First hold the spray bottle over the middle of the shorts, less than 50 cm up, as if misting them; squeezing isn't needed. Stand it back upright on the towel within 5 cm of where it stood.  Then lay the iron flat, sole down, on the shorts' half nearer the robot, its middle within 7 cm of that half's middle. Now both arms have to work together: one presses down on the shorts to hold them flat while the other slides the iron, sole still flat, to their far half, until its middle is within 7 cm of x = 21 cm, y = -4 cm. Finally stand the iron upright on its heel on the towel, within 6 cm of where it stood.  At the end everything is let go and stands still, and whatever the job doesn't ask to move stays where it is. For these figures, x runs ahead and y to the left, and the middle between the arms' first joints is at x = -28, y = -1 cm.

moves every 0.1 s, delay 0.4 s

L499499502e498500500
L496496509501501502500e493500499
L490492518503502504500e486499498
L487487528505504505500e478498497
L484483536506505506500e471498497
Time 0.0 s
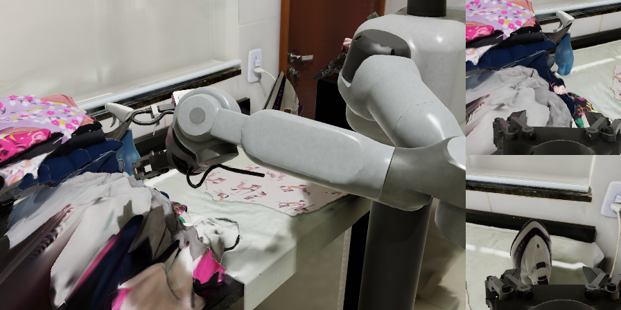C523 R568604645428561535541496591090e710552586 L468605474462559571588499547089e573573385

L481479542507504507500e465497498
L481475550508504508500e460496499
L482471556510505508500e454494502
L483468562512504507500e450492504
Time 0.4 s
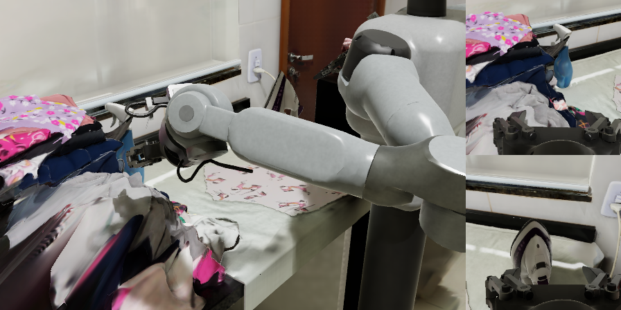C523 R568604645428561535541496591090e710552586 L463601483461553576590502544089e567572384

L484466564512503505500e446490508
L488465567513503504500e443488512
L490465568514501502500e442485517
L492469567513499499500e442483522
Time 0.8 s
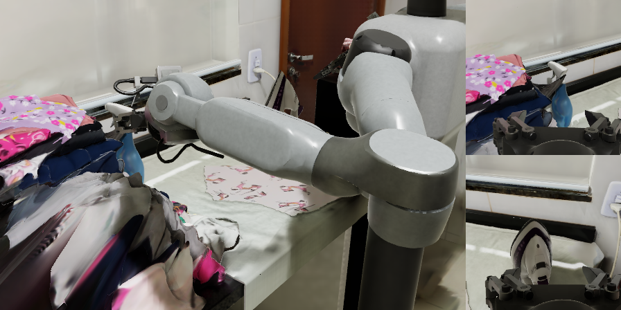C523 R568604645428561535541496591090e710552586 L455589505460537584591507540089e549570385

L494472566512498498500e442481528
L496478563511497495500e444478533
L498486560509495493500e447475538
L499496557506494491500e450475543
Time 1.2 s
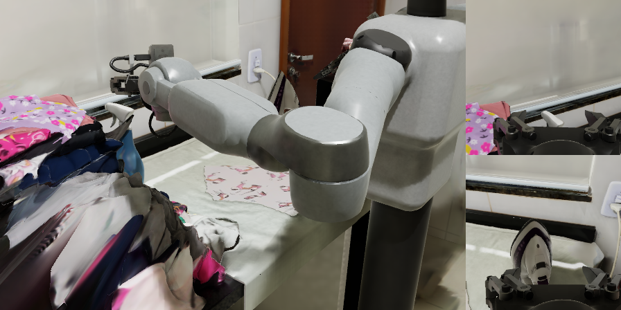C523 R568604645428561535541496591090e710552586 L449573532460517590592502540089e526564391

L502505552504493489500e454472547
L501514545501490489500e460469550
L503523539497489489500e465469554
L506531532495488489500e471470556
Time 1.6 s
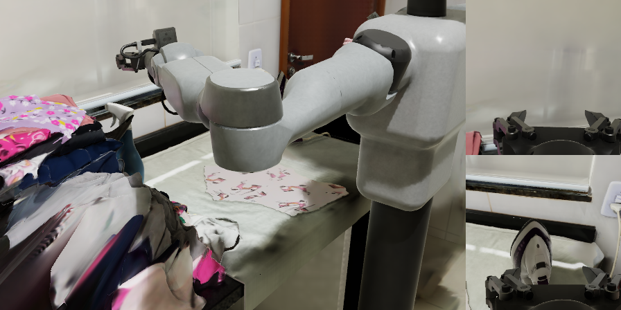C523 R568604645428561535541496591090e710552586 L447565558454507589588488546089e503555406

L506536523493487490500e477470556
L509542513490486490500e483471556
L509542504489485492500e488472555
L510541497488485494500e493474554
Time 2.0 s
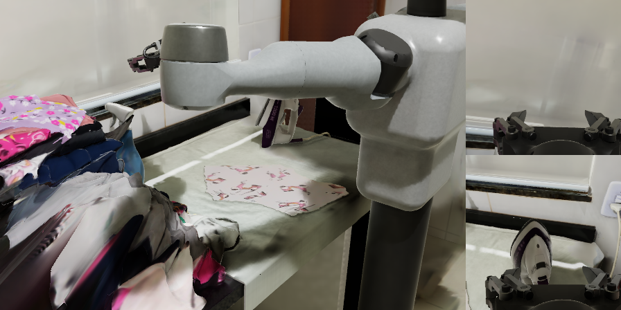C523 R568604645428561535541496591090e710552586 L447572576442515580575473560089e487543427

L510539488487485495500e498475551
L510534482487486496500e502477546
L510529479488486498500e504480543
L509524477489487499500e506483539
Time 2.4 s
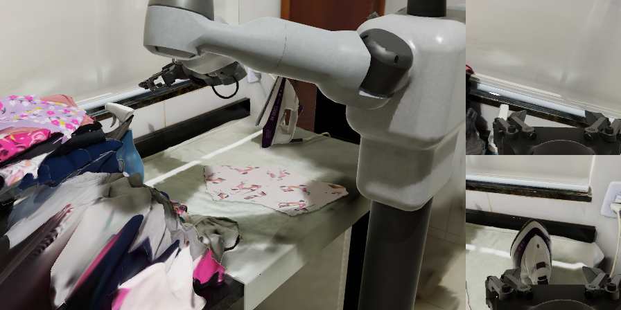C523 R568604645428561535541496591090e710552586 L450589580429535561556474579089e480531450

L509520477489489499500e507485533
L507513478491490500500e507488527
L506509482493492501500e507490522
L504506486495494501500e505493516
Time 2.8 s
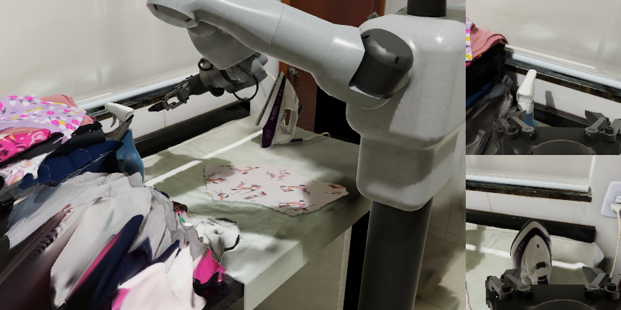C523 R568604645428561535541496591090e710552586 L454604572421548537535487593089e481522470

L502503492497497501500e503496508
L501500497e501498502
hold
hold
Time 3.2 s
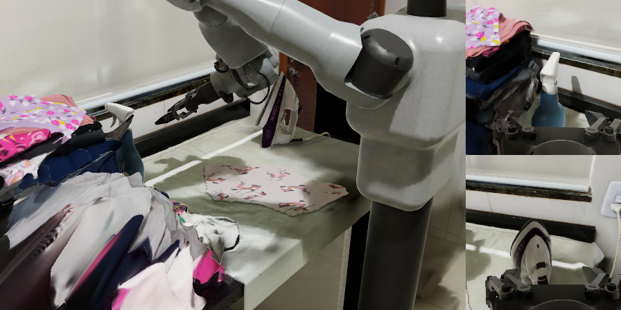C523 R568604645428561535541496591090e710552586 L457610563417552520522499598089e483517481

hold
hold
L492505503e498504500
L472517511501500499500e494513503
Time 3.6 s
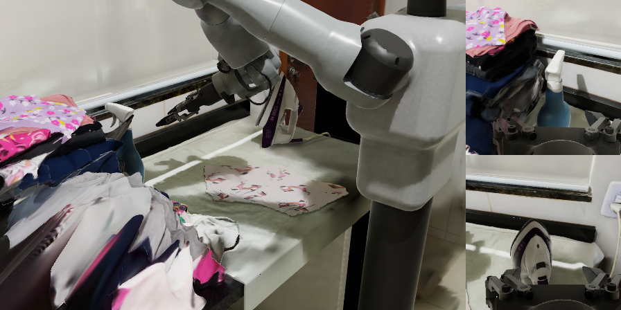C523 R568604645428561535541496591090e710552586 L457610562416552517520501598089e484517483

L450532517e491524506
L436540512e489530507
L438539506e491529507
L455526500e494520504
L480511497e497509502
L495503499
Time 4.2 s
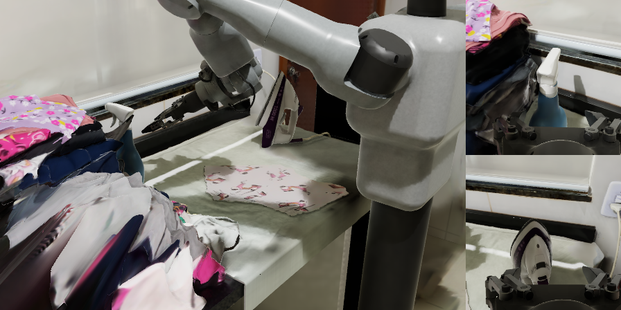C523 R568604645428561535541496591090e710552586 L444619568417552519522499598089e482522484

hold
hold
hold
hold
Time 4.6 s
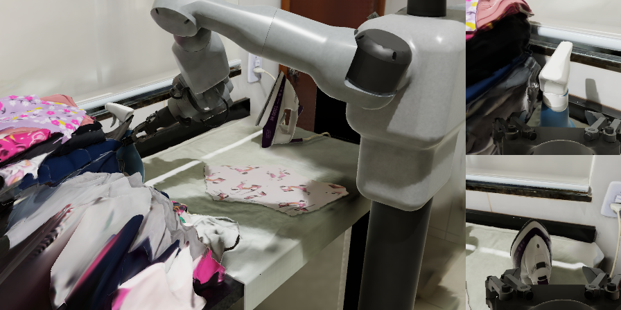C523 R568604645428561535541496591090e710552586 L430627569416552518520500598089e479529485

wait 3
L500500500499500501460
L500500500499500501460
L500500500500500500460
L500500499500500500460
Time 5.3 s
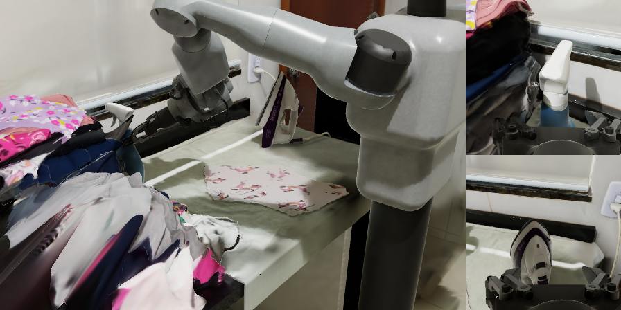C523 R568604645428561535541496591090e710552586 L430627569416552518520500598089e479529485

L500500500500500500460
L500499500500500500460
L500500500500500500460
L500500500500500500460
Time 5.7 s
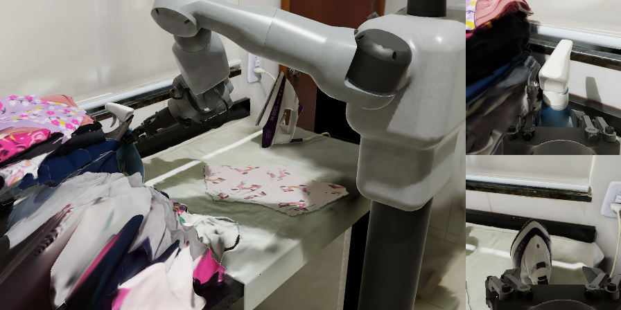C523 R568604645428561535541496591090e710552586 L430627569416552517520500598046e480529486

L518485501500501500490
L537470501500503500490
L546463507500511500490
L547465507500517499490
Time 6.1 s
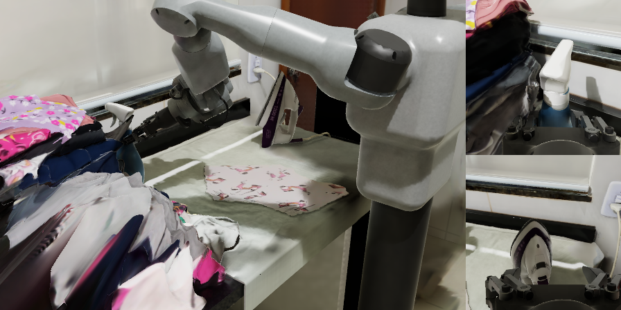C523 R568604645428561535541496591090e710552586 L430627569416552517520500598044e480528485

L545470503499519499490
L544471503499519499490
L544472503499519499490
L543471503499520499490
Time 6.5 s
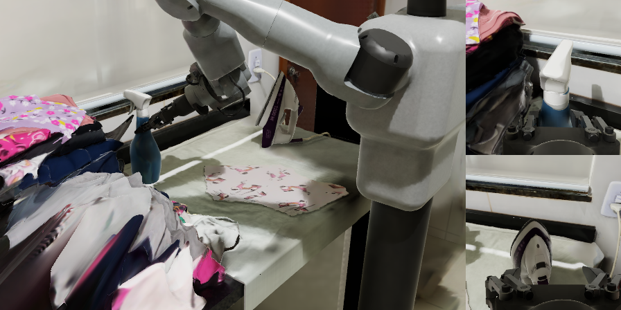C523 R568604645428561535541496591090e710552586 L444618569419553525530502595044e482521481

L544471503499520499490e510489459
L543470502500519499490
L544470504500519499490
L543469504500519500490
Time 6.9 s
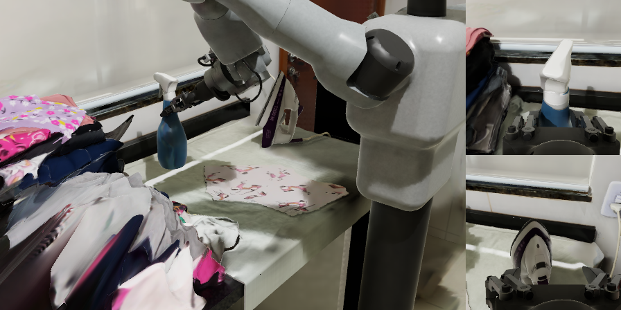C523 R568604645428561535541496591090e710552586 L462607570430556544555503583044e485512467

L543469504500519500490
L542469503500519499490
L542469504500519499490
L541468504500519500490
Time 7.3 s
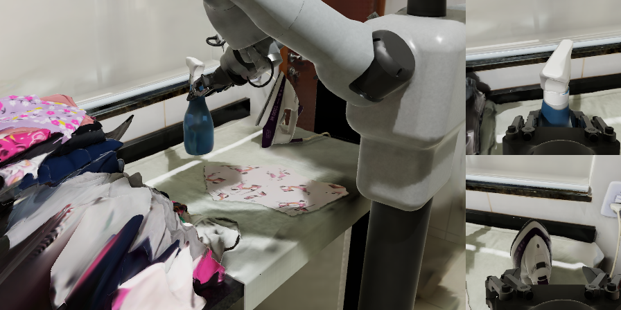C523 R568604645428561535541496591090e710552586 L481597570446559561577504564044e490508451

L541468504500519500490
L541468503500519499490
L541468503500519499490
L538467504501518500490
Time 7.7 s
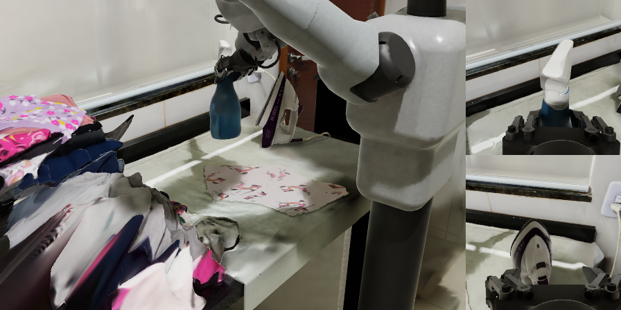C523 R568604645428561535541496591090e710552586 L500586570467562572592503539044e495508437

L538467505501518500490
L539468504500518499490e513484499
L521479504501510500490e511486500
L501491503
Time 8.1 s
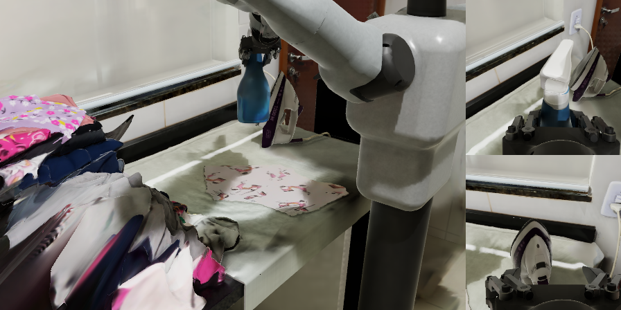C523 R568604645428561535541496591090e710552586 L519576570491564576599502511044e499508431

L498497502
L499496502
L499496502
L499497502
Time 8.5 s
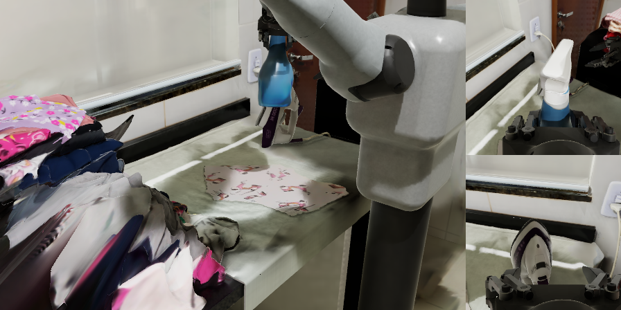C523 R568604645428561535541496591090e710552586 L531567571506565576600501491044e502504430

L500498501
hold
hold
hold
hold
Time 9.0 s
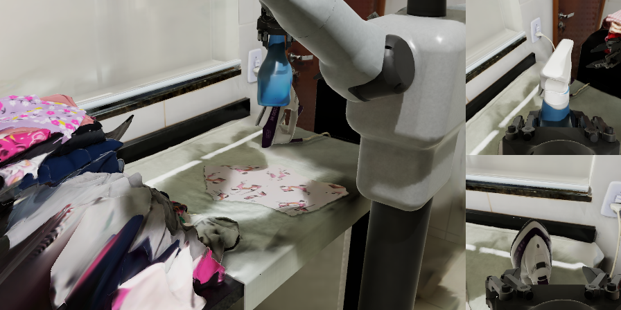C523 R568604645428561535541496591090e710551586 L531567571506564576600501491044e502504430

R500500500517487492500
R500500500534474483500
R501502499538471481500
R501502499539470481500e498473499
R503504499538470480500e497472499
R504506499538471479500
R503504501539471480500
R503504500538471480500
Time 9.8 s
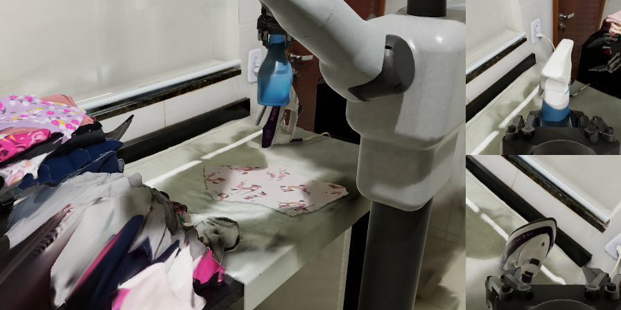C523 R567603645428559538501446584090e709547587 L531566571506564577600501492044e502504430

R503504501538471480500
R502503500538471481500
R502502500538471481500
R503502501539471481500
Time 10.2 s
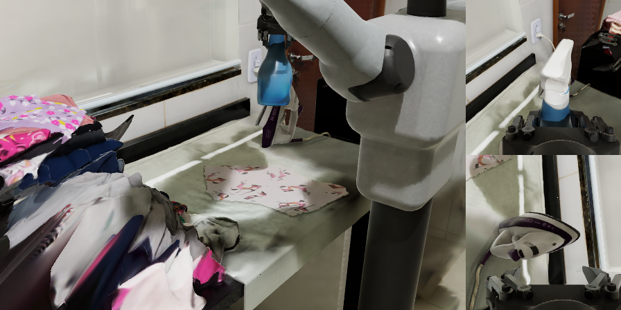C523 R568603645428557540452418530090e708538587 L531566571506564577600501492044e502504430

R502502501539471481500
R502503500538471480500
R501502500538471481500
R502501501539471481500
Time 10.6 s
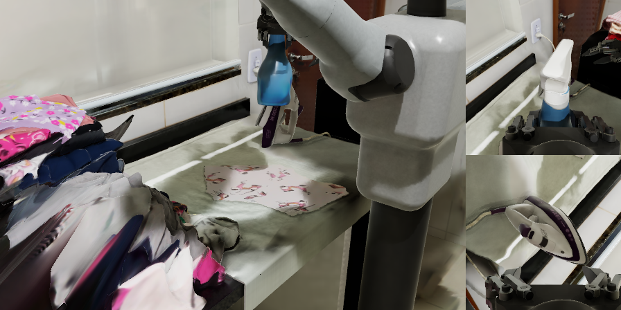C523 R568603646426554540433440457090e707533587 L531566571506564577600501492044e502504430

R500517501522481493500
R497531500504491505500
R500538500497496506500
R498538499497495506500
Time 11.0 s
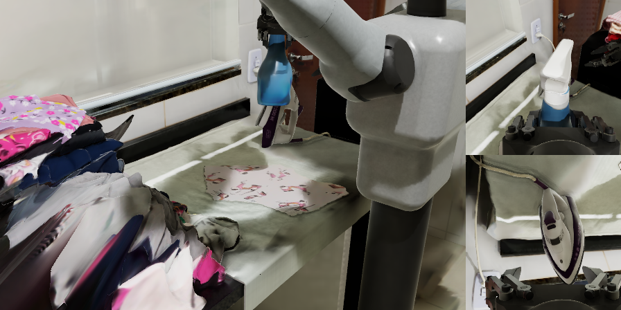C523 R567603646424552538455499411090e705529588 L531566571506564577600501492044e502504430

R496537499498494507500
R498537499498495506500
R499524498498497503500
R499519498498498502500
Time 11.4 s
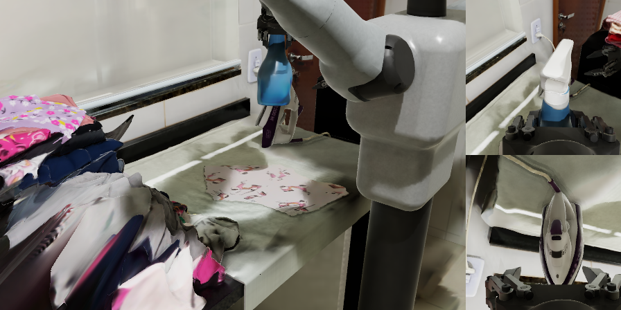C523 R566611646416544532469509406090e702530593 L531566571506564577600501492044e502504430

R497516499500497504500
R499519499499497503500
R499516499499498502500
R499512500500499502500
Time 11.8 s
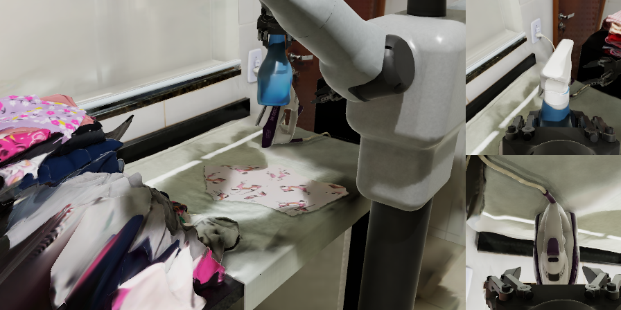C523 R565622646411537526474506404090e699534601 L531566571506564577600501492044e502504430

R499511499499499502500
R499510499499498501500
R499509499500498501500
R499509500500499502500
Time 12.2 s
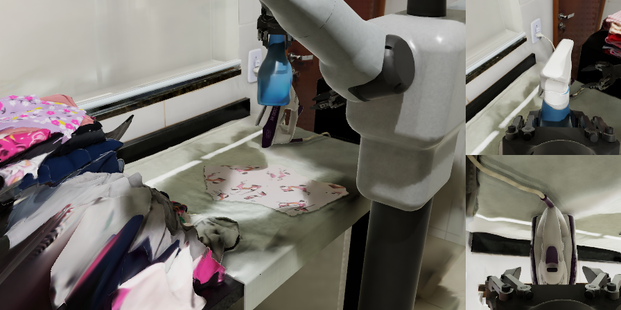C523 R564627647408533523477505403090e696538605 L531566571506564577600501492044e502504430

R500508499
R500505499
hold
hold
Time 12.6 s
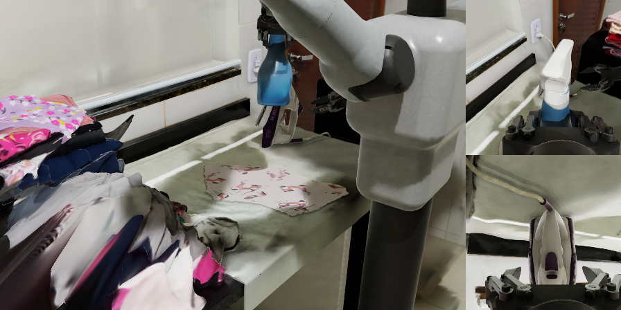C523 R563630647407530522479504402090e695540608 L531566571506564577600501492044e502504430

hold
L495500504501498499490e499500502
L481500514503494499490e495499509
L460503527504488498490e490499519
L440508536505482497490e485499528
L421516539506476496490e481502535
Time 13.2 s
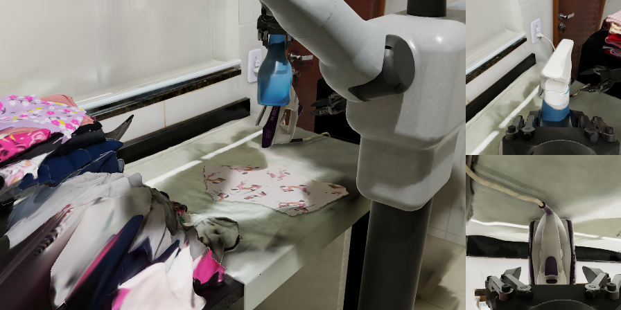C523 R563632646407530521479503402090e694541609 L531566572506564577600501492044e502504431

L407528535506471497490e478506542
L397541526504467498490e476511547
L395555512502464498490e475517551
L397566497501463499490e476523551
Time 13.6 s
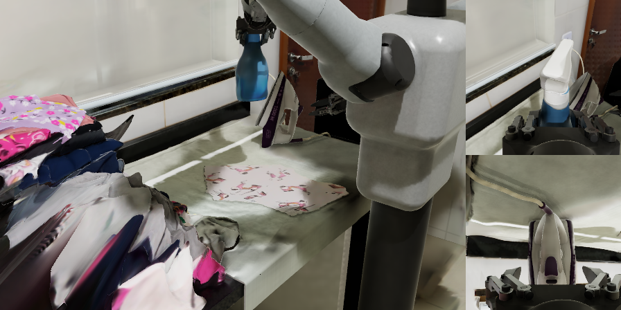C523 R563632646407530521479503402090e694541609 L511567584491557582599498513044e497504439

L407574482499464500490e478529550
L421576469497465500490e481533548
L439573461496468501490e485534544
L456566459496472502490e489534538
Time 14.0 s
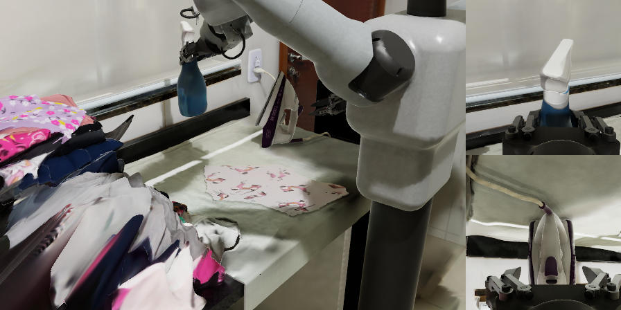C523 R563632646407530521479503402090e694541609 L468584593452552571580493560044e488509458

L471556461496477502490e492531531
L482542470496483501490e495524522
L491524483498491500490e498514513
L497509495e499505506
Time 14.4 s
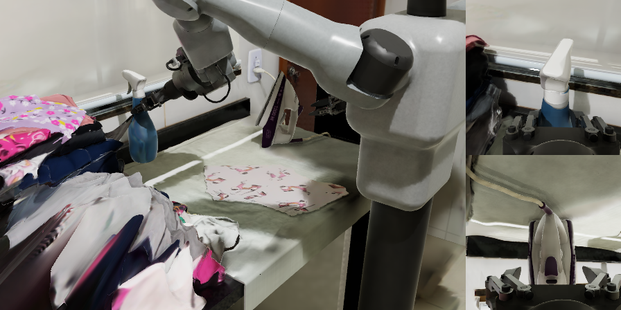C523 R563632646407530521479503402090e694541609 L437613580423552537541495591045e481522476

hold
L501501502
L501501502
L501501502
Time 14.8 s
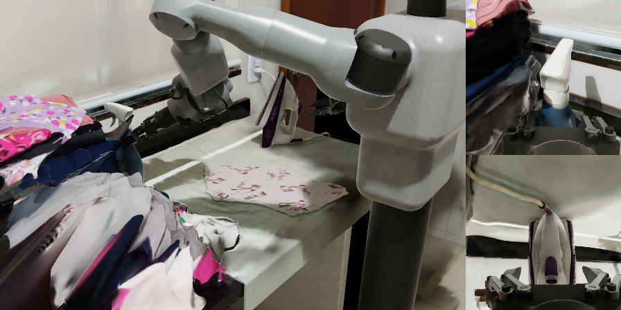C523 R563632646407530521479503402090e694541609 L430628568417553518520499598045e479530484

hold
hold
hold
L500500500499500500532
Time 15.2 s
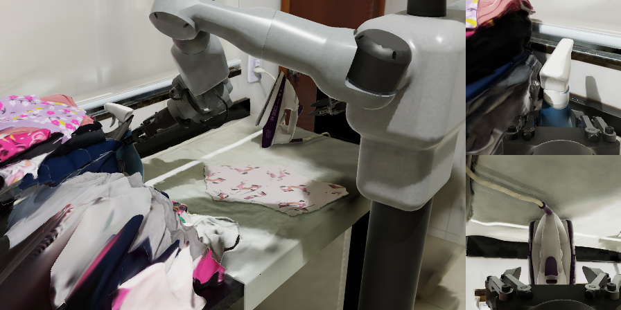C523 R563632646407530521479503402090e694541609 L430628568417552518520499598045e479530484

L501500500500500500532
L520486496500500500527
L538474491500500500509
L548468492
L549469490
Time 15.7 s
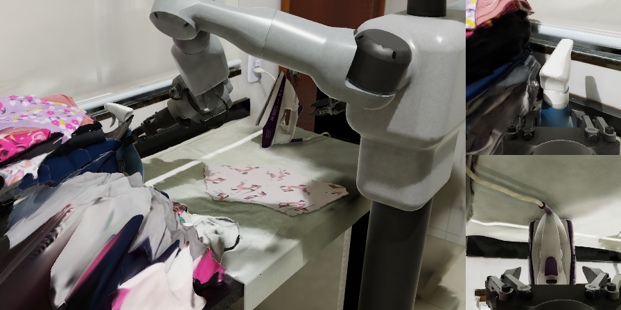C523 R563632646407530521479503402090e694541609 L430628569417552518521499598057e479529484

L530482495
L511496499
L502502498
L501502498
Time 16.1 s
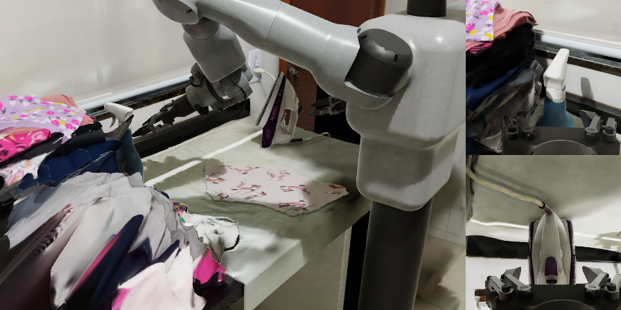C523 R563632646407530521479503402090e694541609 L443617565416552517520499598075e481523483

L501501498
hold
hold
hold
hold
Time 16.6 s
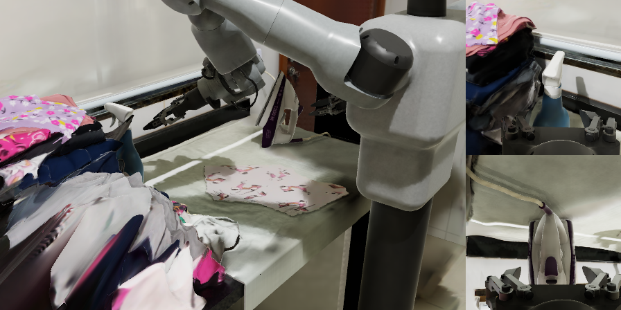C523 R563632646407530521479503402090e694541609 L448614565416552518521499598075e483519482

Re499500501
R496500500501499500500e496500504
R492500501502498500500e493501508
R488501501502497501500e489502511
R484502500501497502500e487504514
R482504499501497502500e485507515
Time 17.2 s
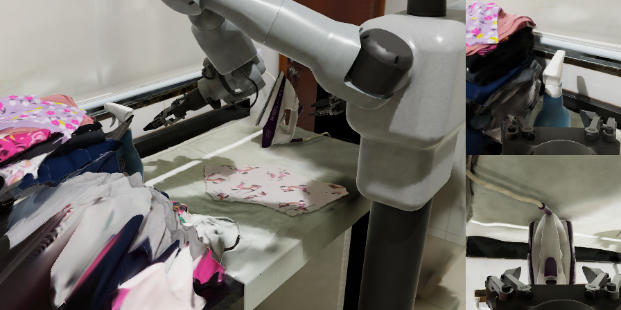C523 R563632646407530521479503402090e694541609 L449614565416552518521499598075e483519482

R481505498501497502500e485509515
R481506497500498503500e486512514
R482506498500499504500e488516512
R485508499499499504500e490518510
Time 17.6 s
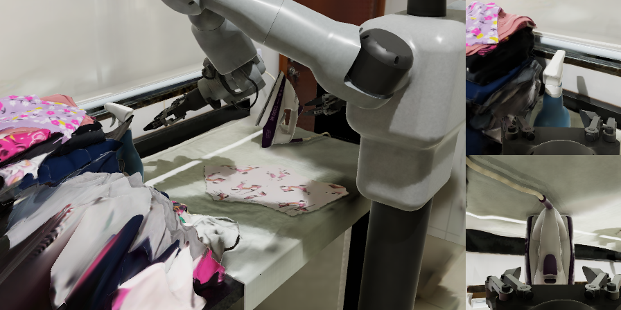C523 R558631647405527518483506402090e690542614 L449614565416552518521499598075e483519482

R488507501499501504500e493518507
R491507503498502504500e495518505
R494506503498502504500e497516503
R497505506499503503500e499513501
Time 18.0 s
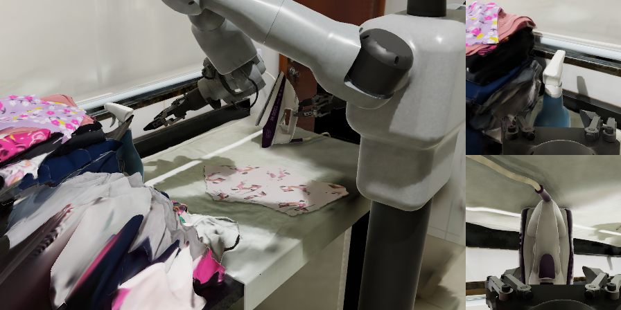C523 R550632647404522516485506401090e685547619 L449614565416552518521499598075e483519482

R499504505499502502500e499509500
R500501503e500505500
Re500502500
hold
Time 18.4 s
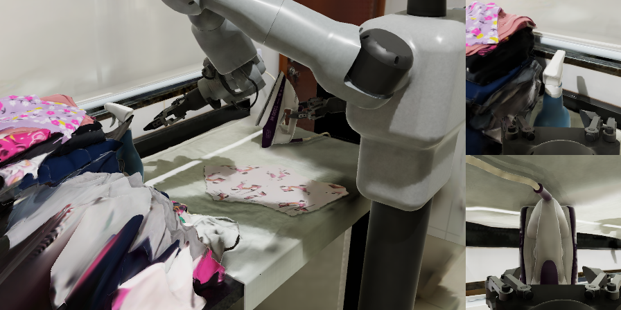C523 R547634649403516518482504402090e683554621 L449614565416552518521499598075e483519482

hold
R499498501
hold
R497501501500501501460
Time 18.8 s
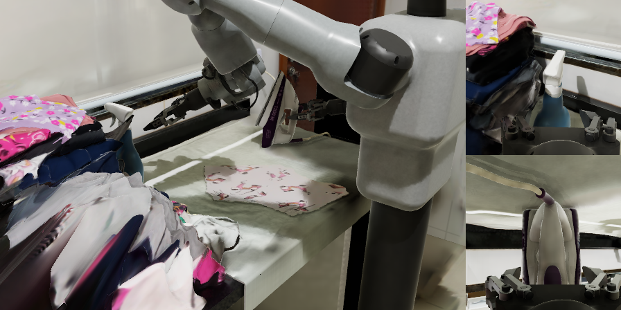C523 R547635650403515519481503402090e683556621 L449614565416552518521499598075e483519482

R495503501500501501460
R497502500500500500460
R499500501500500500460
R499499501500500500460
R499500500500500500461
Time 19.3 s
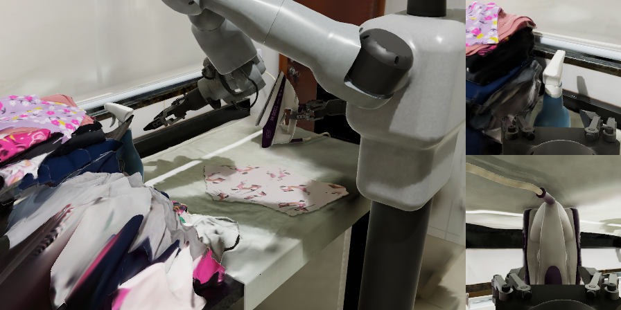C523 R546635650403515520480503402069e683557621 L449614565416552518521499598075e483519482

R498496501500500498461
R497493501500500496461
R495489501499500492490
R493485501499500490490
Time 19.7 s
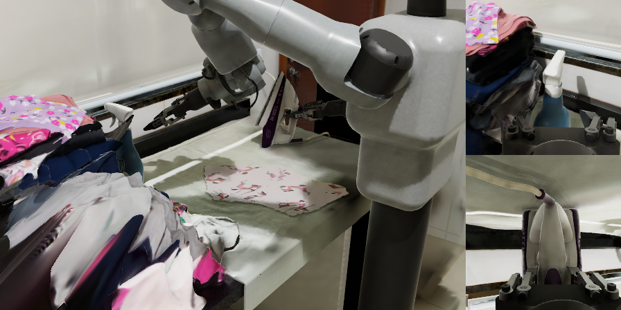C523 R546636650403515520480503402039e683557621 L449614565416552518521499598075e483519482

R489481502499500487490
R487479503499500484490
R485476503499501484490
R484474504499501485490
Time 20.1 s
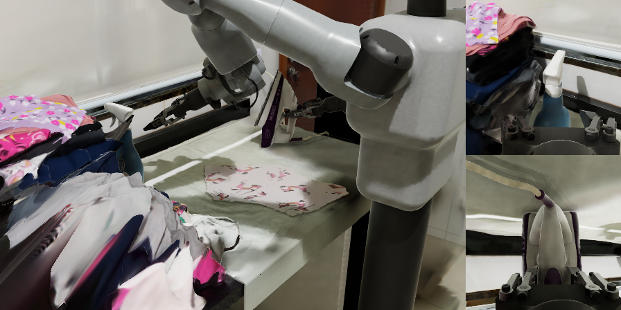C523 R545636650405525520480502402039e683553620 L449614565416552518521499598075e483519482

R483474501498501486490
R481472499498501487490
R483473483497503489490
R484472470497505491490
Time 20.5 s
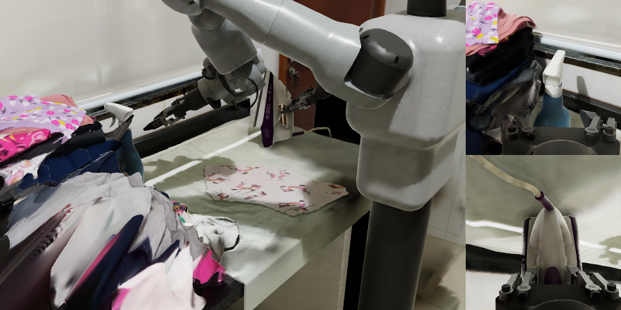C523 R542633650416551519480503402039e683550620 L449614565416552518521499598075e483519482

R485477472498502496490
R493478473499503494490e482480513
R497477472500506493490e479473515
R500477463499507491490e474475516
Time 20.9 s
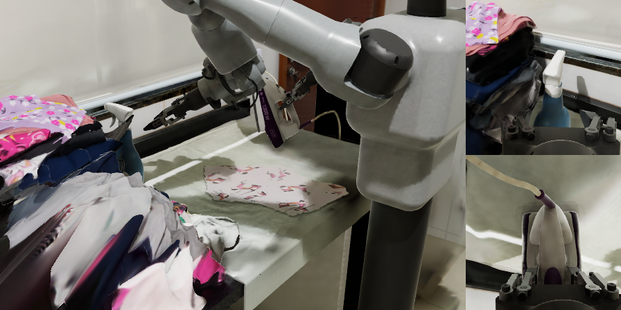C523 R541630647433572519475503403039e681563622 L449614565416552518521499598075e483519482

R500480467499505492490e478480513
R501480465500504492490e474483514
R498480466500504493490
R496482465499504494490
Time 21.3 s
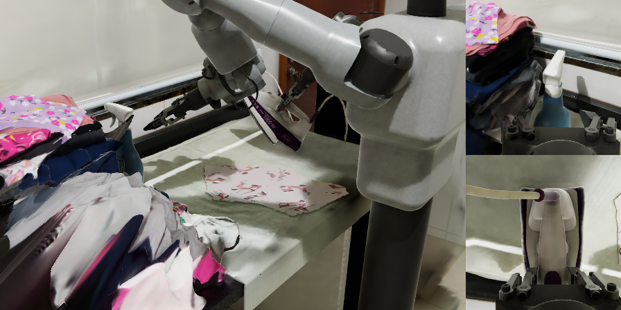C523 R540628638440577519470500404039e674561626 L449614565416552518521499598075e483519482

R495488477
R495489477500501497490
R500491473498505494490
R499490463497504493490
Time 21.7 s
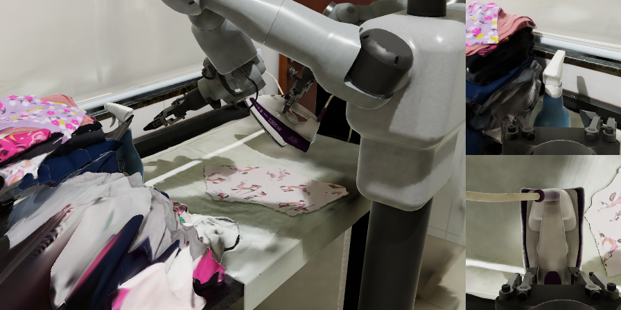C523 R543625623453586520462501408039e665556631 L449614565416552518521499598075e483519482

R497491476499501497490e474480506
R496492478500501497490e474475504
R501493474499505494490
R500493465498504493490
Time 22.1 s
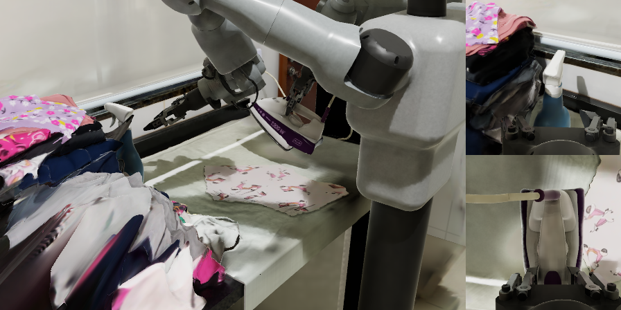C523 R544623612463591519456501410039e654553635 L449614565416552518521499598075e483519482

R498494478499502496490
R498497479498502496490e476473497
R502499473497506494490e471467495
R503498468497505494490
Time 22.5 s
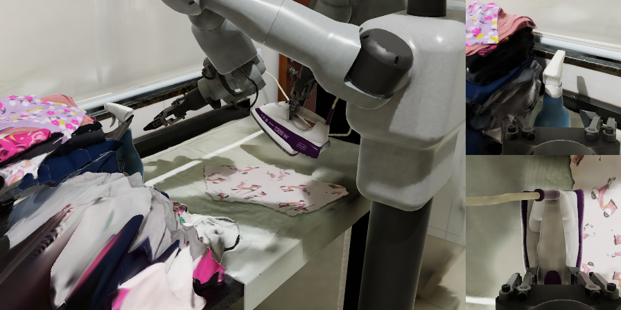C523 R546622600473595517451501413039e641546637 L449614565416552518521499598075e483519482

R500498480499502497490
R501501479498502496490e478478493
R504504472496505494490e473474490
R504505469496505493490
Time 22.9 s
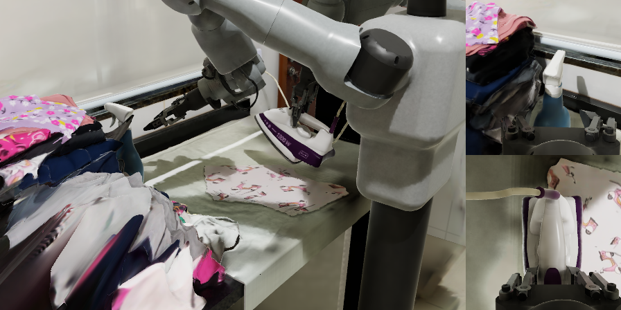C523 R547623588483598513445501417039e629537637 L449614565416552518521499598075e483519482

R501503481498503496490
R501505479497503497490e481483490
R505508471495505495490e477480488
R506508471496505494490
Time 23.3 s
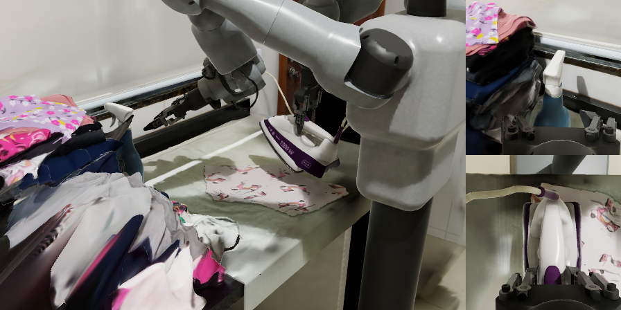C523 R550625577492599508440501420039e619530634 L449614565416552518521499598075e483519482

R503505482498503496490
R502505483497502497490
R503505482497503496490e486488491
R503504482497503497490e486485489
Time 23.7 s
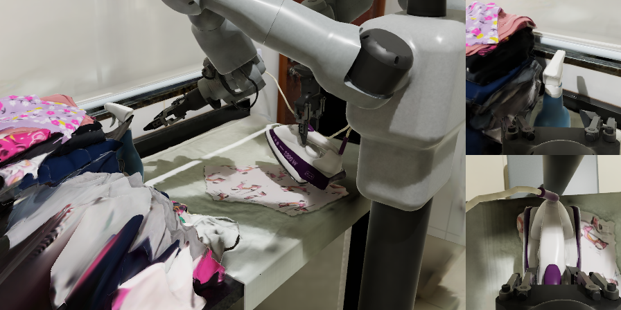C523 R552628566500600502434501425039e610525631 L449614565416552518521499598075e483519482

R501502490499502498490
R500502491499501498490
R501502491498501498490
R501502491e495493495
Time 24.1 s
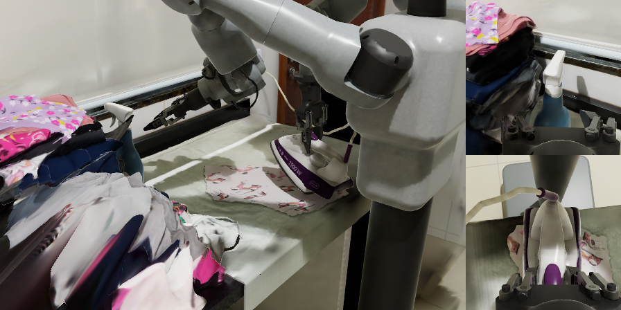C523 R554630559506600497431502428039e604523629 L449614565416552518521499598075e483519482

R501501492498502499490e495491494
R501500494
R501501494499501499490
R500500495
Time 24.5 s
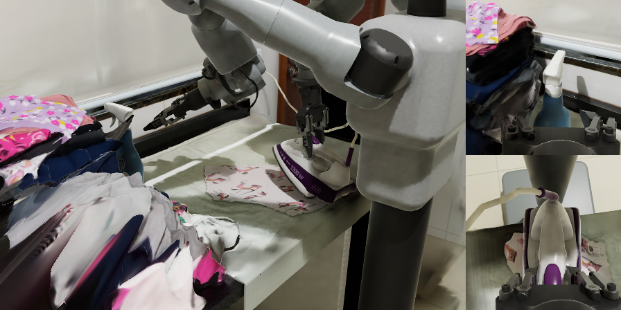C523 R555632555509599495429502429039e600522627 L449614565416552518521499598075e483519482

R500499497
R499499498
R499499498
R499499499
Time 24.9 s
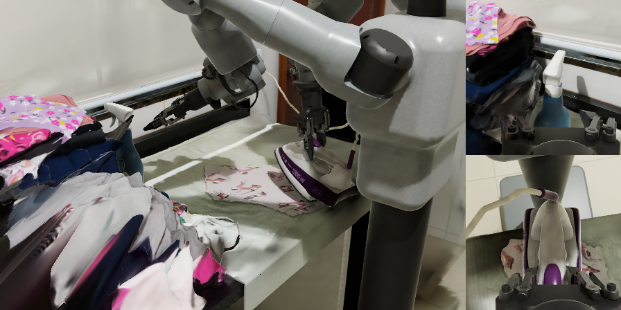C523 R555632553510599493428502430039e599520625 L449614565416552518521499598075e483519482

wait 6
R499502501499500498490
R497504503497500497490
R496505504496500496490
R497506505496501496490
R497506505496501496490e499501500
R499504504498500497490e499496498
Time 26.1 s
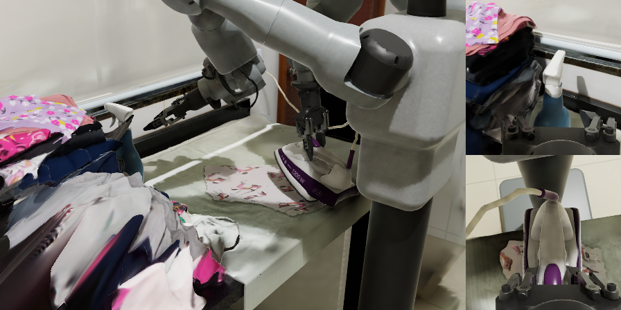C523 R554633552511599491428502430039e598521625 L449614565416552518521499598075e483519482

R498503505498500498490
R496502505496500497490
R496503506496501495490
R496504506496501495490e495502498
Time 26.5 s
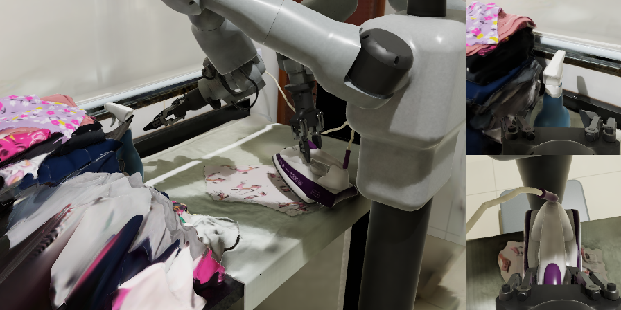C523 R553635554517597485428502431039e598523626 L449614565416552518521499598075e483519482

R498503503497500497490e496496496
R498503504497500497490
R497503505496499496490
R496505505496500495490
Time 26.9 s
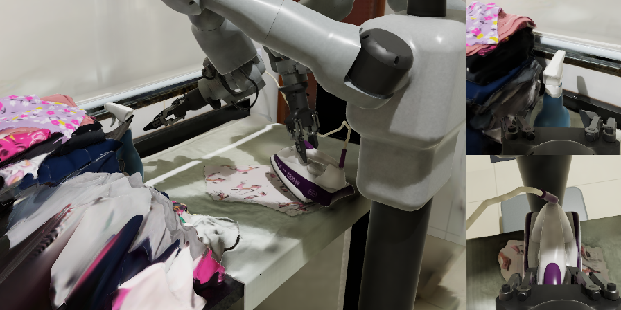C523 R552635556521596480428501431039e597525627 L449614565416552518521499598075e483519482

R497505504496500495490e491501496
R499504503497500497490e493495495
R498504504498500497490
R498505504497500496490
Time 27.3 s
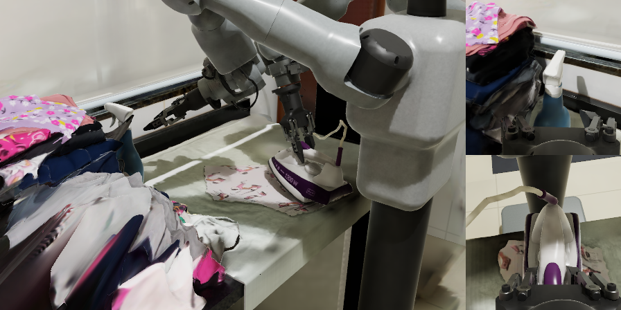C523 R550636557526593474428501430039e595525626 L449614565416552518521499598075e483519482

R497506505496500496490
R497506505496500496490e490501495
R498505503498500497490e491495493
R499505502
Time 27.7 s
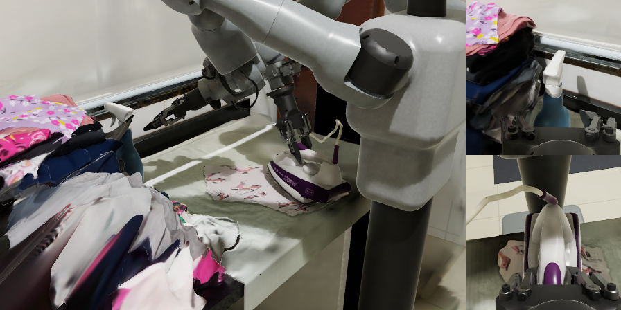C523 R549637558531590470428501430039e593526625 L449614565416552518521499598075e483519482

R500505501
R501506501
R501507501
R502508501
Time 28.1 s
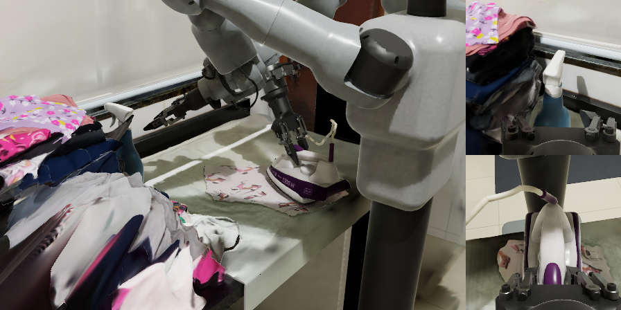C523 R548639560534587465428501430039e590527624 L449614565416552518521499598075e483519482

R502509500e495498496
R502510500e494498496
R500500500500500500490
R500500500
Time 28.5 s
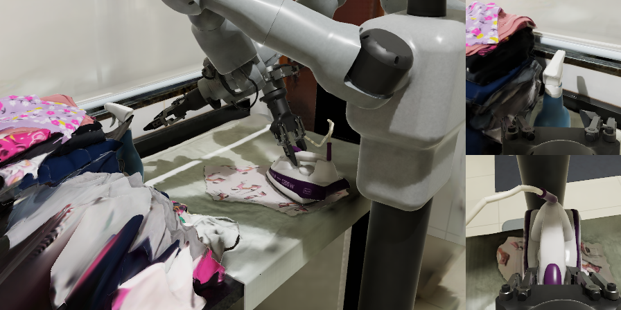C523 R547640561534588466428500430039e589527624 L449614565416552518521499598075e483519482

hold
hold
R501502500
R501502500 L500500503500501501500e500500501
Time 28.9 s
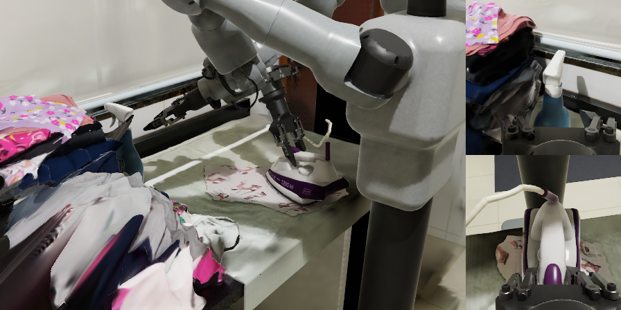C523 R546640561534587465428500430039e588526623 L449614565416552518521499598075e483519482

R501502500 L499500510500506502500e500500501
R501502500 L500500520500514504500e500500499
R501502500 L504501528500520506500e500500497
R501502500 L512503532499525507500e499501497
R501502500 L523509533497530507500e499500496
R501502500 L535516530496534506500e499500495
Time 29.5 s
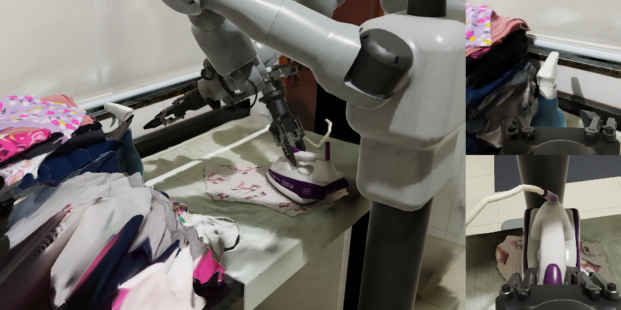C523 R546640561534587465428500430039e588526623 L449614568417550524528499596075e483519482

R501502500 L549523524494537505500e499500494
R501502500 L561532513491538503500e499501494
R501502500 L572540499489539501500e499500495
R501502500 L577545483487539500500e499500495
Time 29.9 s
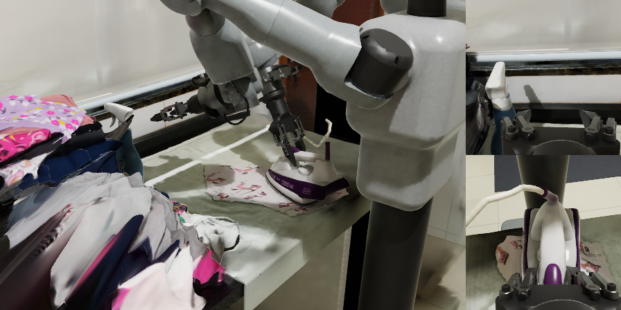C523 R546640561534587465428500430039e588526623 L457615583429542557564505576075e482519481

R501502500 L578549466485537499500e499501494
R501502500 L575548452485535498500e499501494
R501502500 L570545441484532496500e499500495
R501502500 L560540436484528496500e500500495
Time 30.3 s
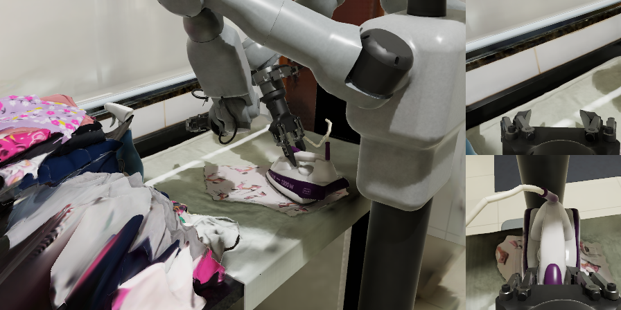C523 R546640561534587465428500430039e588526623 L486629588470549582595516526075e482519479

R501502500 L549531438486524497500e500500496
R501502500 L538524444488519497500e500500496
R501502500 L527516457490514497500e500500497
R501502500 L514509474494508499500e500500498
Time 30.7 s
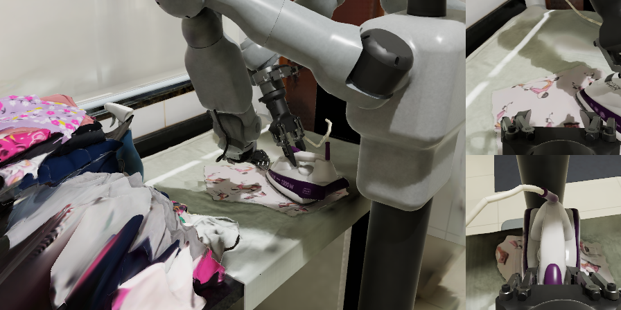C523 R546640561534587465428500430039e588526623 L518648566514567573595512471075e482520476

R501502500 L504503491498503500500e500500499
R501502500 L501501497
R501502500
R501502500
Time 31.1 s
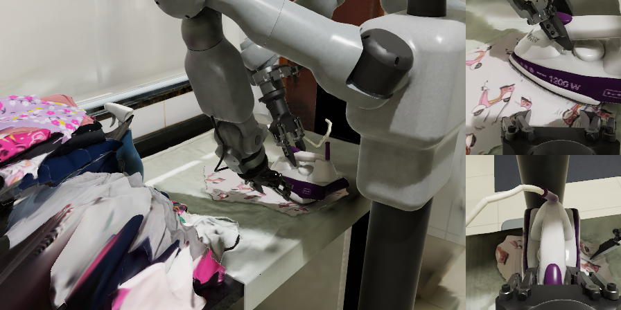C523 R546640561534587465428500430039e588526623 L532657546533576555584502447075e482520475

R501502500
R501502500
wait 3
L500502500
L500504500
L500505501
L499505501
L499505501
L500505501
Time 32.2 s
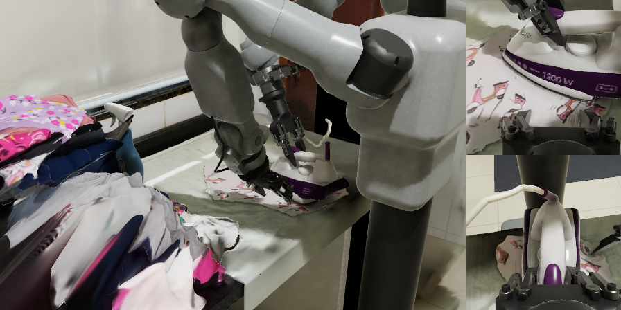C523 R546640561534587465428500430039e588526623 L533658544535577554584501445075e481520475

L501504502
L501504502
L500505502
L500500500
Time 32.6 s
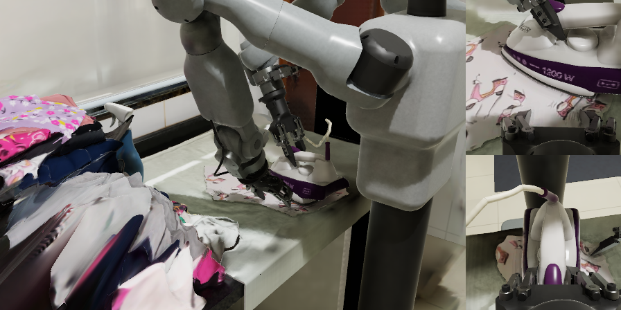C523 R546640561534587465428500430039e588526623 L533660544534577553584501445075e481522476

L500500500
hold
hold
L500502500
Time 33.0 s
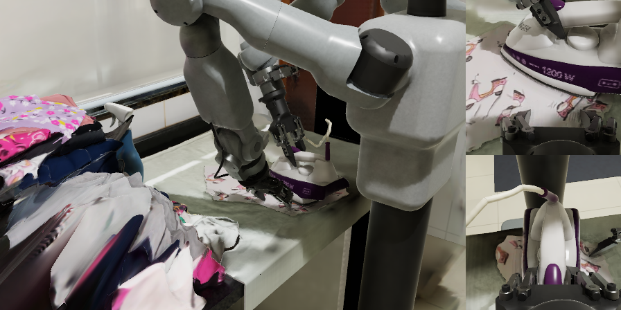C523 R546640561534587465428500430039e588526623 L533661544535577554584501445076e480523476

L500504500
L500503500
L500503500
L500503500
L500502500
L500502500
L500502500
L500502500
L500502500
R497500503500500500504 L500502500
R494499506 L500502500
R488499511501500501500 L500502500
R482500516502501501500 L500502500
R480501518503502501500 L500502500
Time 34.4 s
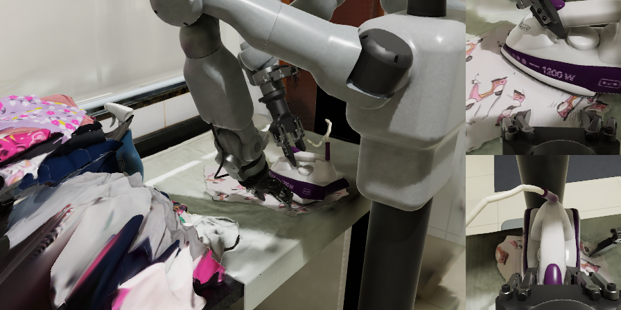C523 R546640561534587465428500430039e588526623 L533661544535577554584501445076e480523477

R481501517503502502500 L500502499
R481501518503502502500 L500503499
R481501519503502501500 L500503499
R481501519503502501500 L500503499
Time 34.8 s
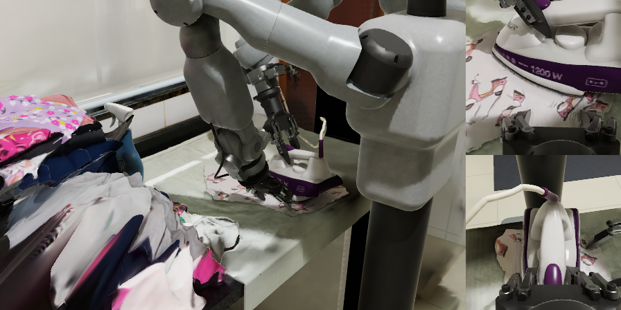C523 R542640564533588465428500431039e587527622 L533661544535577554584501445076e480523477

R481501518503502501500 L500503499
R482501518503502502500 L500503498
R482501518503502502500 L500503498
R482500518503502501500 L499503498
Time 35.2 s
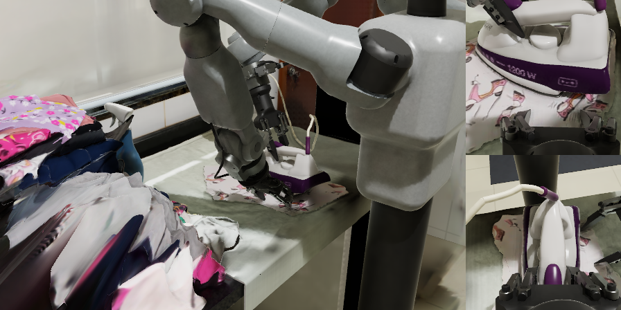C523 R535640570531589467426500433039e585527621 L533661545535577554584501445076e480523477

R481500518503501501500 L499503498
R481500518503501501500e494508499 L499503498
R482500517502502501500e495509499 L500503498
R481500516502502502500 L500503498
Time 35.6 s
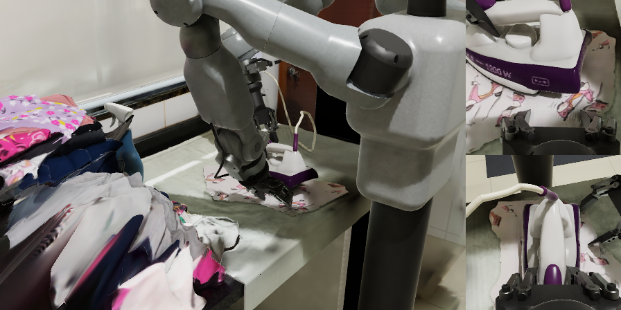C523 R528640576528591469424501434039e583529620 L533661545535576554584501445076e480523477

R481500517502502502500 L500503498
R483500516 L499503497
R486500514 L499503497
R488501511502500500500 L499503498
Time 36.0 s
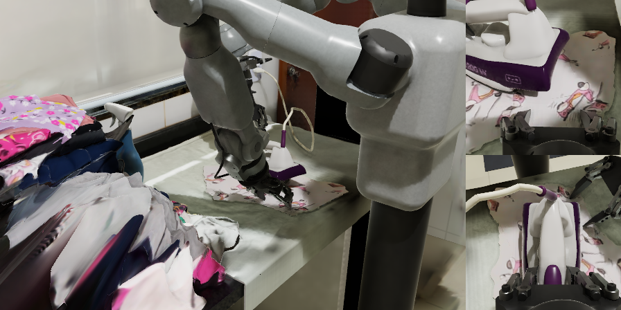C523 R521640582526592471423501436039e580531619 L533661545535576554584501445076e480523477

R493501508 L500503497
R494500507 L500503497
R494500508 L500503497
R493500509 L500503497
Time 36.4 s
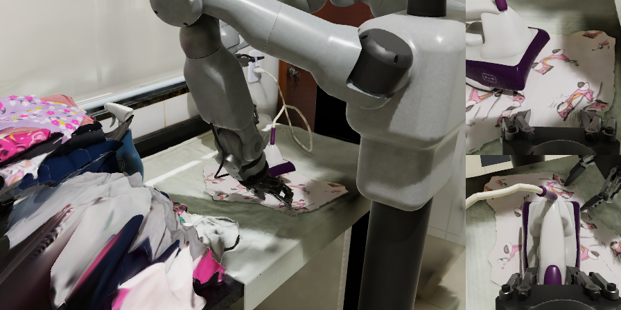C523 R515640587525593471422501437039e577533618 L533661545535576554584501445076e480523477

R494500508 L500503497
R494501508 L500503497
R494501508 L500503497
R496500506 L500503497
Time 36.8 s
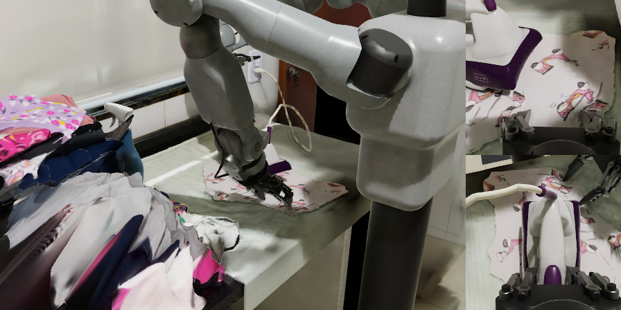C523 R512640589525593472423502437039e575534617 L533661545535576555584501445076e480523477

R498500505 L500503497
R500500504 L500503497
R500500504 L500503497
R500500503 L500503497
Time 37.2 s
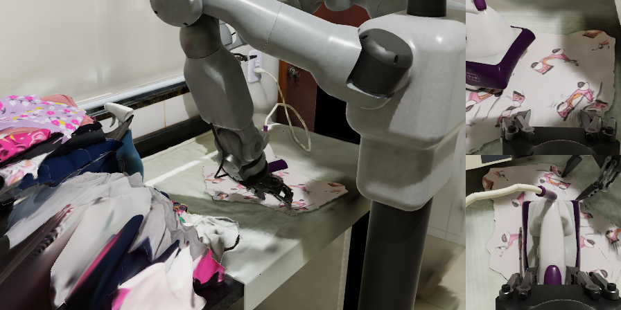C523 R510640590525593472423502437039e574536616 L533661545535576555584501445076e480523477

R500500503 L500503497
R500500503 L500503497
R500500503 L500503497
R500500502 L500503497
L500503497
L500503497
L500503497
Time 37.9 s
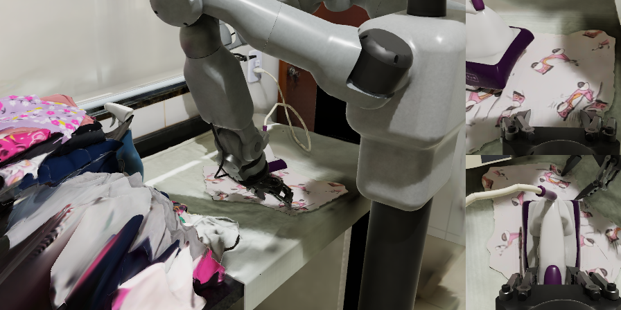C523 R510641591525593472422502437039e574536616 L533661545535576555584501445076e480523477

L495482492
L490462486
L484453483
L481456478
L479458476
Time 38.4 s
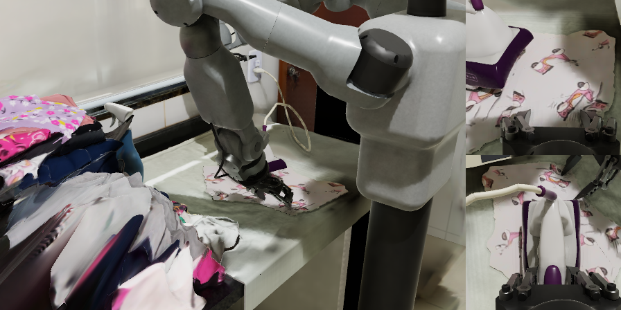C523 R510641591525593472422502437039e574536616 L533660544535577554583501445076e481521475

L478458476
L487475487
L495492498
hold
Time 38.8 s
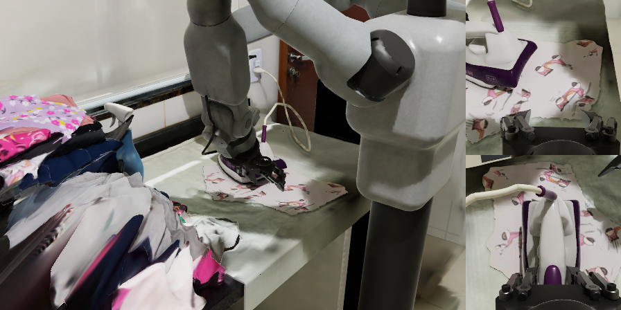C523 R510641591525593473422502437039e574536616 L526643535535577553583500445076e490506460

hold
hold
hold
hold
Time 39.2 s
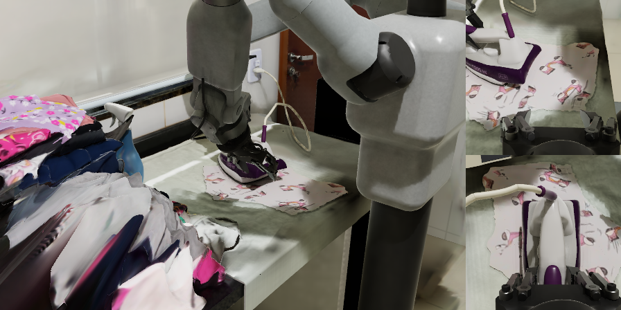C523 R510641591525593473422502437039e574536616 L521635530534578553584501445076e497498451

hold
R501498500502501502490
R501496499504501503490
R502491499507500505490
R501486498509499508490
R502479507511495510490
R501474515511492511490
R500473519511491512490
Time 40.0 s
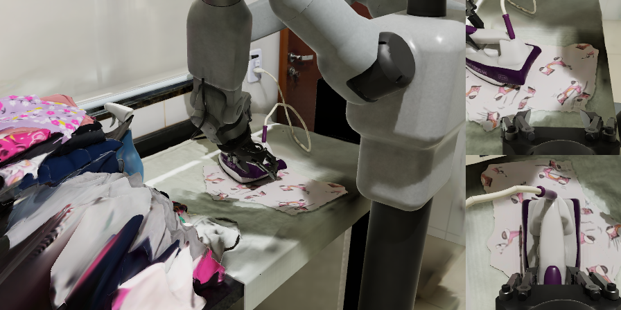C523 R510640591522595477422503438039e576532616 L522635531534577554584501445076e497498451

R500474519511491513490
R500479524509489513490e535488514
R499484529507488512490e537498519
R499490532505489512490
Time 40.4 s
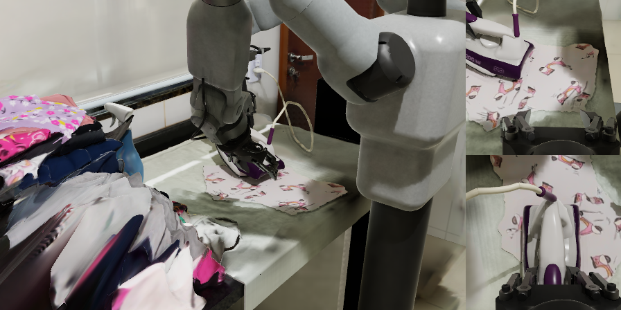C523 R511634596510599495427504432039e584521618 L522635531534577554584501445076e497498451

R498493531504488512490
R499494522502492508490
R499494522502493508490
R496494528503489510490
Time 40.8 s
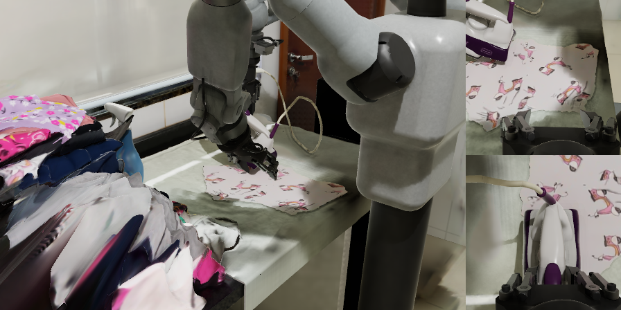C523 R511628609492599510439503421039e597517623 L522635531534577554584501445076e497498451

R497494524502492508490
R498496523501493509490
R496496525502489511490
R499495523502493508490
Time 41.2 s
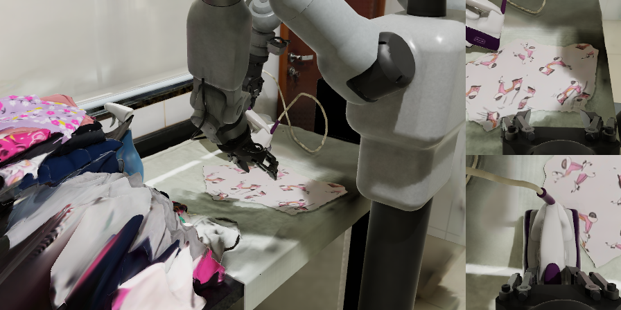C523 R511627621478597514452502412039e608520628 L522635531534577554584501445076e497498451

R499496524502494508490e523503503
R495494521502491509490e522500502
R498493526503492508490
R497492516501496506490
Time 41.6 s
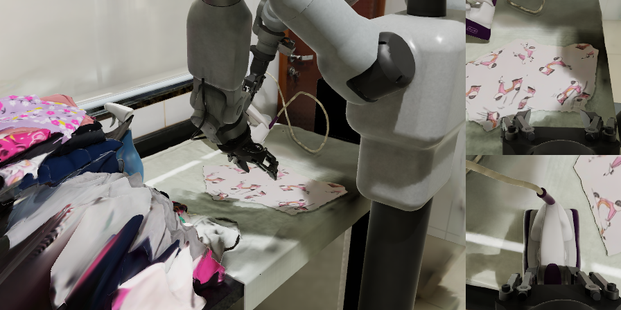C523 R511627633465593515464502407039e620525633 L522635531534577554584501445076e497498451

R497494511500498505490e507491497
R495494509501496505490e504486495
R495491514503496505490
R493490512502497505490
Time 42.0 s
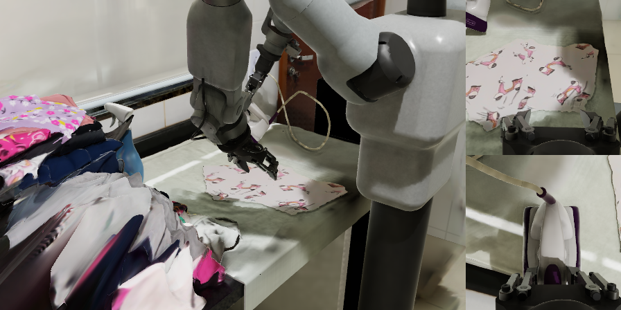C523 R511627642456588515475503403039e628527634 L522635531534577554584501445076e497498451

R494491507500497505490e501488496
R494492507501497504490e499484494
R494490509502497503490
R492489508501498505490
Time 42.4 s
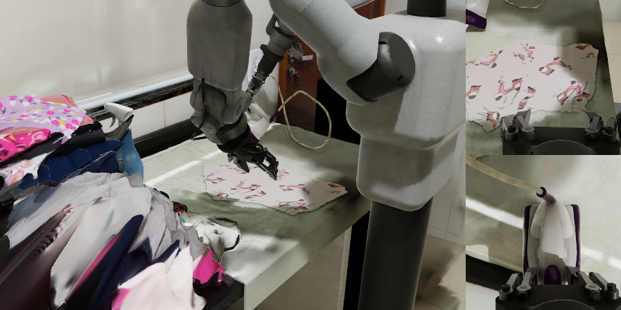C523 R511627646451586514480504402039e631525634 L522635531534577554584501445076e497498451

R492490505501498505490
R495492503501499503490e498489495
R494492500e495488495
R493490499
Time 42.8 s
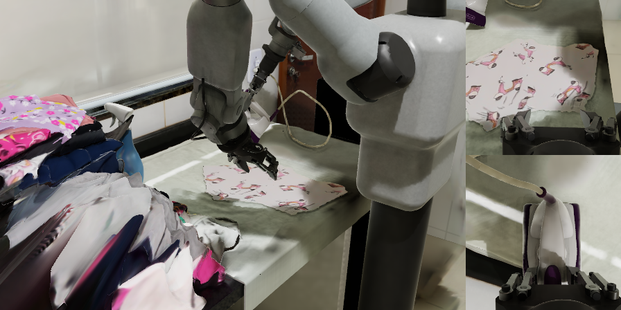C523 R511627650448585512483504401039e631522633 L522635531534577554584501445076e497498451

R492490497
R492491498
R492491497
R494493498
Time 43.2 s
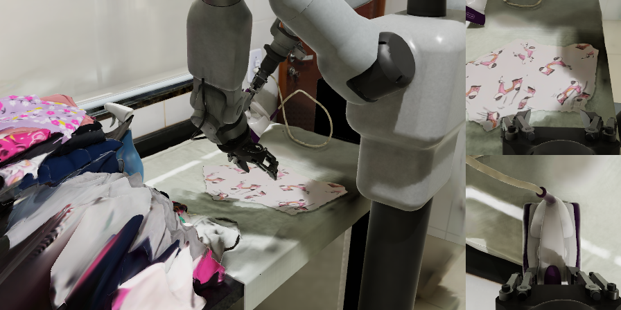C523 R512627651447584513484505401039e631521632 L522635531534577554584501445076e497498451

R496495499
R498497499
hold
hold
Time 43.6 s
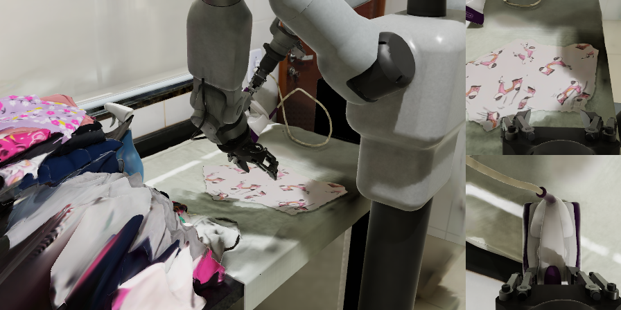C523 R511626651446583513484505401039e631520632 L522635531534577554584501445076e497498451

hold
hold
R500507500
R501515500
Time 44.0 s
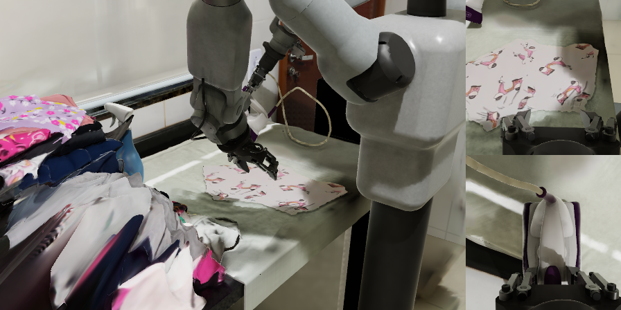C523 R510625651445583513484505401039e631520632 L522635531534577554584501445076e497498451

R506518499500500502490
R510517499500500504490e509504502
R515512499500501507490e522507502
R519507499501500508490
R521506498501501510490
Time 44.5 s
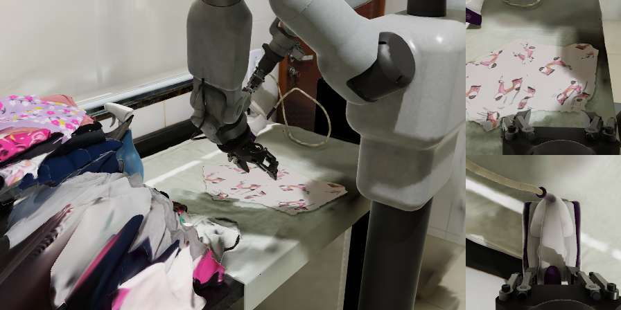C523 R509627651443581513485505401039e632521632 L522635531534577554584501445076e497498451

R521507498501501510490
R521508497500501510490
R521509497500501510490
R523511497500501510490
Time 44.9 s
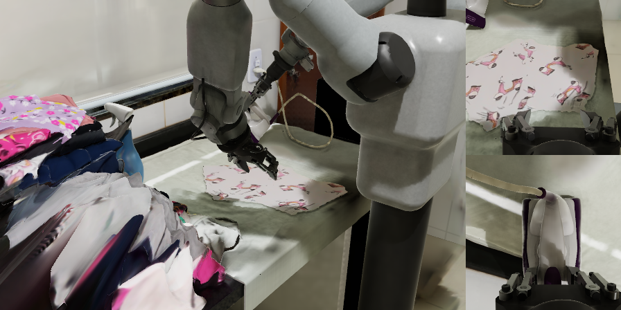C523 R513629650434573514485506401039e640525633 L522635531534577554584501445076e497498451

R524512496500501510490
R528514496500501512490
R531516495500501513490
R534518494499502514490
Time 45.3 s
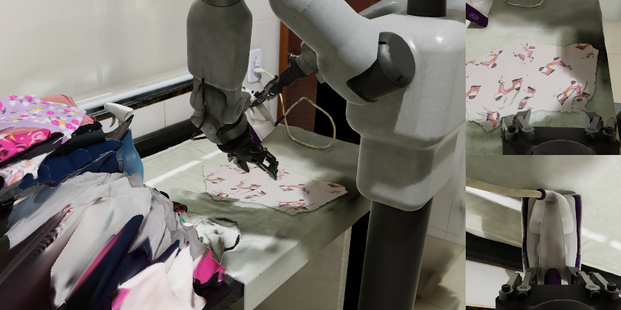C523 R518628649421560516484506401039e655533632 L522635531534577554584501445076e497498451

R534520493499501514490e537535482
R534521493499501513490
R532522494499501510490
R526521494499501506490
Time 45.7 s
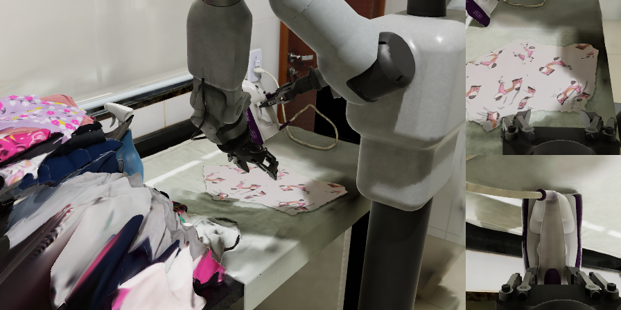C523 R526628649410540518483507402039e670545628 L522635531534577554584501445076e497498451

R521521494499501502490
R519520494
R517519495498500498490
R514517495
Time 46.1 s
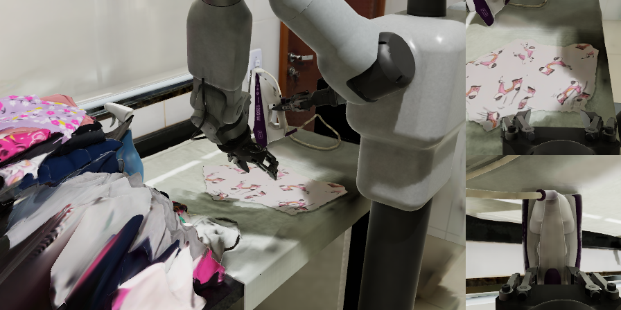C523 R536629647404519519482505402039e679554623 L522635531534577554584501445076e497498451

R512516495499501498490
R513515495499501499490
R513515495
R511514495
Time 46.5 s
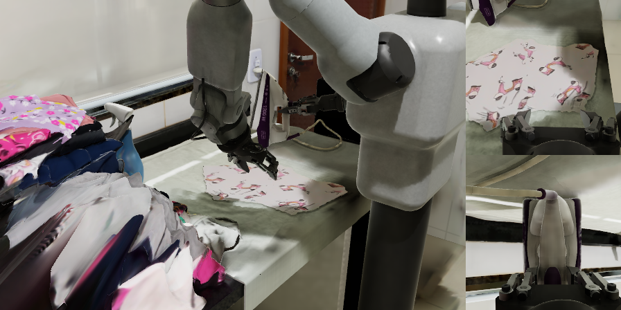C523 R540631646403516519482505402039e682555622 L522635531534577554584501445076e497498451

R510513495
R510513495498500499490
R508512496
R506511495
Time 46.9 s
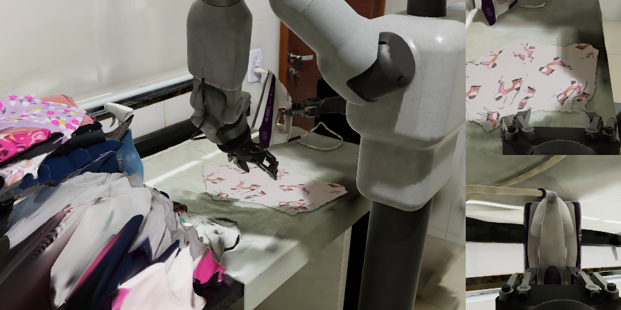C523 R543632646403514520481505402039e683556621 L522635531534577554584501445076e497498451

R505510495
R505511496
R504510496
R504510496
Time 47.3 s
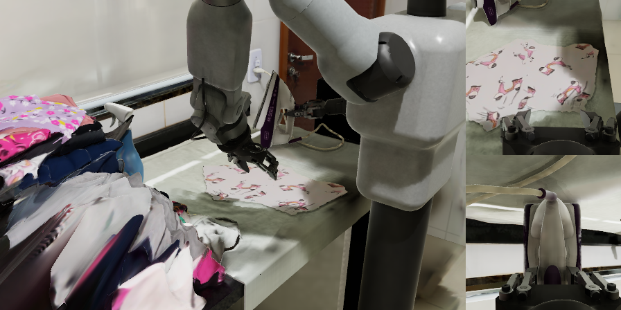C523 R545633646403513520481505402039e684557620 L522635531534577554584501445076e497498451

R504509496
R503508496
R503508497
R503507497
R502507497
R502507497
R502507497
R502507497
R502507497
R502507497
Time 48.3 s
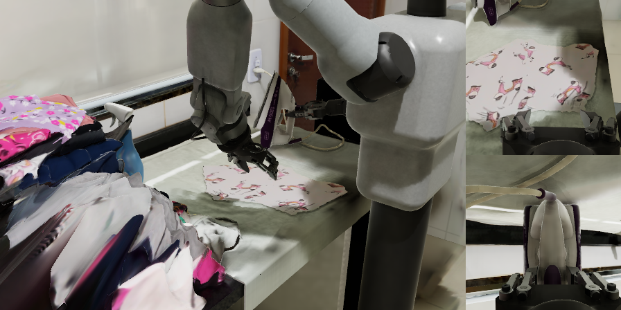C523 R545633646403514520480504402039e684557620 L522635531534577554584501445076e497498451

R502507497
R502506498500499498540
R502506498500499498540
R502502499500500499540
R502500500500500499522
R513488498499500497509
R525476496499501495500
R533461505499505499500
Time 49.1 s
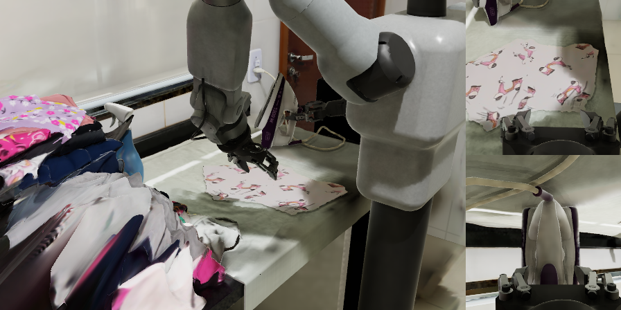C523 R545635645403515519481504402073e686558618 L522635531534577554584501445076e497498451

R535466502499503497500
R536472500499502495500
R535472499499502494500
R522483500500502497500
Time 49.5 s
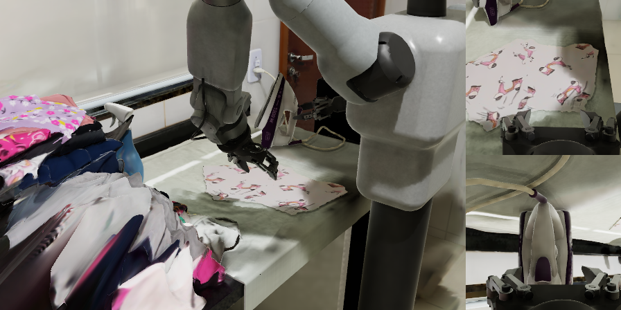C523 R552631642404523517483504401088e699567602 L522635531534577554584501445076e497498451

R508492502
R502500500e501496500
hold
hold
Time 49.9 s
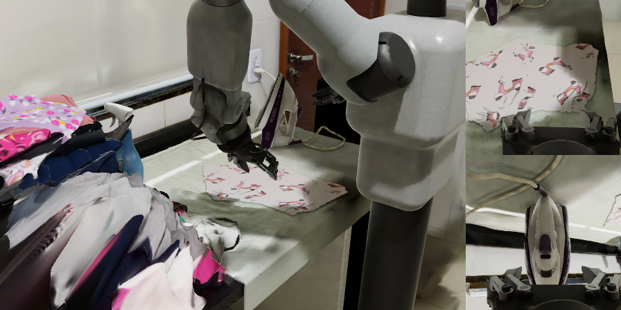C523 R564620641406530518482503402088e710569583 L522635531534577554584501445076e497498451

hold
hold
hold
hold
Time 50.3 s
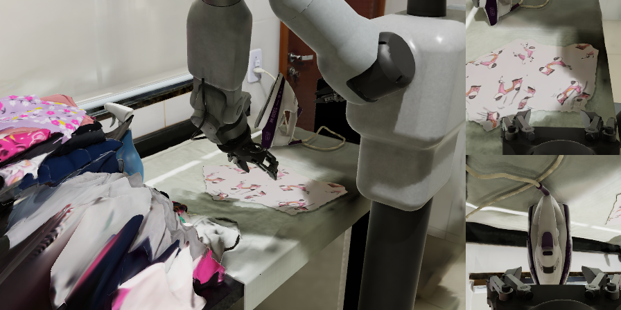C523 R565620641407530519481503402088e711568581 L522635531534577554584501445076e497498451

hold
hold
hold
hold
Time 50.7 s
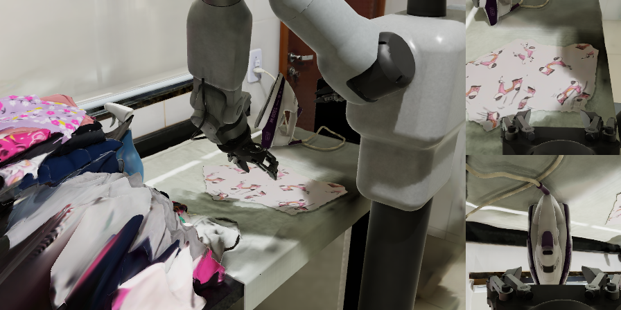C523 R565619641406530519481503402088e711568581 L522635531534577554584501445076e497498451

hold
hold
hold
hold
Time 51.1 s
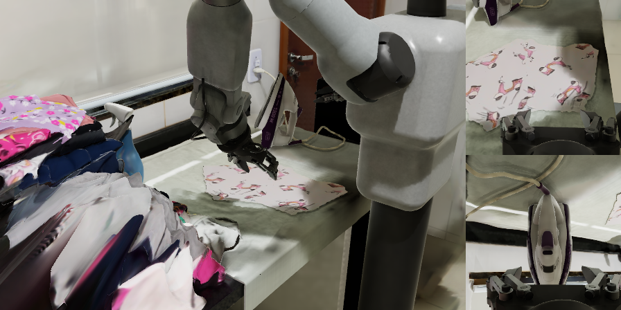C523 R565619641406530519481503402088e711568581 L522635531534577554584501445076e497498451

done
